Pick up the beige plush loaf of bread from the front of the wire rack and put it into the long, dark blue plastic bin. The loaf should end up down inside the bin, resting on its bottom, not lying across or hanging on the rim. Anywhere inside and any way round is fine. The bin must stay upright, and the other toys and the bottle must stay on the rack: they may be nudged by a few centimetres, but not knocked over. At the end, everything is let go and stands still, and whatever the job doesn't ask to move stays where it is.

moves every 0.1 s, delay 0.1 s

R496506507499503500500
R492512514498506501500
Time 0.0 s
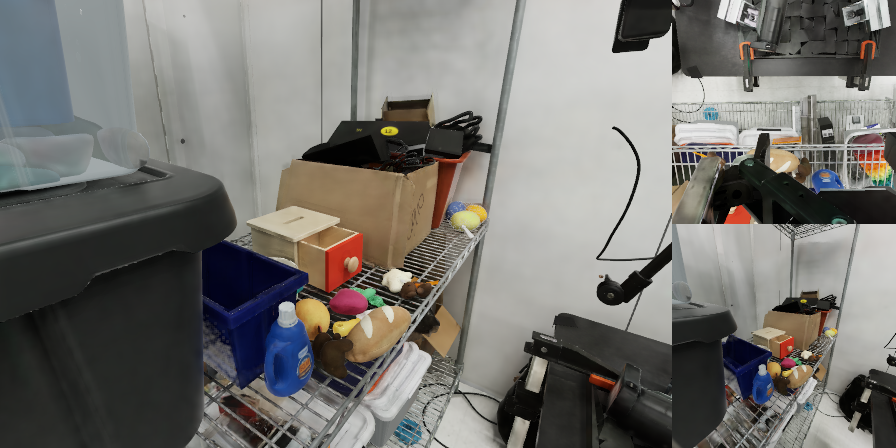C519 R551492316507600497443502418087e642405248

R484526529494515502500
R477538542490523504500
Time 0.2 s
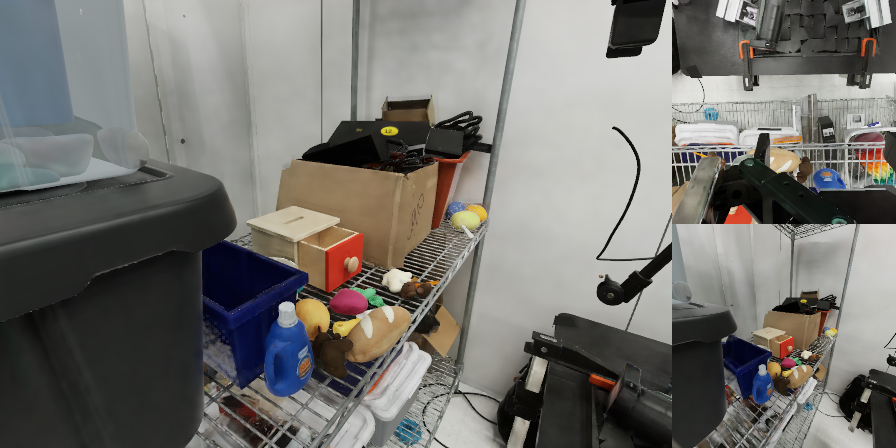C519 R550494317506600497441501419087e640404249

R472547551486531505500
R470551556483536505500
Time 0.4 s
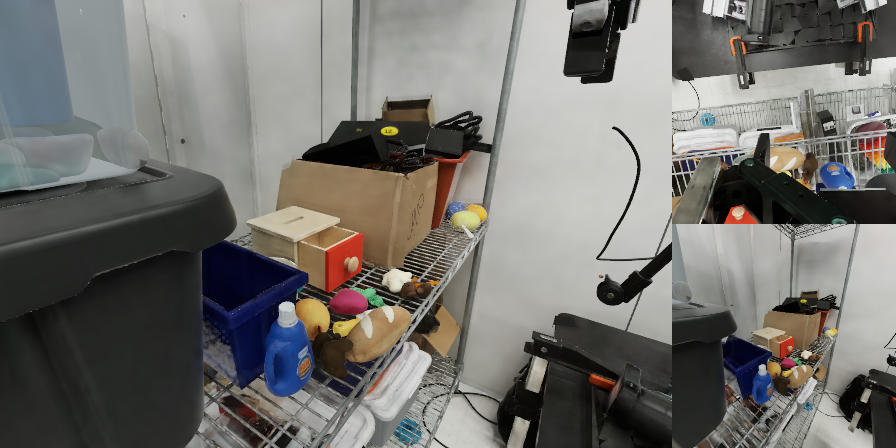C519 R547499322502600492432496427087e635403253

R469552555482539504500
R469550553482540504500
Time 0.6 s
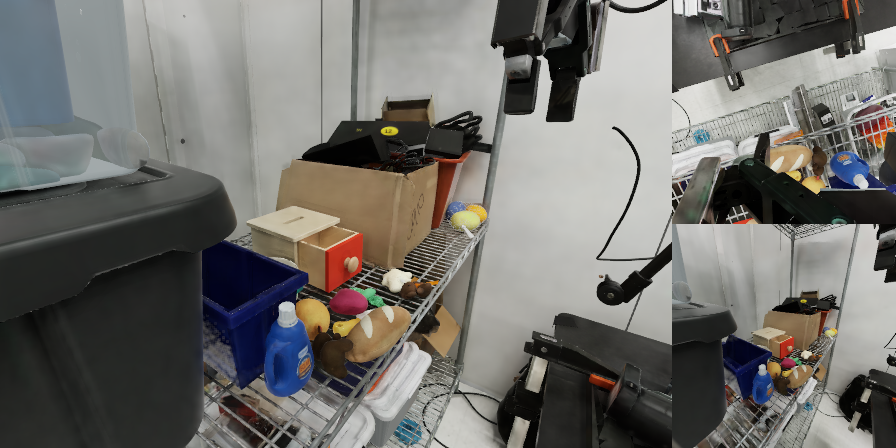C519 R543507329497599483421487441087e627401261

R470548549483540504500
R472547547483540505500
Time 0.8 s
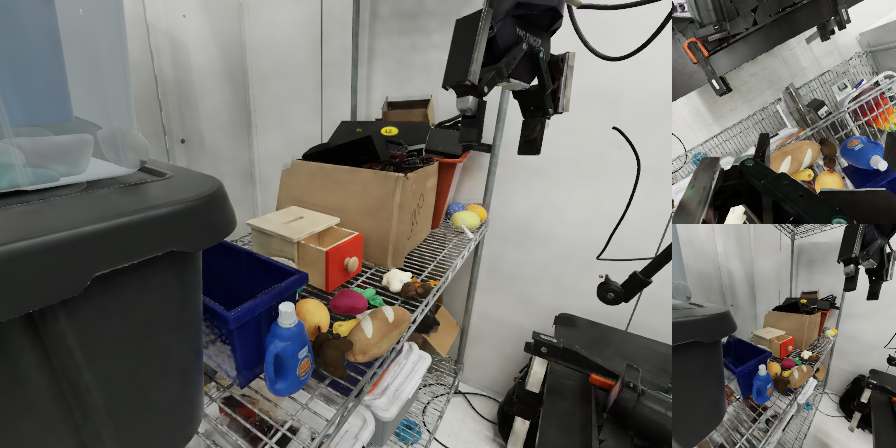C519 R539514336490596476411480459087e618401269

R473547545483540505500
R475547544483540505500
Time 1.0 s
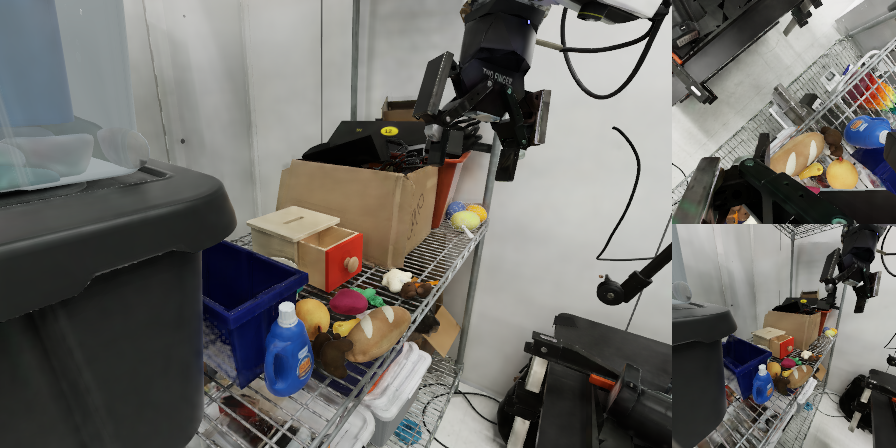C519 R535522342481594470405475480087e611403277

R476550543483540505500
R476554543483540505500
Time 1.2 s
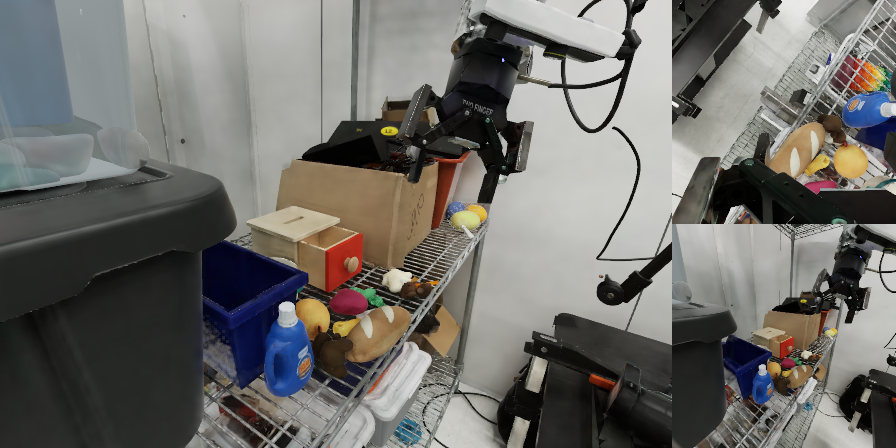C519 R532529348472590467404471502087e604405284

R477561542483540505500
R478567542483540504500
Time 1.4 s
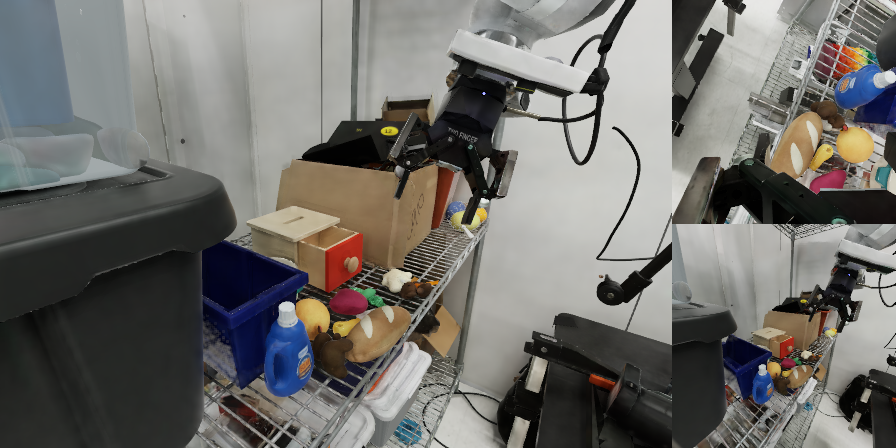C519 R528536353462586466408469523087e599409291

R481568537485534504500
R482567532487529503500
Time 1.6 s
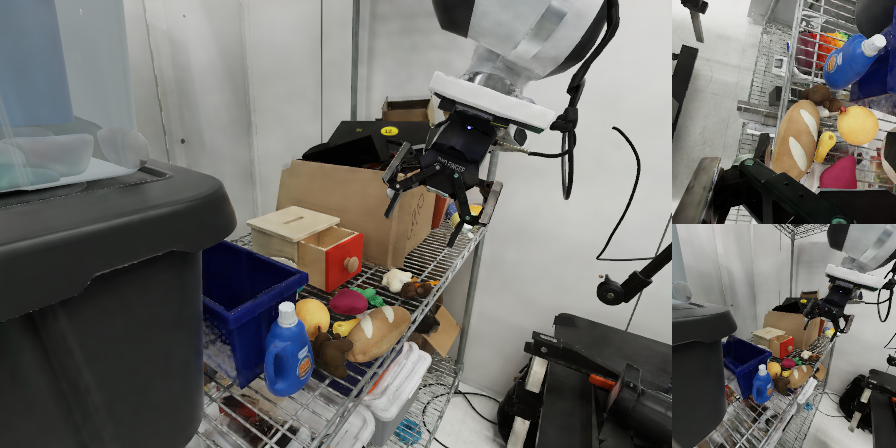C519 R526546359453582467415469544087e594414298

R485555524491520502500
R487542518494512501500
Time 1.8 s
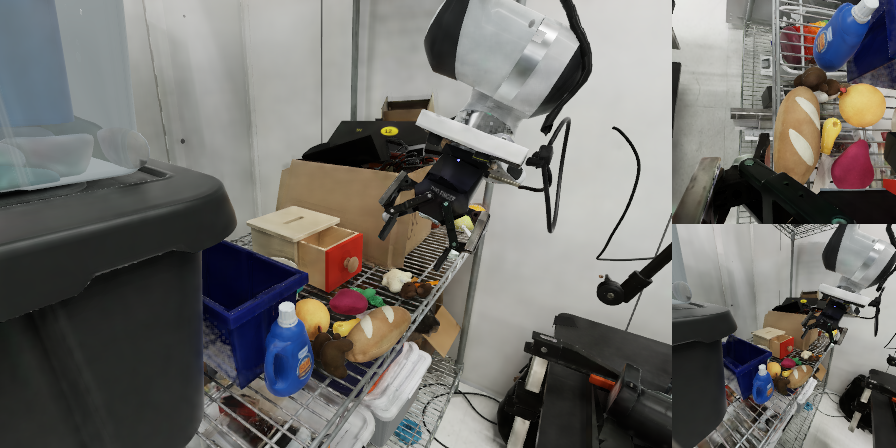C519 R524556362448580469423471557087e589419304

R490524513497507501500
R492509510499504502500
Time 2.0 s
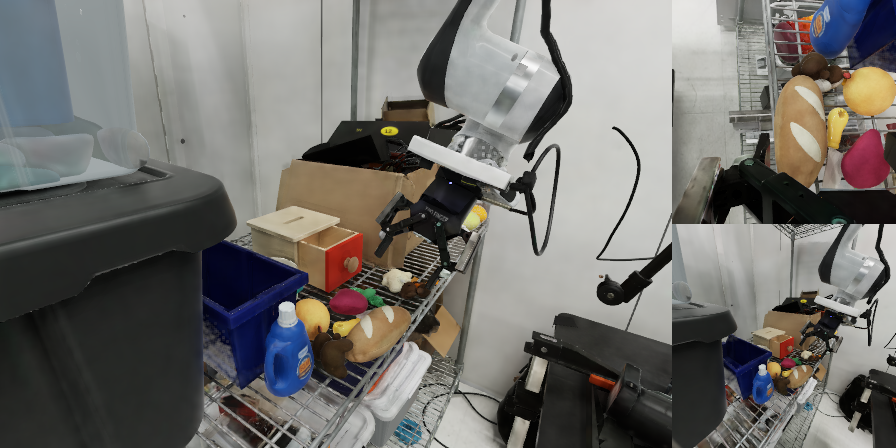C519 R523563364446579470426473562087e586424308

R495501507500503502500
R497497505
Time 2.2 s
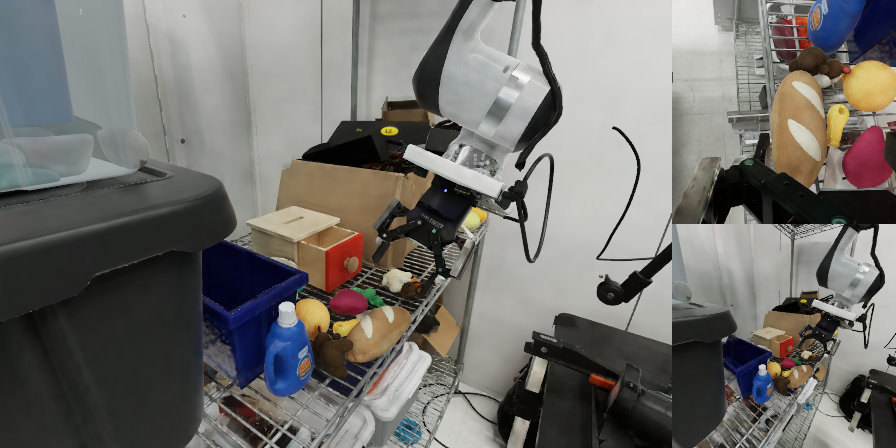C519 R522565365446579470427474563087e585426310

R498497504
R498498503
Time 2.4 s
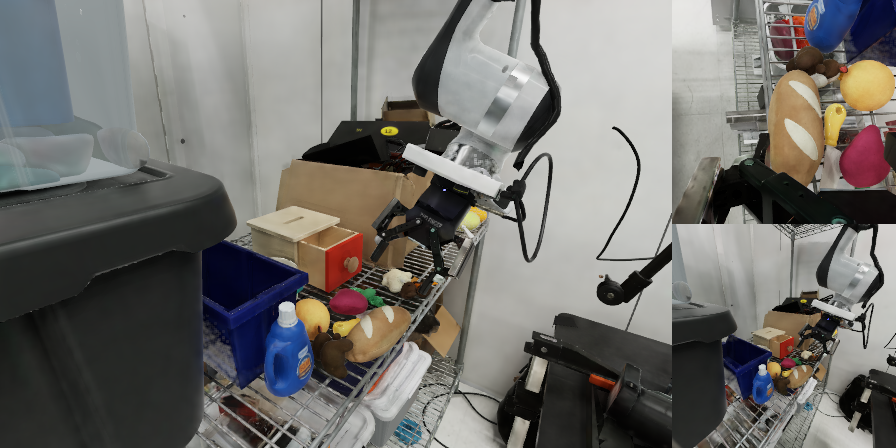C519 R522565365446578470427473563087e585426310

R499498502
hold
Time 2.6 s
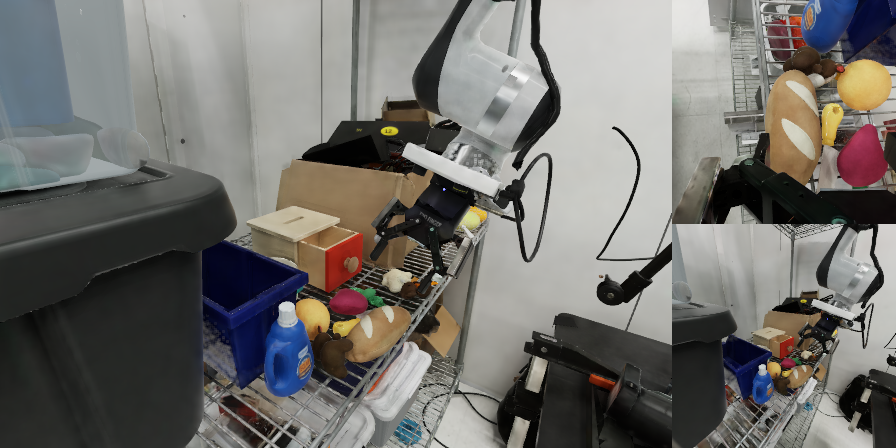C519 R521565366445578471428473564087e585426310

hold
hold
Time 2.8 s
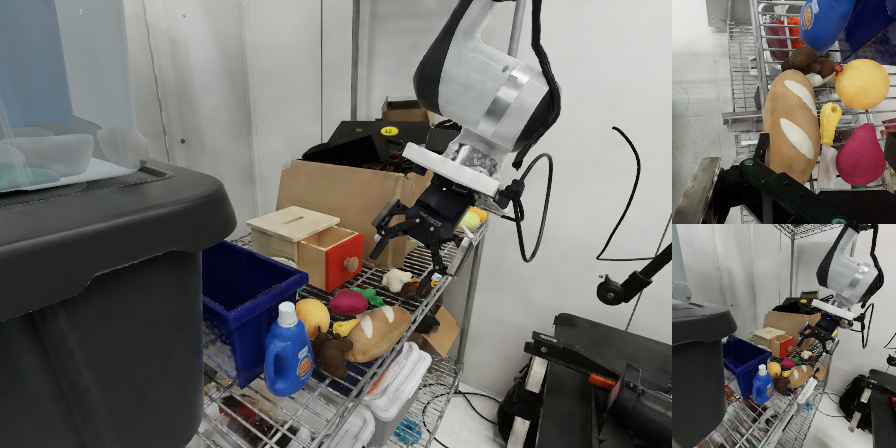C519 R521564366444578471428473564087e586426310

hold
hold
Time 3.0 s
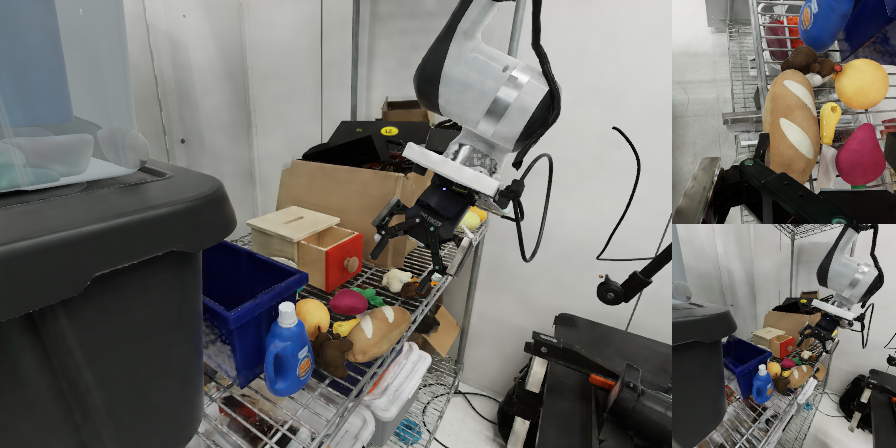C519 R521564366444578471428473564087e586426310

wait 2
R502508501
R504516503
R506530505
R507543506
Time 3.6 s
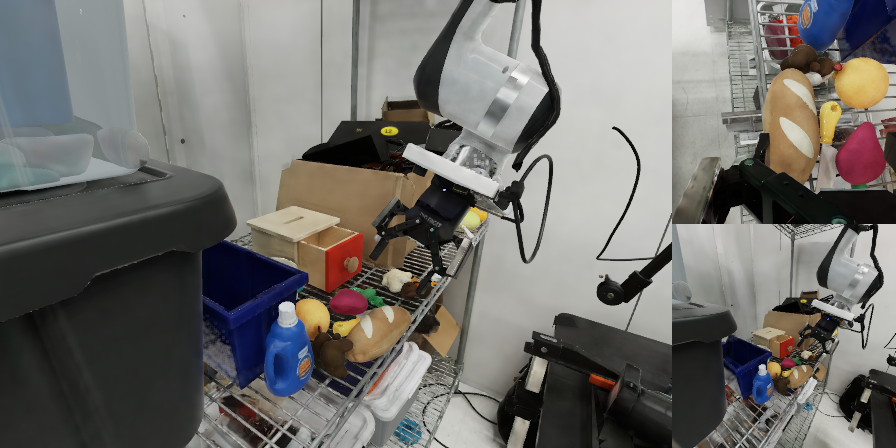C519 R522565366444578471429472564087e586426311

R504549506
R502550506
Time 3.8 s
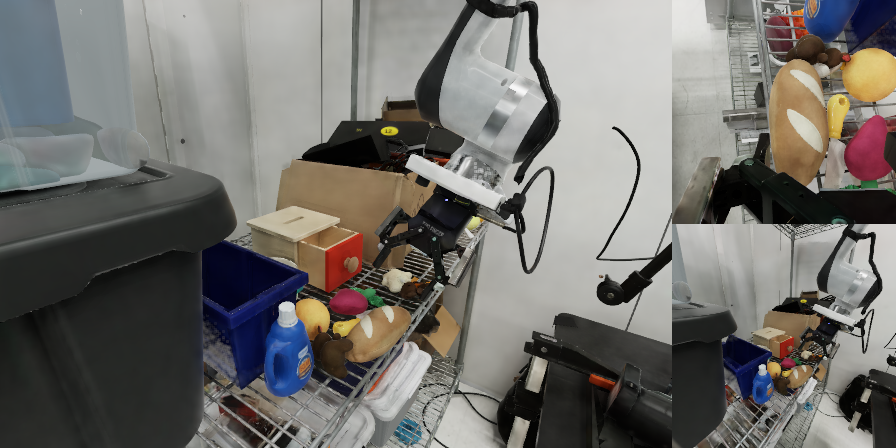C519 R523570367444578471429472565087e585429313

R499544505
R497537505
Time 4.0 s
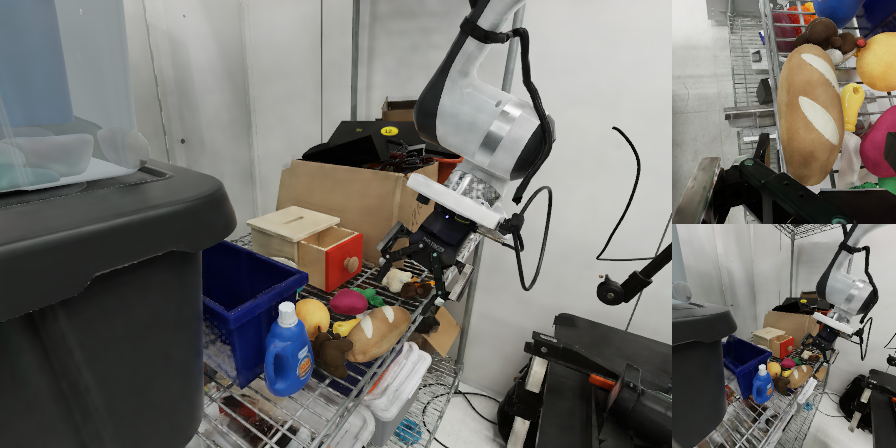C519 R524577367444578471429473565087e583433316

R497527505
R497520505
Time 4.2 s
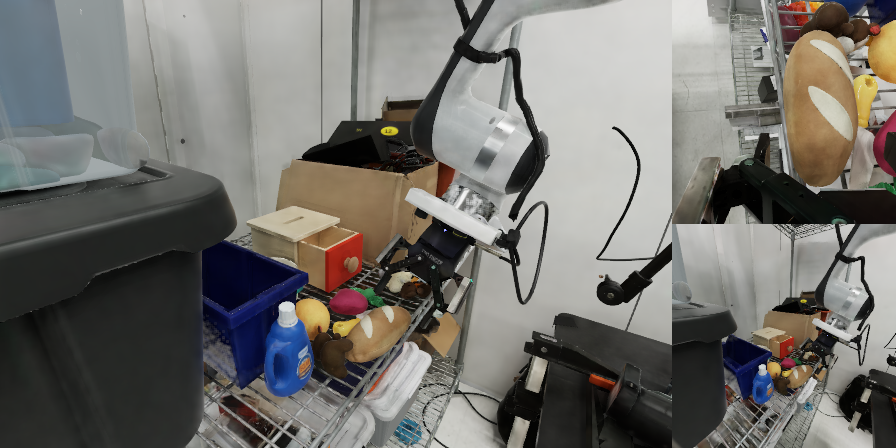C519 R524582367444578471429473565087e582436318

R498513504
R499509504
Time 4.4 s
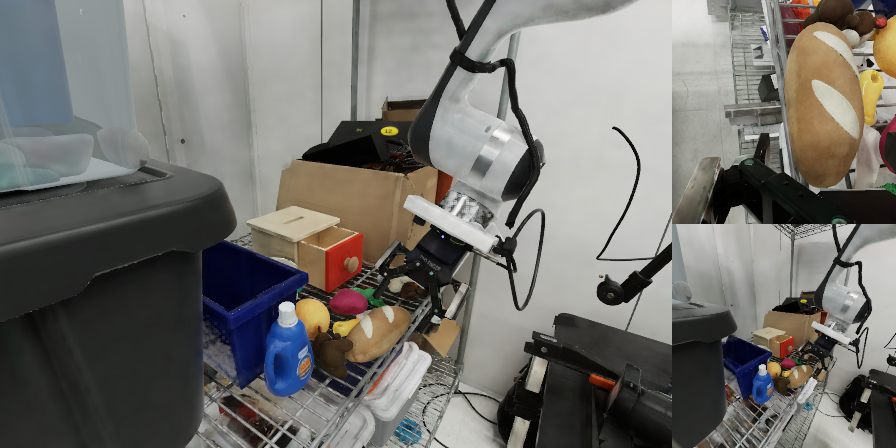C519 R523584367444578471429473565087e581438319

R499507503
R500506503
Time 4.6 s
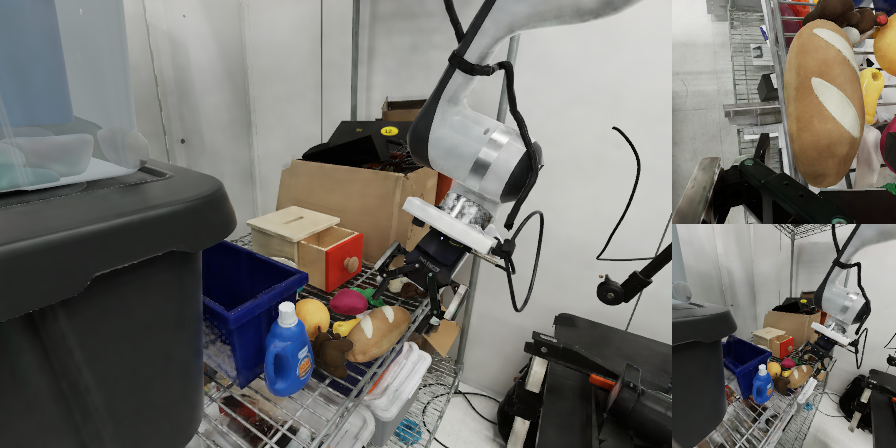C519 R523584367444578471429473565087e581438319

R500506502
R500506501
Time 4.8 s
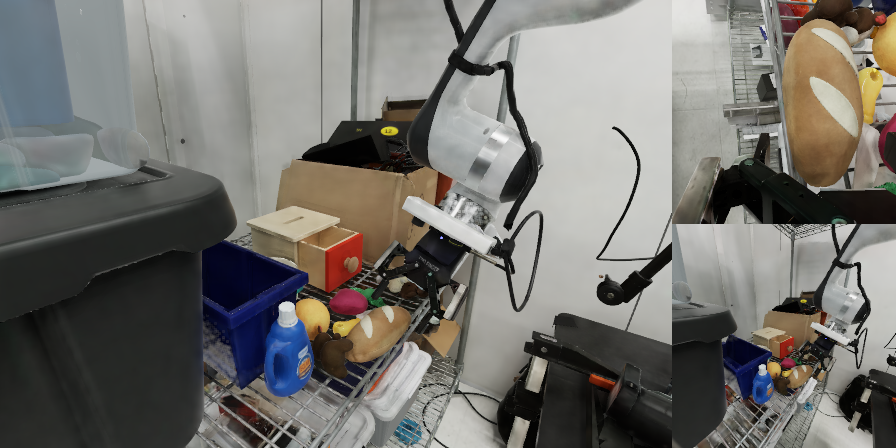C519 R523584368444578471429473564087e581438319

R500506501
R500505501
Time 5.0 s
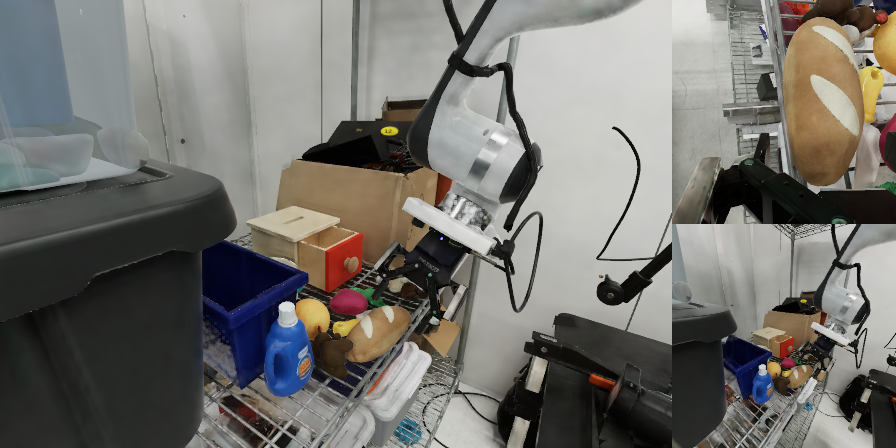C519 R523585368444578471428473564087e581439320

R500503501
hold
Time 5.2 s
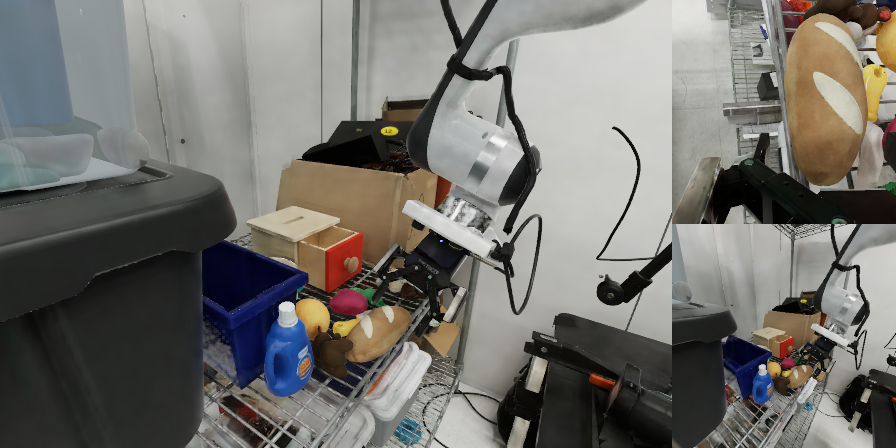C519 R523586368444578471428473564087e581440320

hold
hold
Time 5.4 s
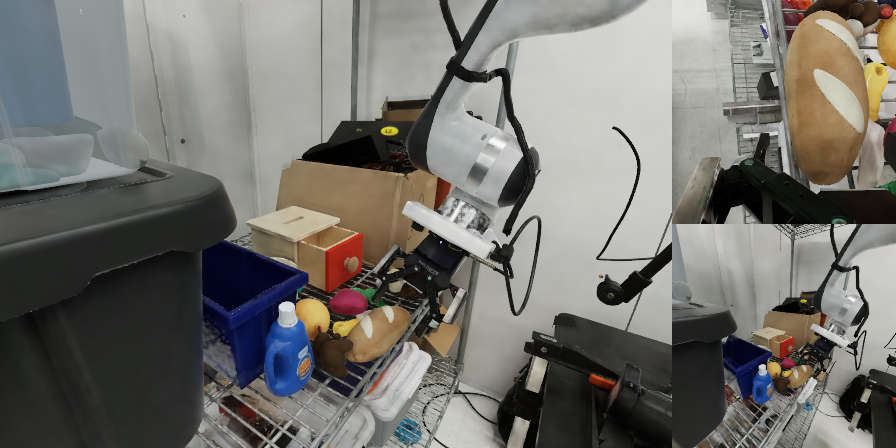C519 R523586368444578471428472564087e581440320

hold
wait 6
R500498499500501500460
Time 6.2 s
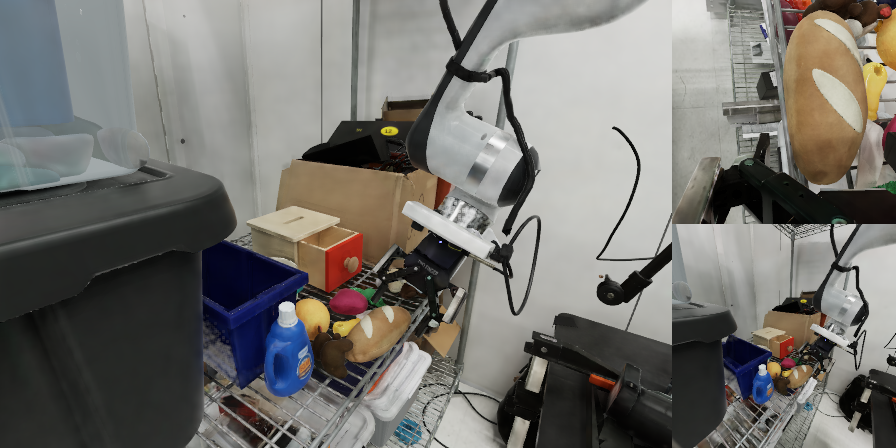C519 R523586368444578471428472564087e581440320

R500498499500501500460
R501498499500500500460
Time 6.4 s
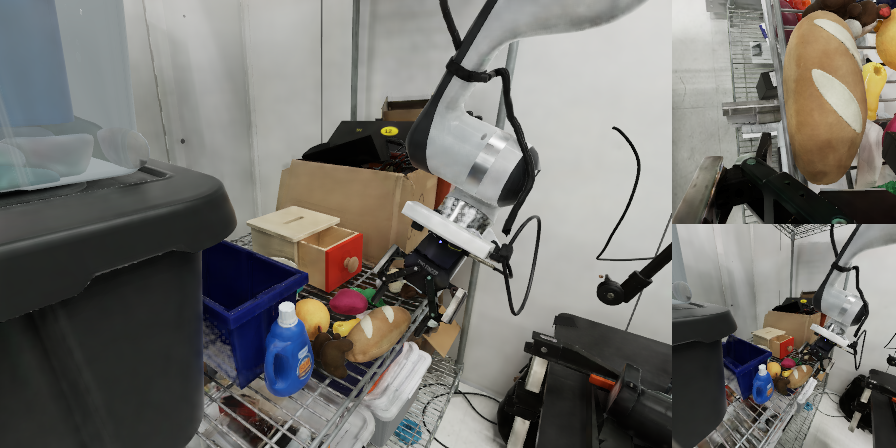C519 R523586368444578471428472564080e581440320

R501498499500500499460
R501498499500500499460
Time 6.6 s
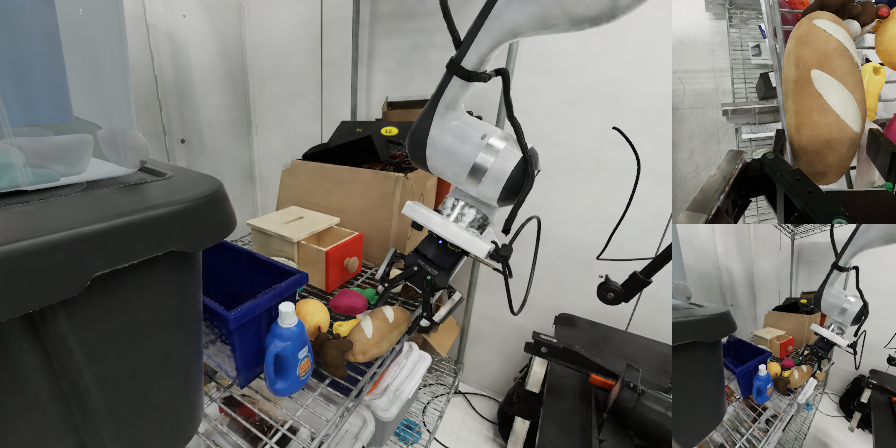C519 R523586368444578471429472564061e581440320

R501498499500500499460
R501498499500500499460
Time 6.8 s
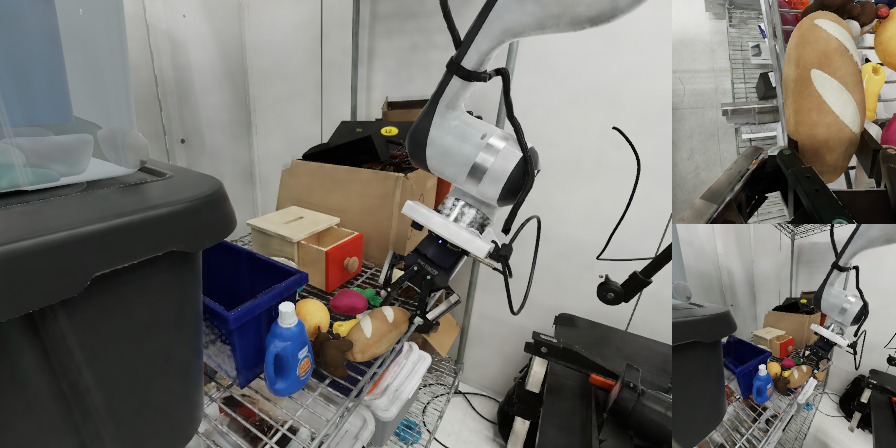C519 R523586368444578471429472564047e581440320

R501498498500500499460
R501487498500500499460
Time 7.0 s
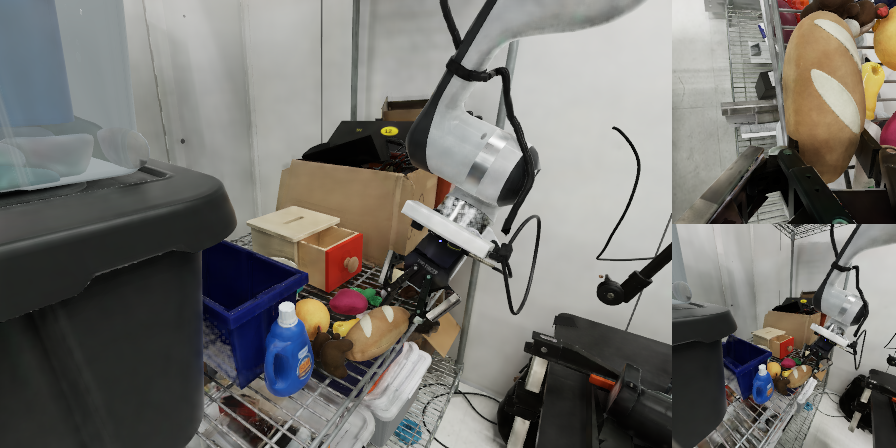C519 R523586369444578471429472564047e581440320

R500476497
R496453496502494502490
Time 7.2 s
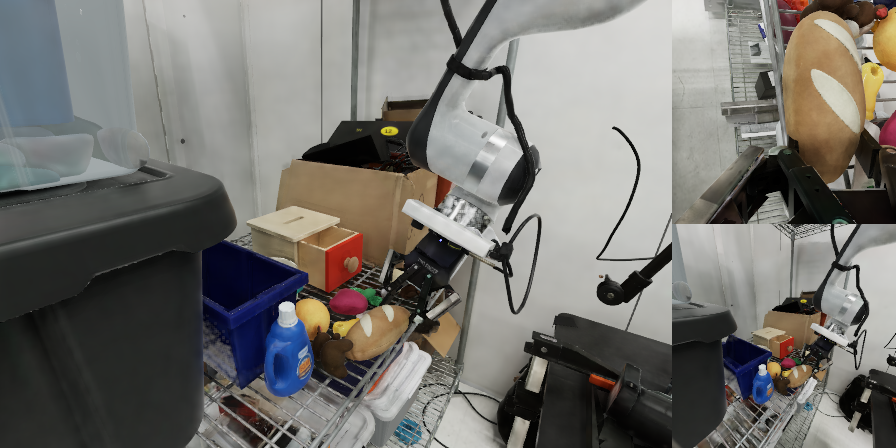C519 R523585369444578472429472564047e581439320

R493435493505487504490
R488429490508477509490
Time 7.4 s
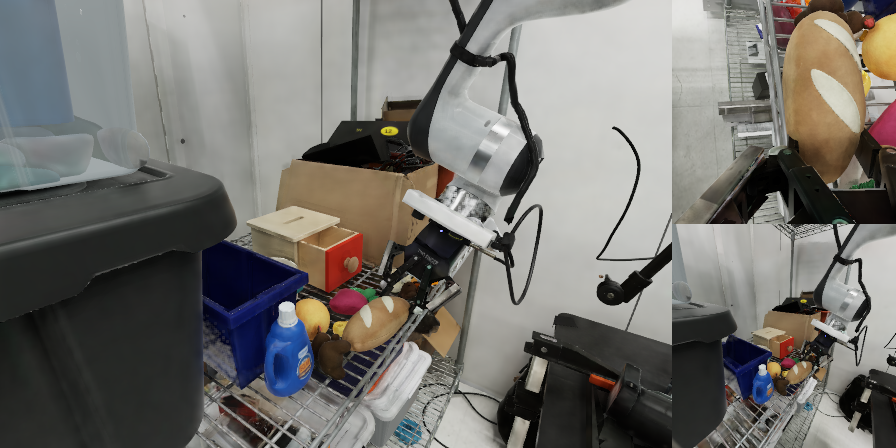C519 R522579369444578472427470562047e583435318

R486430486512469512490
R485440485514464514490
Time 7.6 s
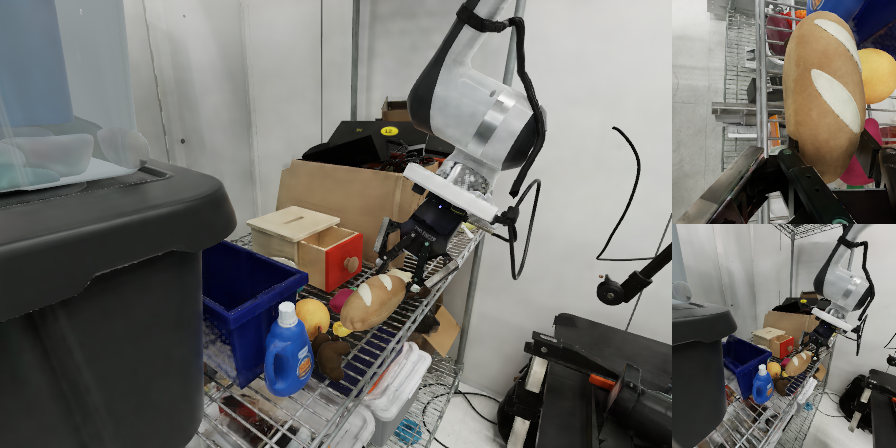C519 R520569369443577470423463552047e585430315

R485450484515461515490
R484459485515460515490
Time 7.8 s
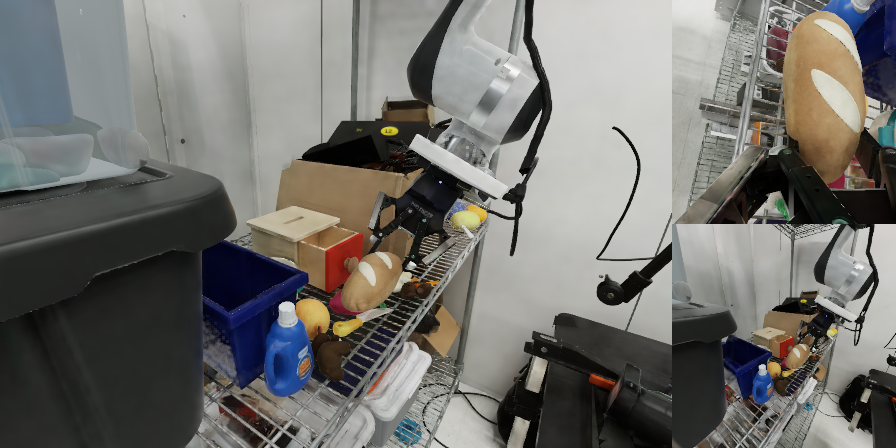C519 R517559367444575466418454534047e587426312

R482464488516459516490
R480467491516459516490
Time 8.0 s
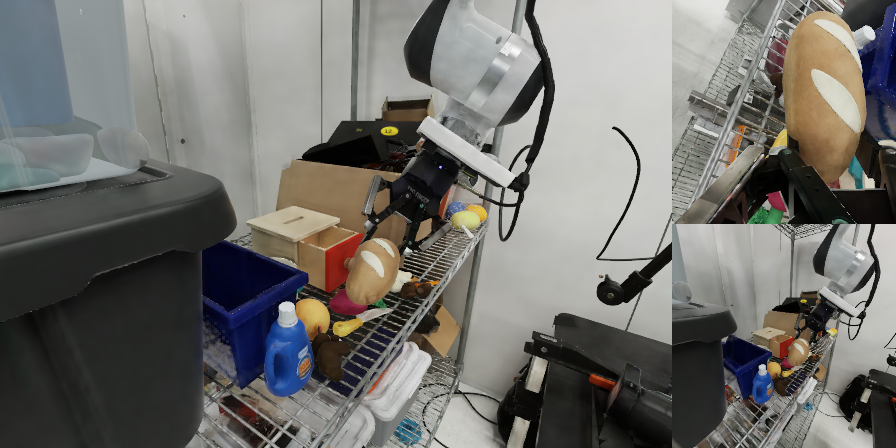C519 R514552365445574461417446514047e588424310

R479469494516459516490
R478471495516459516490
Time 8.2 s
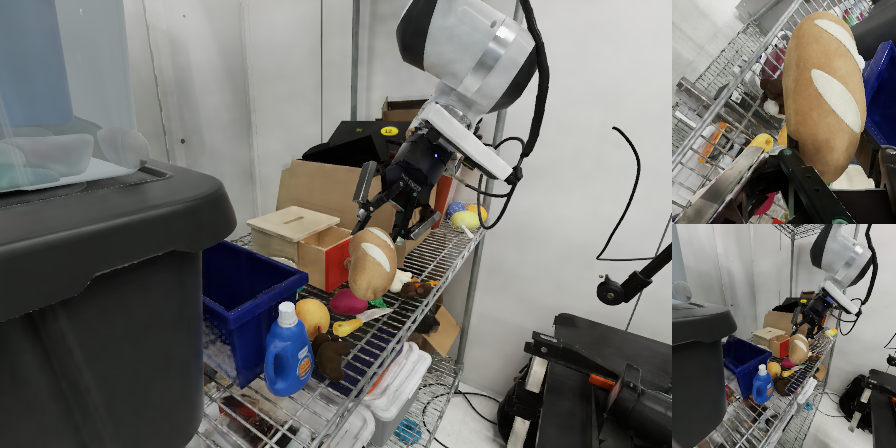C519 R511547363448574457421439492047e589423309

R477472496516459516490
R475474496515459516490
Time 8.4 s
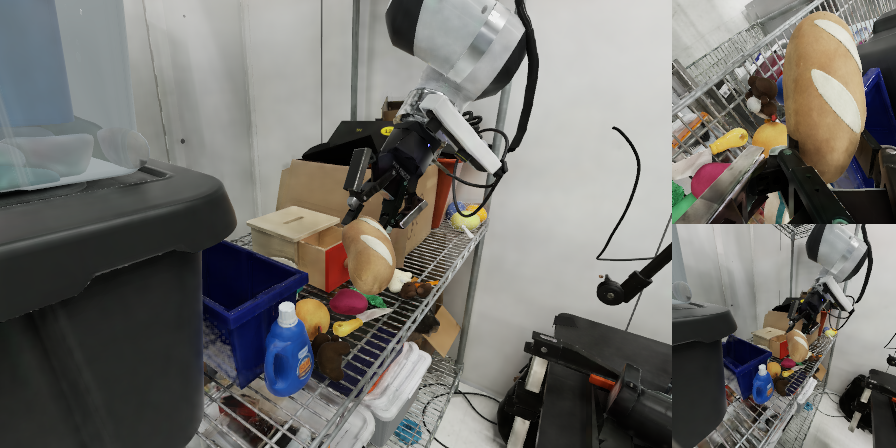C519 R507543361451574454430435471047e588423309

R474476497515459516490
R472480498515459516490
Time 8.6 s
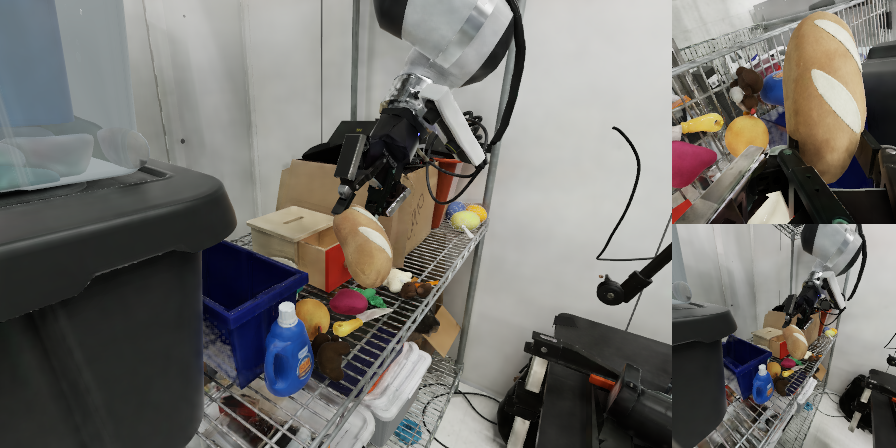C519 R503538360454574451443433452047e588423308

R471484499516459516490
R468489500516459515490
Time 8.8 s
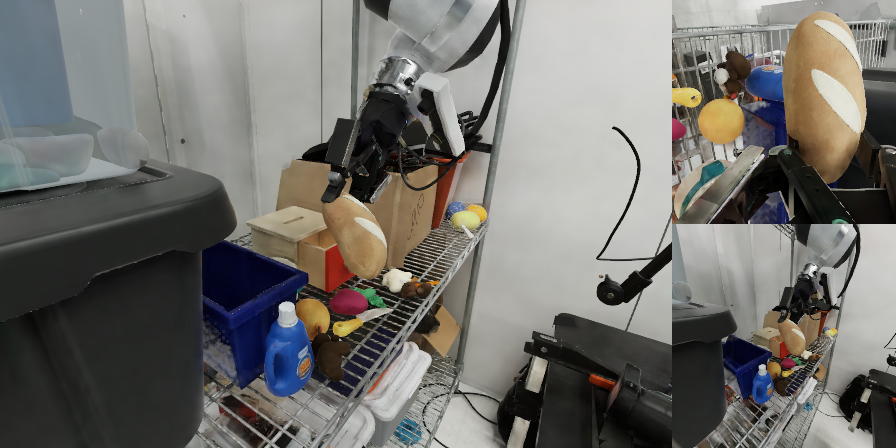C519 R499533359458575449460434436047e587423308

R466491501516459515490
R463494501515458515490
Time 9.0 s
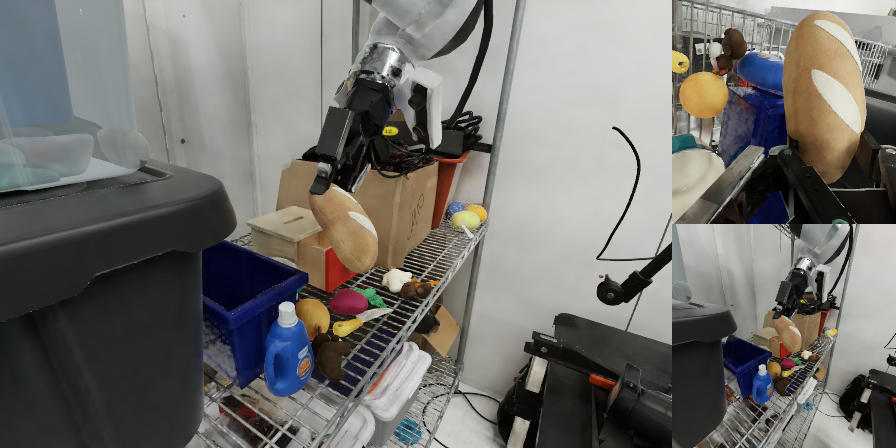C519 R494530358462576448479438424047e586424308

R460496502515458515490
R456499503516458514490
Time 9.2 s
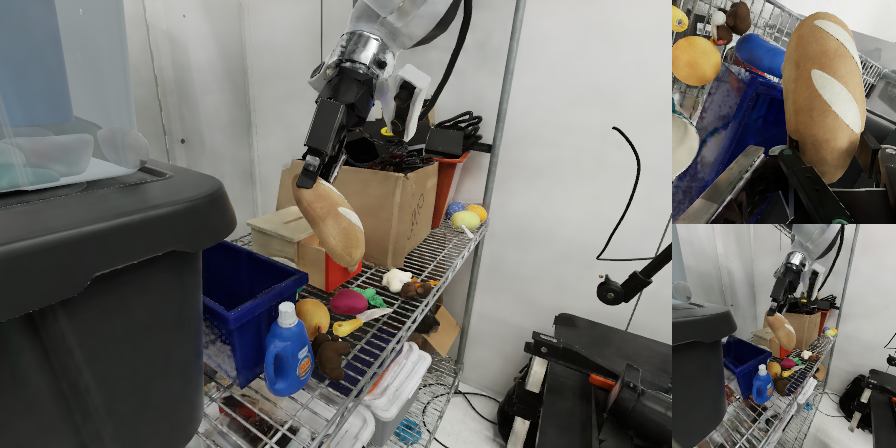C519 R489528357466578447500444417047e584426309

R453501504516459514490
R449505506516460514490
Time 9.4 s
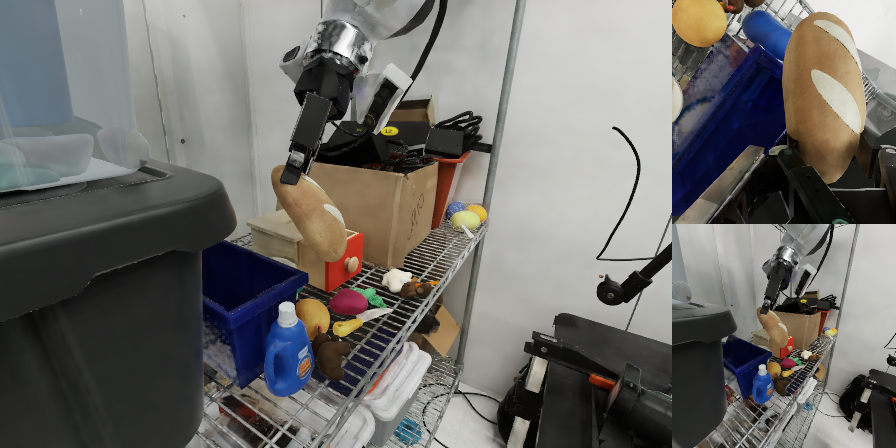C519 R483526356470580448521453415047e581429310

R446508507515462513490
R453512509511469510490
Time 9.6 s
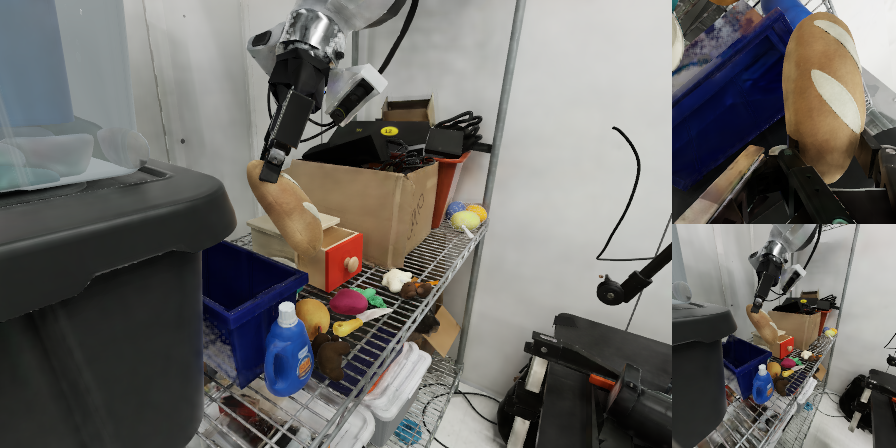C519 R475524355474583450541463417047e577433311

R461515510508476507490
R477515511504485504490
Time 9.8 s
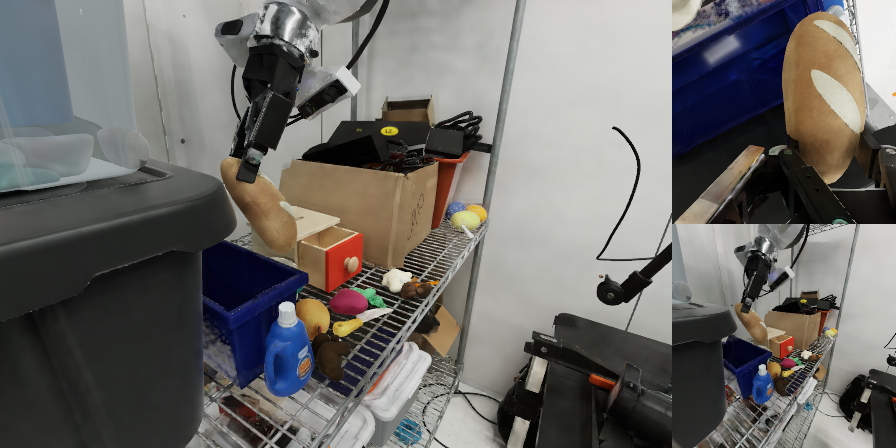C519 R468524355476584452555471422047e573438312

R488514510502491501490
R497512509501494500490
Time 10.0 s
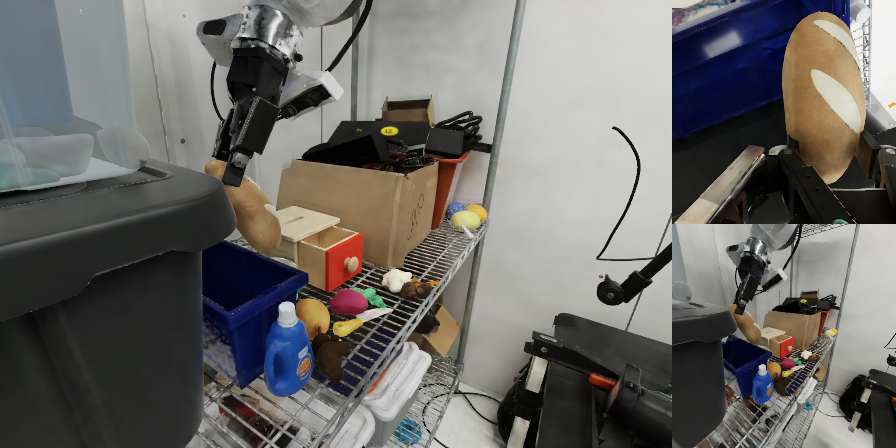C519 R464525356477585452560474425047e570442313

R500509506500495499490
R501508504500496498490
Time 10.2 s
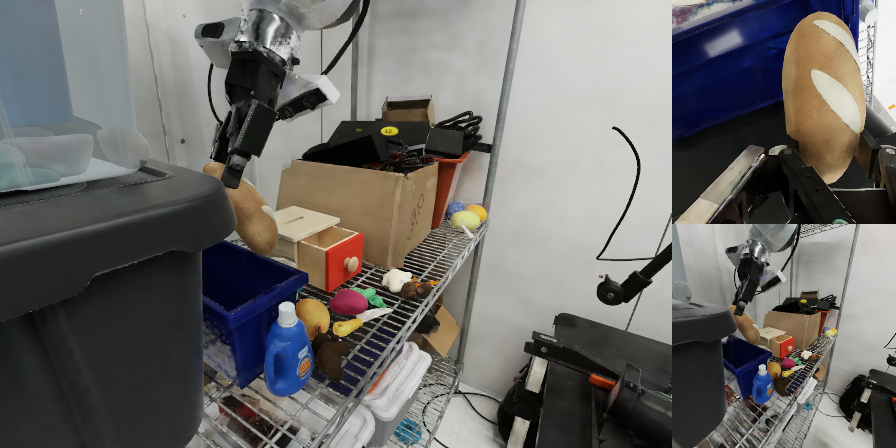C519 R463526357476585453562475425047e570444314

R502508503500496498490
R500508503
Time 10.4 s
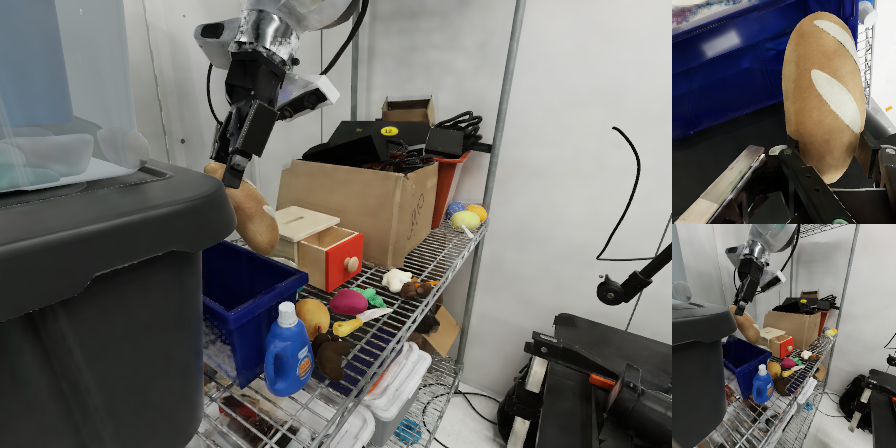C519 R464526357478585452563475426047e569445314

R499505503
R498502502
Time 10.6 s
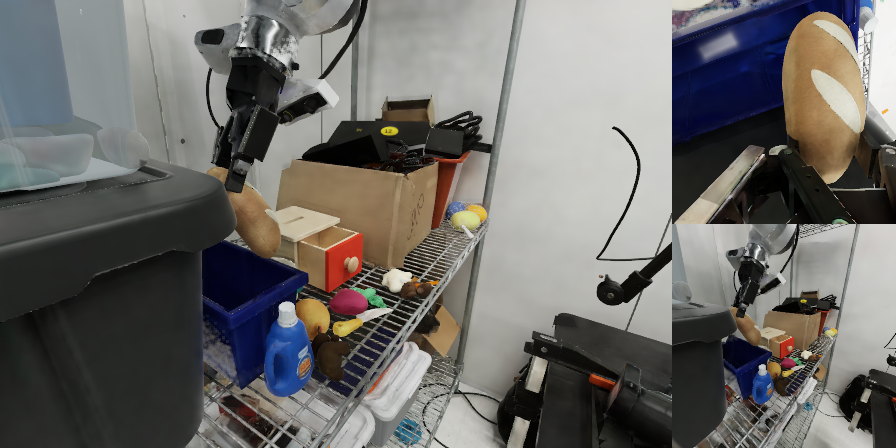C519 R464528357479585451564474427047e569447315

R499499502
R500498501
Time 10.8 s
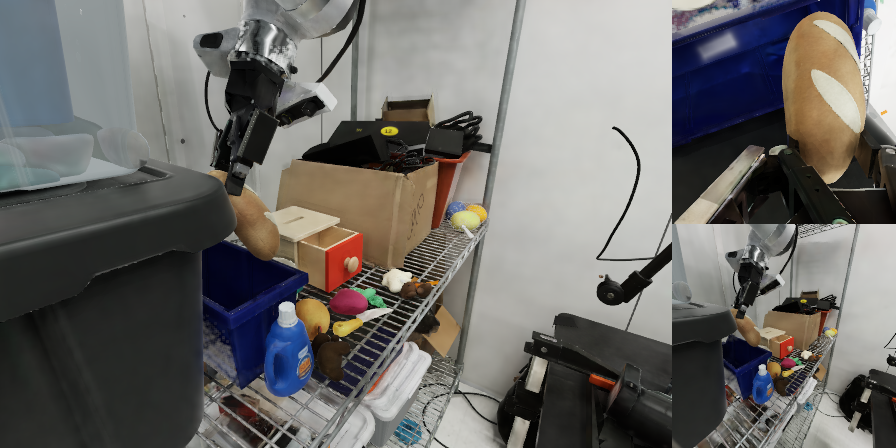C519 R463529357479585451564474428046e568448315

R501498501
R502499500
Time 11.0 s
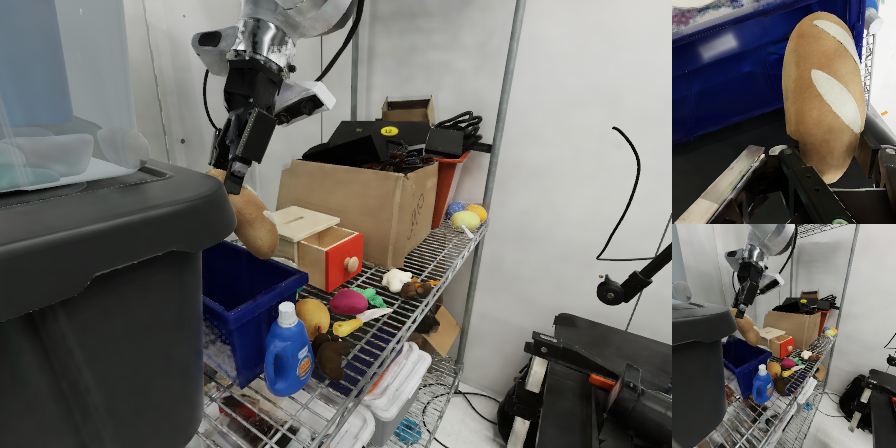C519 R463528358479585452564474428046e568448315

R502500499
R502500499
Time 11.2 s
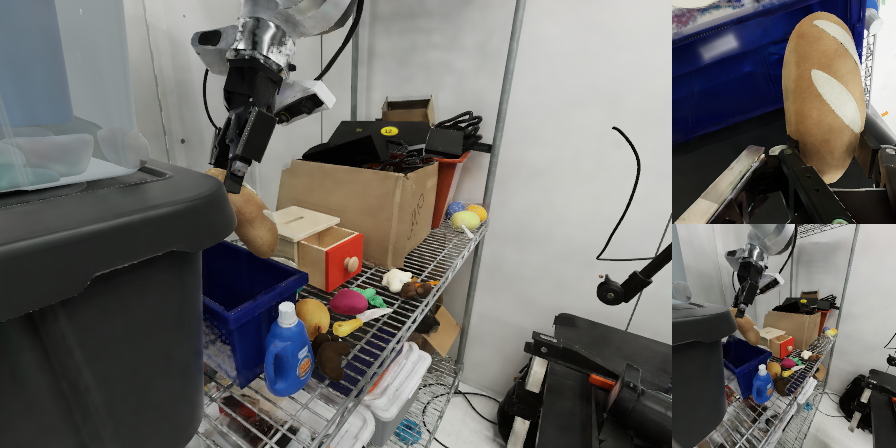C519 R463528358479585452564475428046e568448315

R502500499
R502500498
R502500498
R499508496497501502490
R496516493494501504490
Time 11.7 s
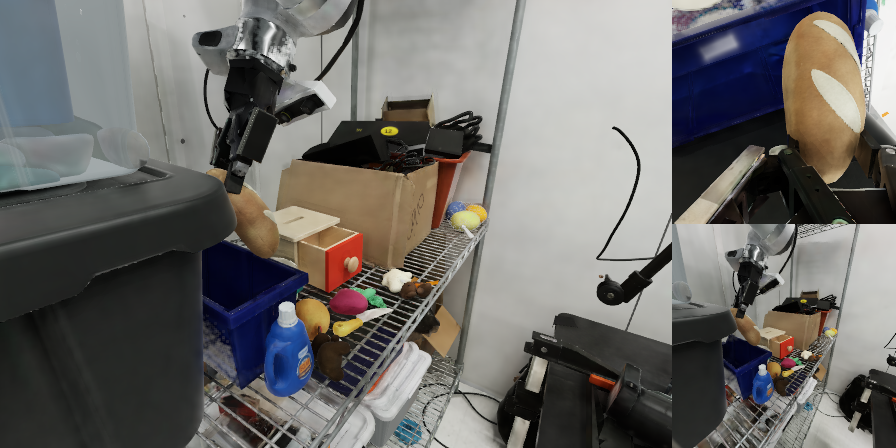C519 R463528358480585452564474428046e568448315

R492530492492502505490
R488542492490503507490
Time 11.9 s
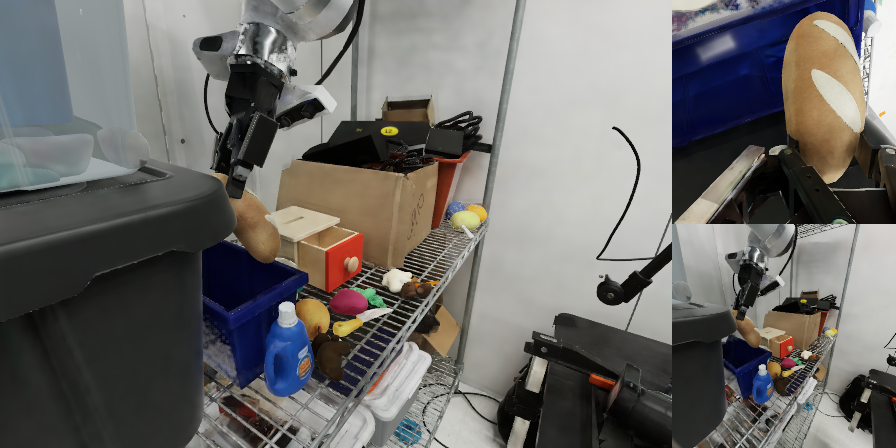C519 R464530357480584450564473428046e568449315

R485552494492503507490
R483555494495503506490
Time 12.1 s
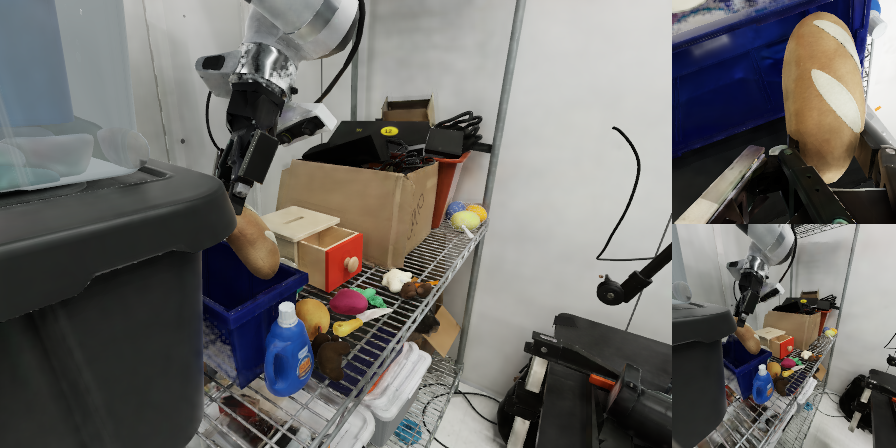C519 R463537355479582447564471429046e567452316

R482552495498503504490
R481546495500503503490
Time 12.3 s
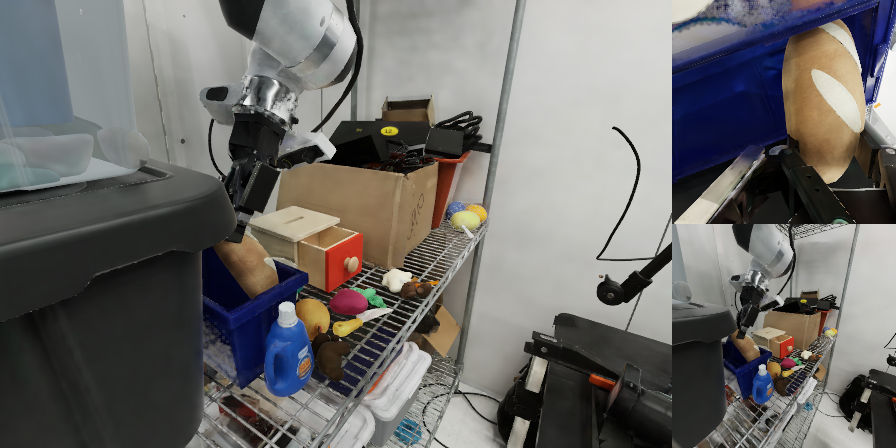C519 R463546354479581446564470430046e566456317

R481539496502503502490
R481534497503502501490
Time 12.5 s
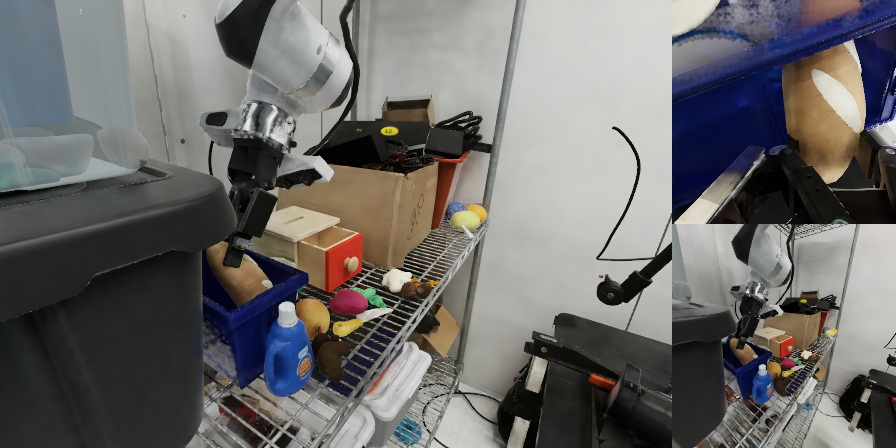C519 R462553352479581446564469429046e565459318

R483528499504502501490
R485524502504502500490
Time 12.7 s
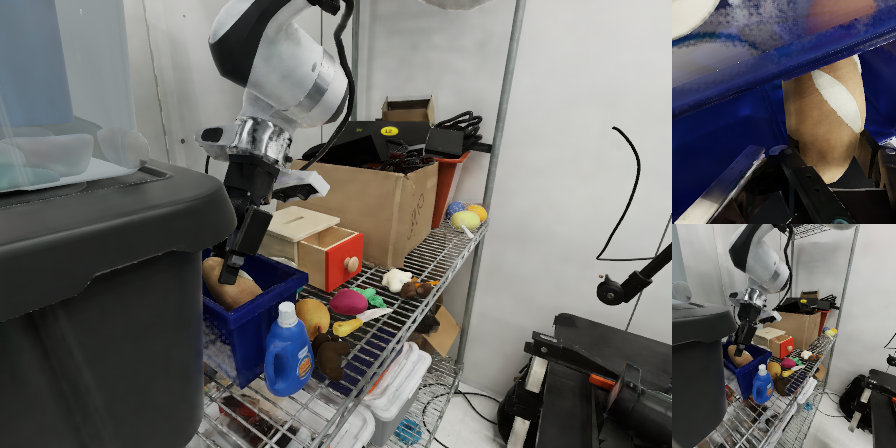C519 R460558351479581446564470429046e563462317

R488519505504502500490
R490515506503502500490
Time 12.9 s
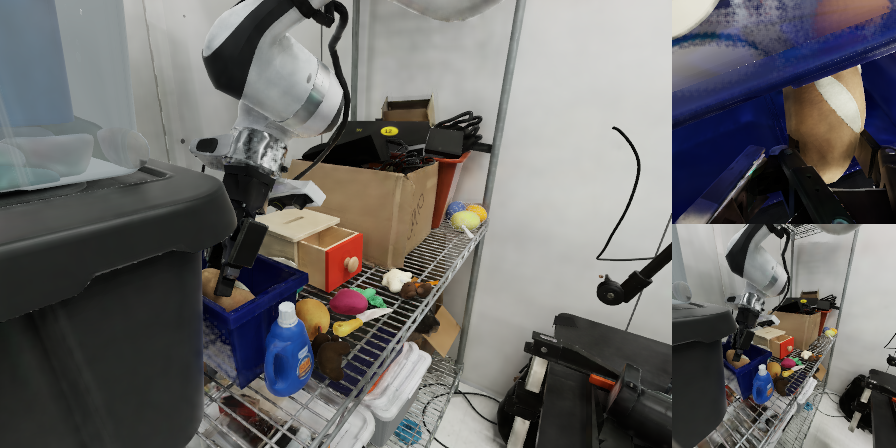C519 R459561350479582447564471429046e562463317

R491510507503502500490
R492506508502503501490
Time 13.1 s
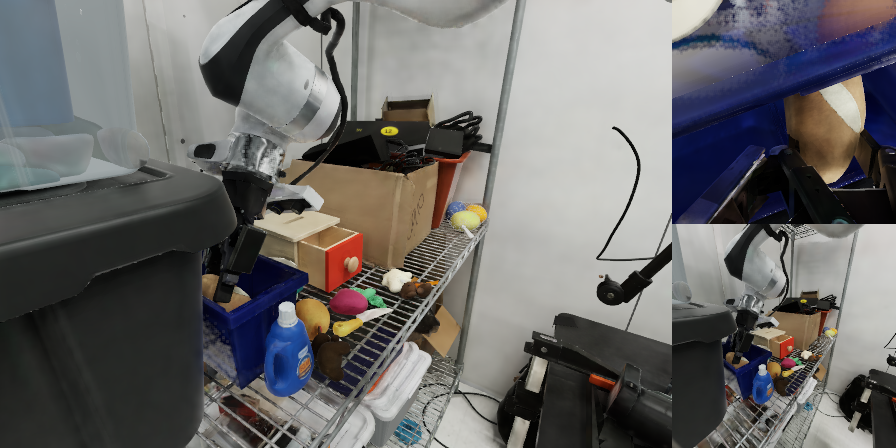C519 R459563350480583448564471429046e562465317

R492504508502503501490
R492503507502503501490
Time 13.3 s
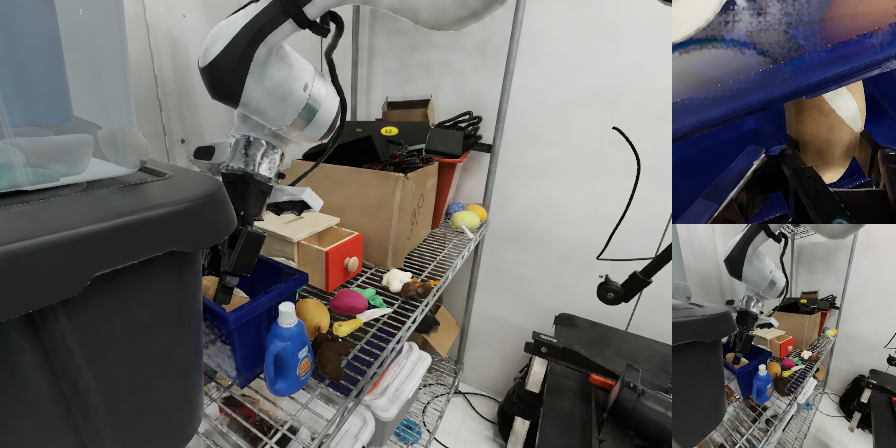C519 R459564350480583448564471429046e561465316

R492503506502503501490
R493504506501503500490
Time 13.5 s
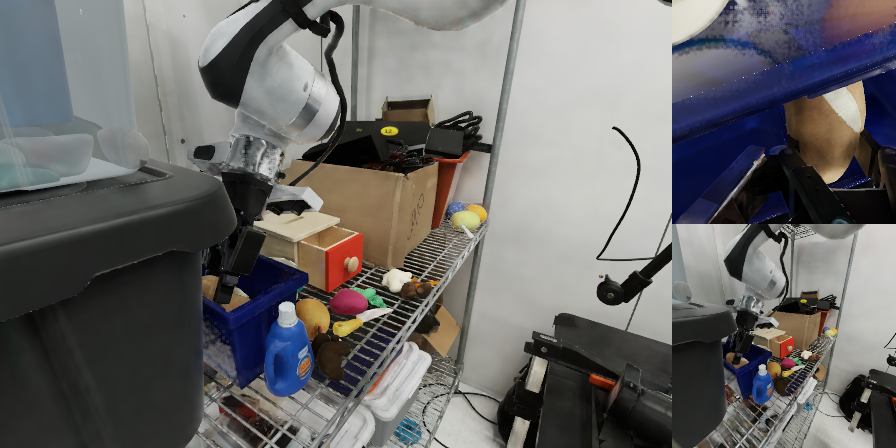C519 R458564350479583448564472429046e561465316

R494503504
R495503503
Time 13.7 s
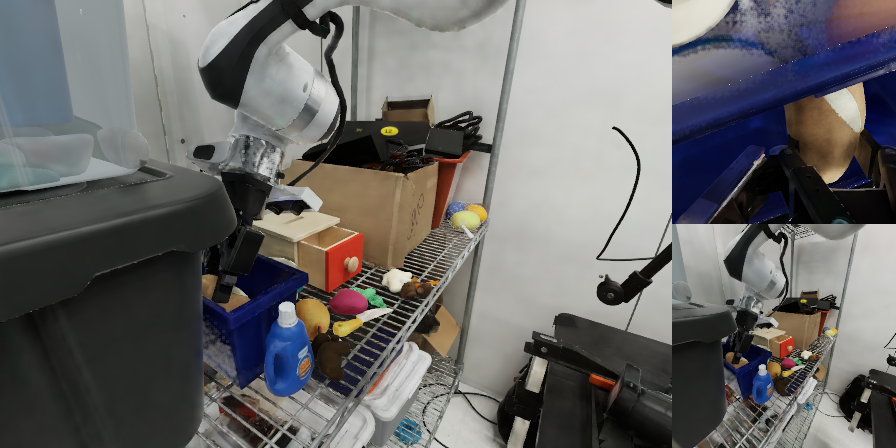C519 R458564351479583449563472428046e561466316

R497502501
R498501500
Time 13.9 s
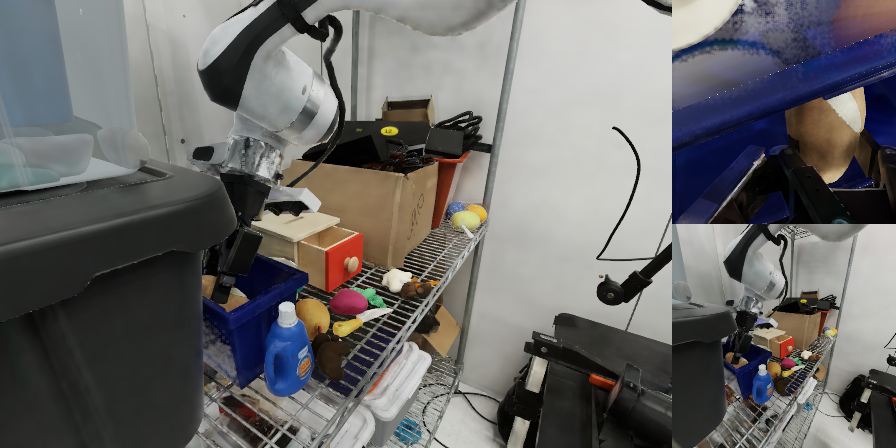C519 R457564352478584450563472427046e561467317

hold
hold
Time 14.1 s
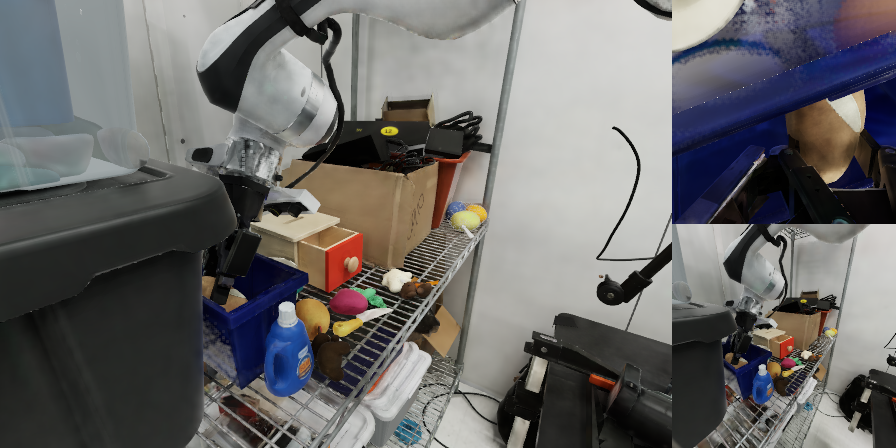C519 R457565352478584450562472427046e561467317

hold
hold
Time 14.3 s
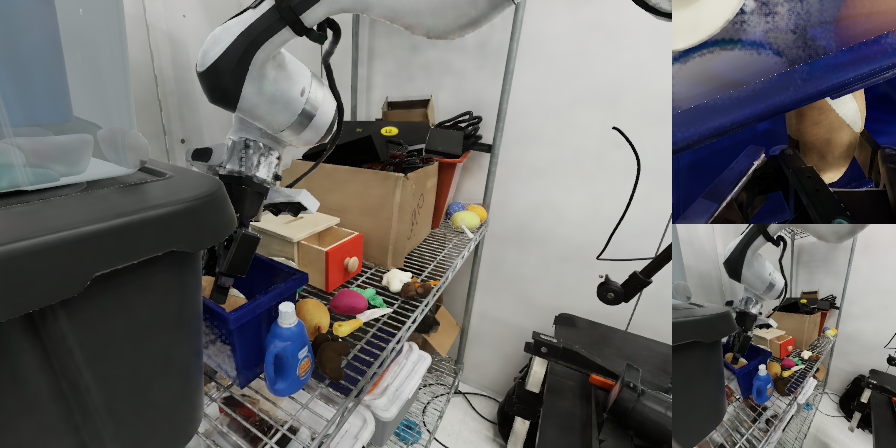C519 R456565352478584450562472427046e561468316

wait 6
R501499500500500500540
R501499500500500500540
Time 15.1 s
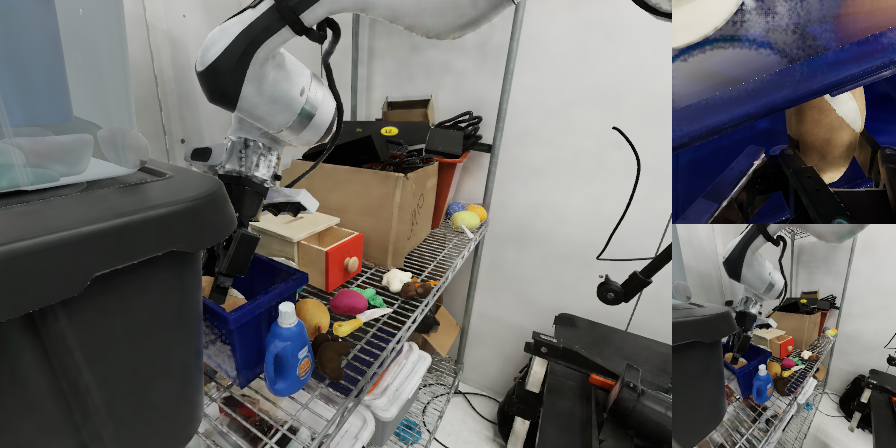C519 R456565352478584450562472427046e561468316

R501499500500500500540
R501499500500500500535
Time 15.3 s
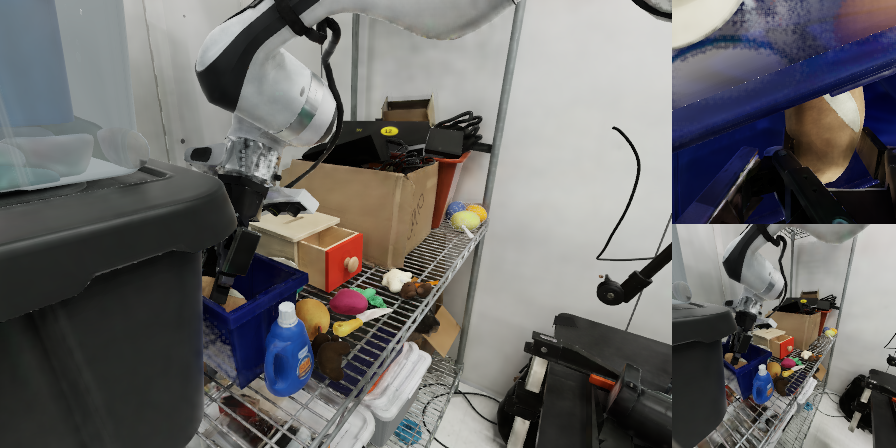C519 R456565352478584450562472427057e561468316

R501498500500500500526
R501498500500500500517
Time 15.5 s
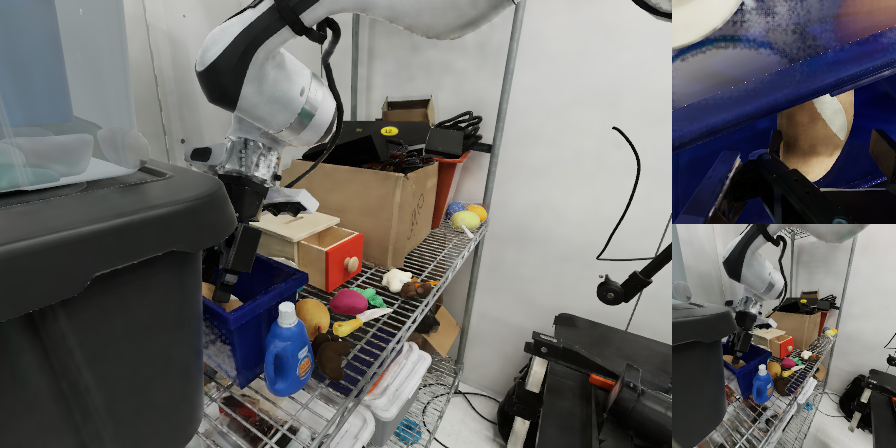C519 R456565352478584450562472427075e561468316

R503488503500500500508
R505479505
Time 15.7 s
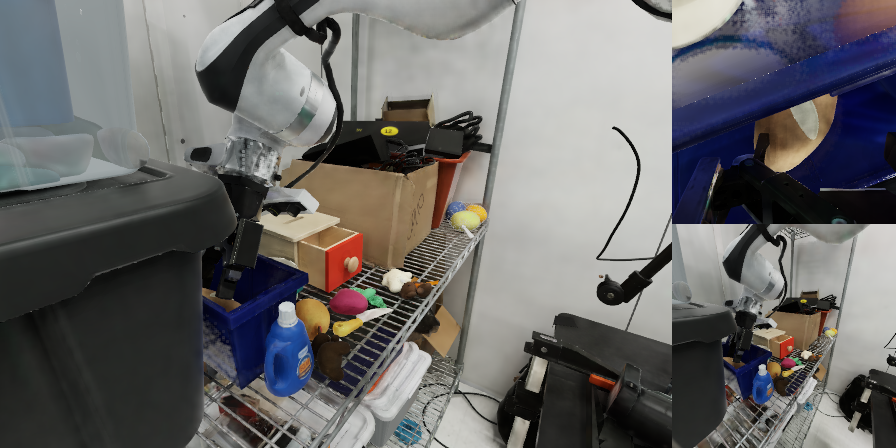C519 R456565352478584450562472427088e561467316

R513457510501499500500
R522438512503499499500
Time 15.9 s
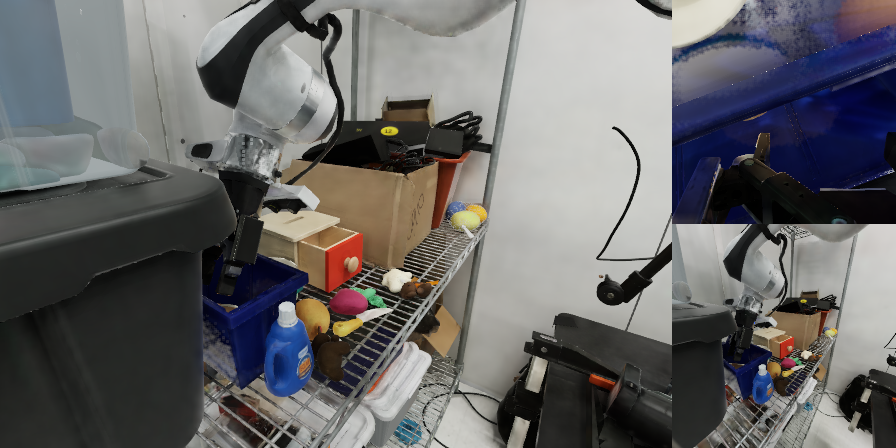C519 R456562353477584450562473426088e561466317

R534425511508499495500
R543419508512499492500
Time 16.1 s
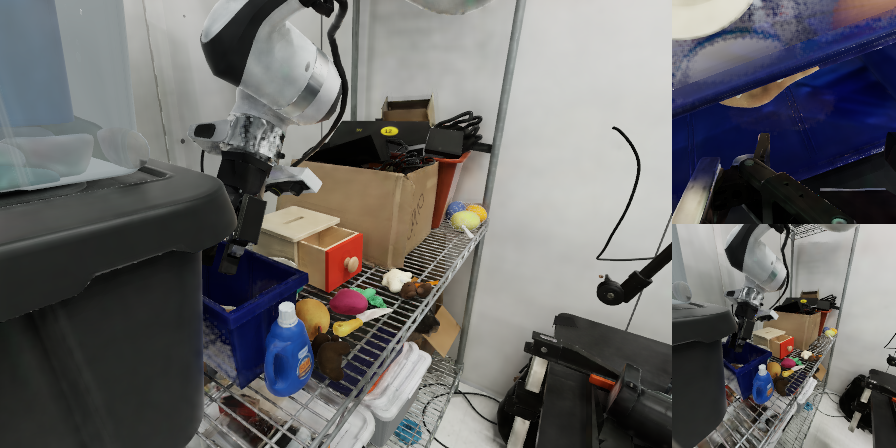C519 R458554356477585452562475426088e563461317

R550423502514499490500
R555430498515500490500
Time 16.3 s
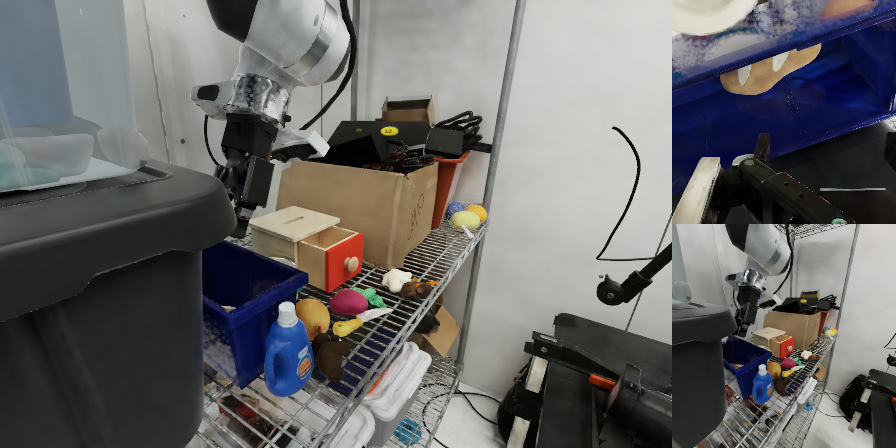C519 R461542359479588458562479424088e566451315

R550448495511500491500
R543464494508501493500
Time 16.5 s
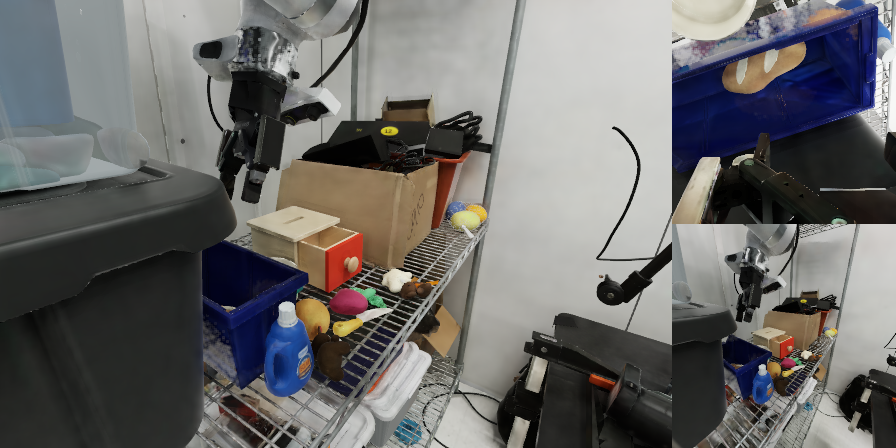C519 R467531360483592464562482423088e570441311

R530483495505501496500
R520495496503501497500
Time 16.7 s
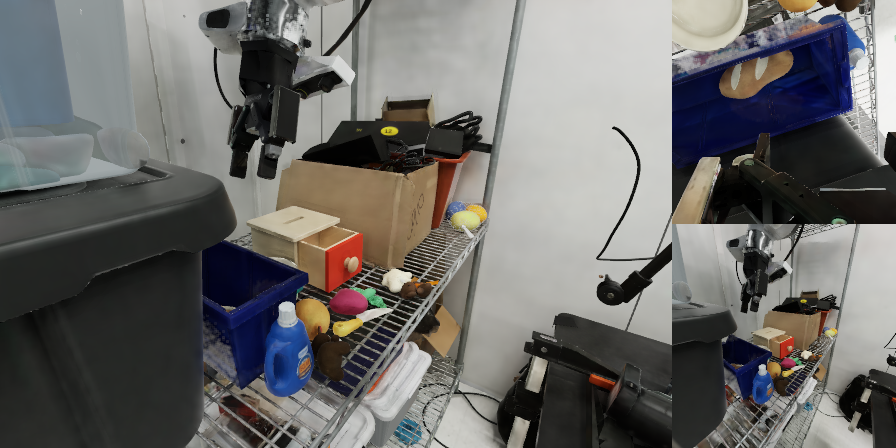C519 R472525360485593468561483423088e573434308

R511502498
R506503499
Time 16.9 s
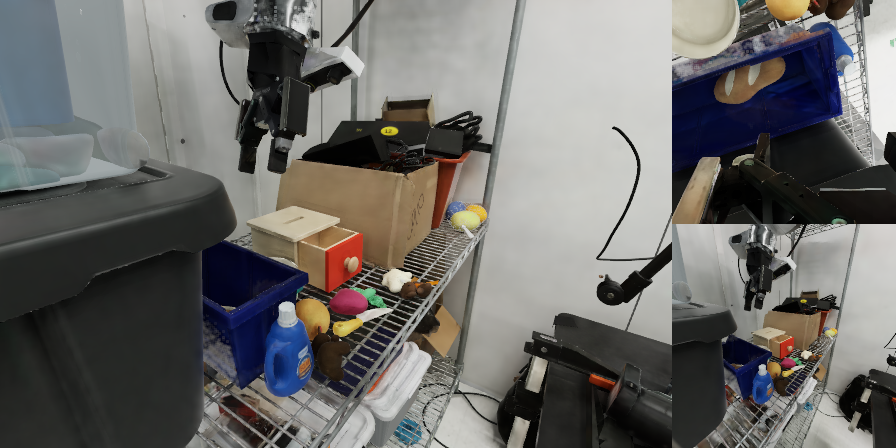C519 R475524359487594468561482423088e574431307

R503502500
R502499501
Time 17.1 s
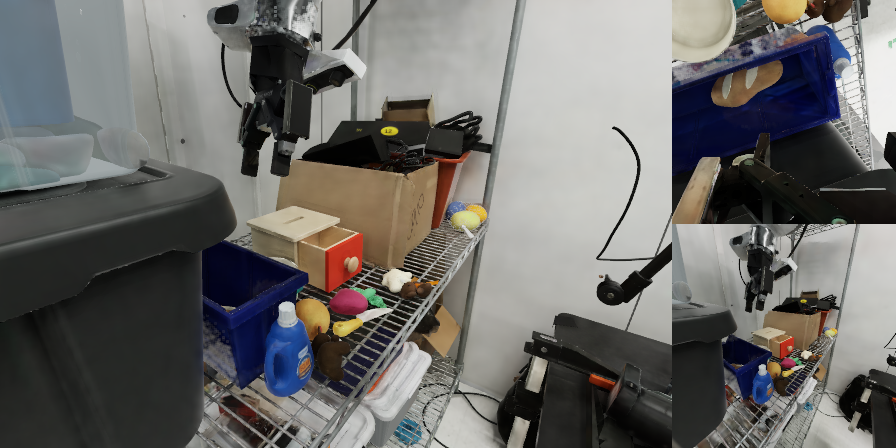C519 R476525359487594468561482423088e575431307

R501498501
R500497500
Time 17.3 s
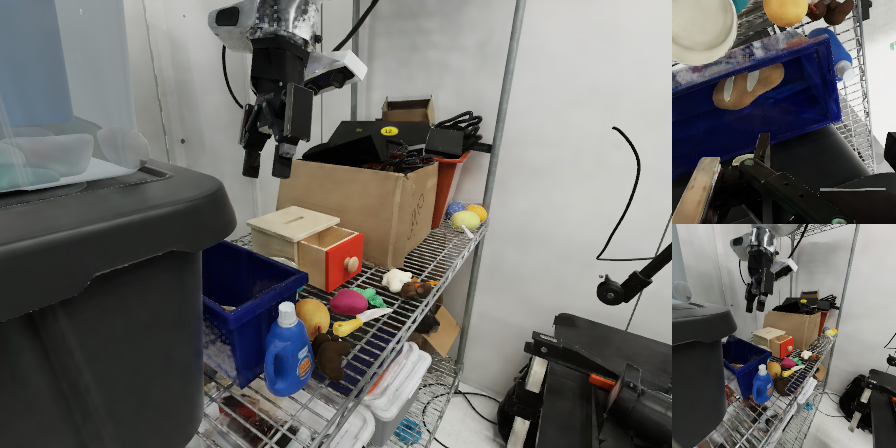C519 R476525359488594469560483422088e575430306

R500498499
hold
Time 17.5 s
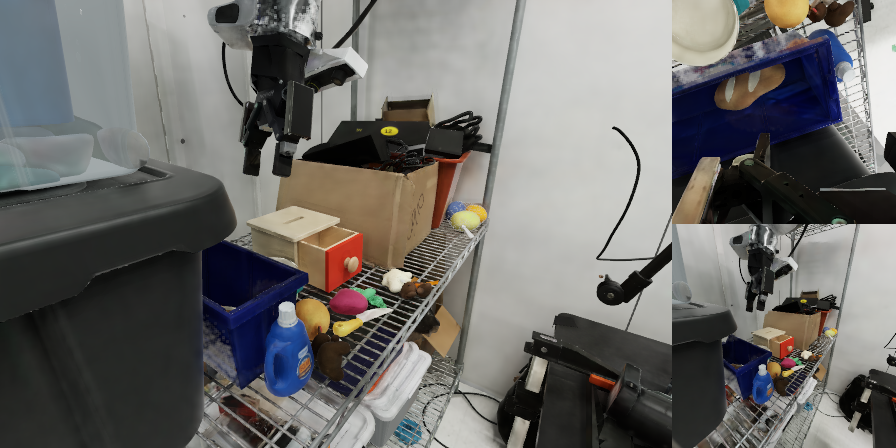C519 R477525359488595470560483422088e575430305

hold
hold
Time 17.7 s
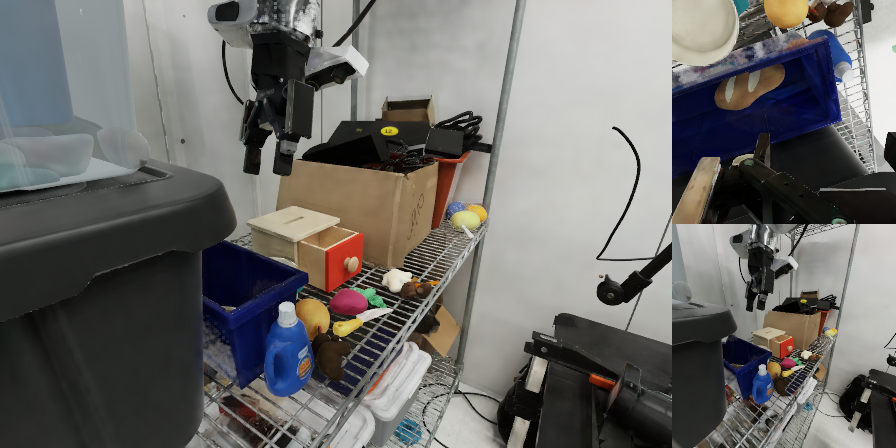C519 R477524359488595470560484422088e575429305

hold
R498500500
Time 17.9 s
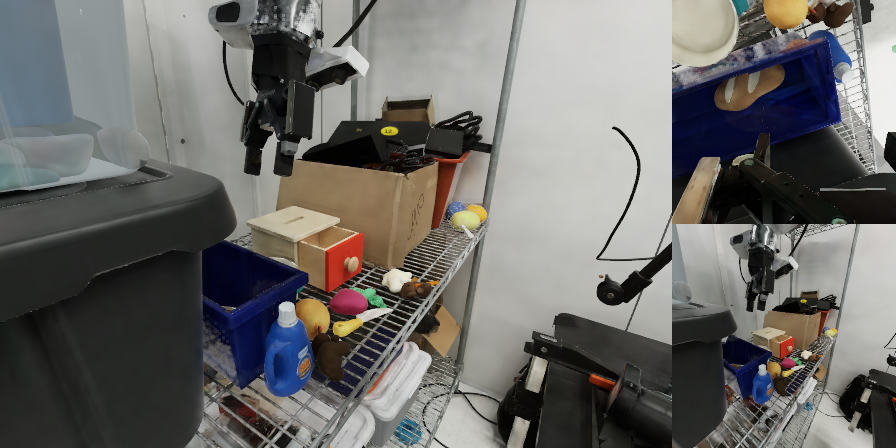C519 R477525359488595470560483422088e575429305

R498500500
R498500500
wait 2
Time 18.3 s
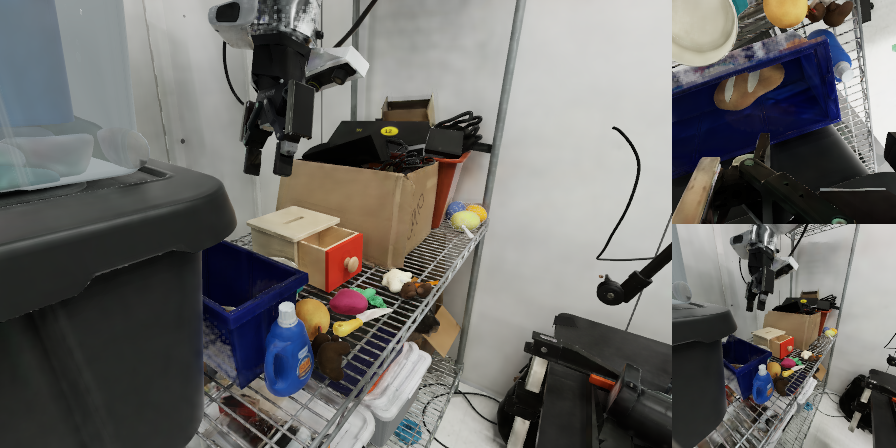C519 R477525359487595470560483422088e575429305

hold
hold
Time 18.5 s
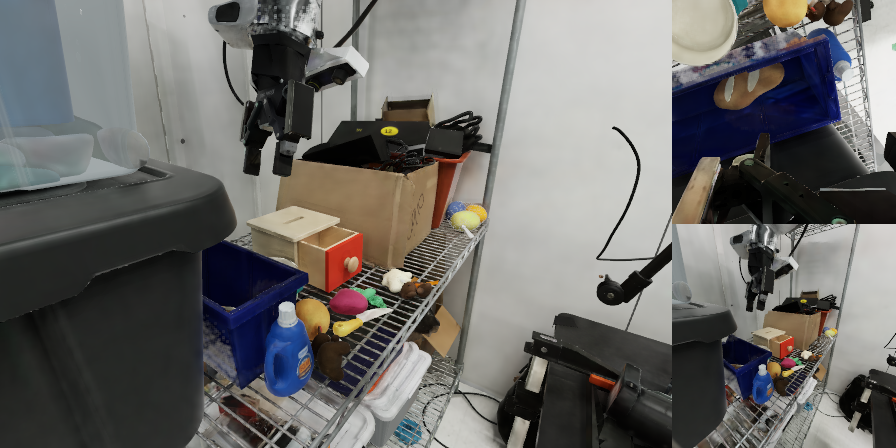C519 R477525359487595470560483422088e575429305

hold
hold
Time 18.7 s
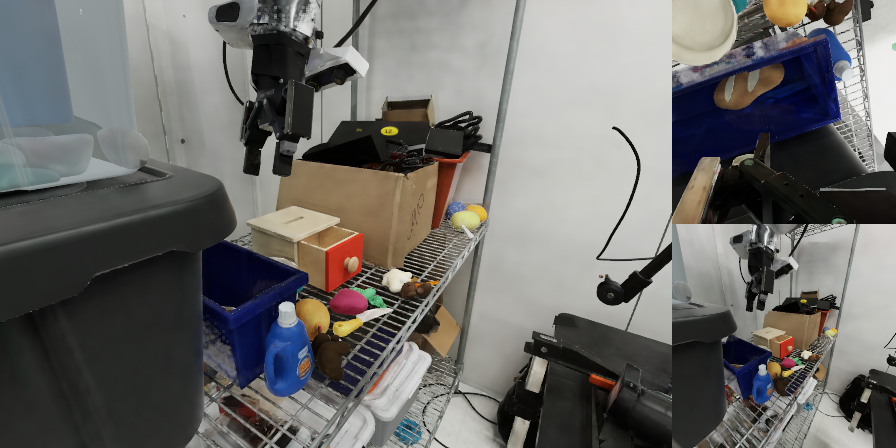C519 R477525359487595470560483422088e575429305

hold
hold
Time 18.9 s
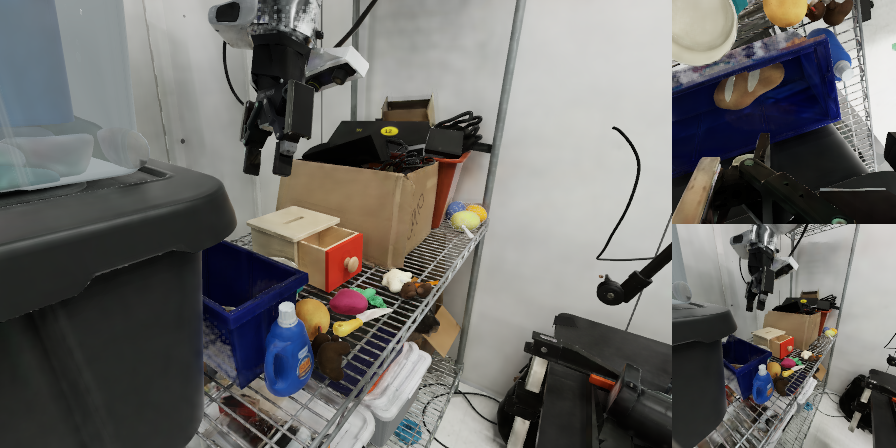C519 R477525359487595470560483422088e575429305

hold
hold
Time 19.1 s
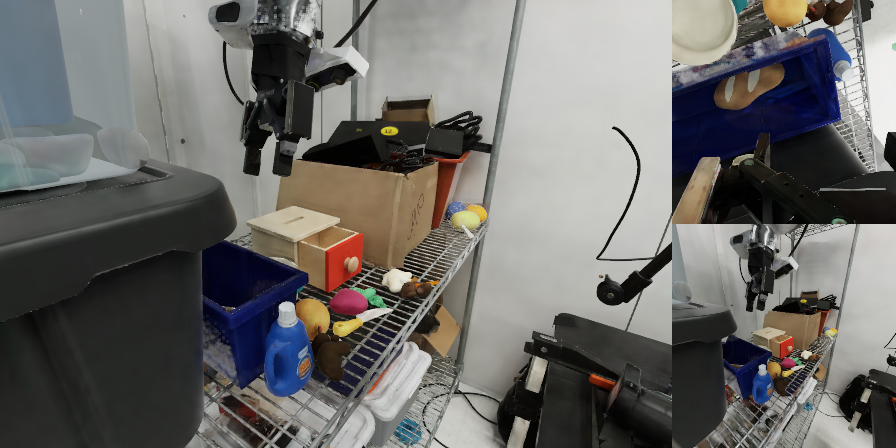C519 R477525359487595470560483422088e575429305

done
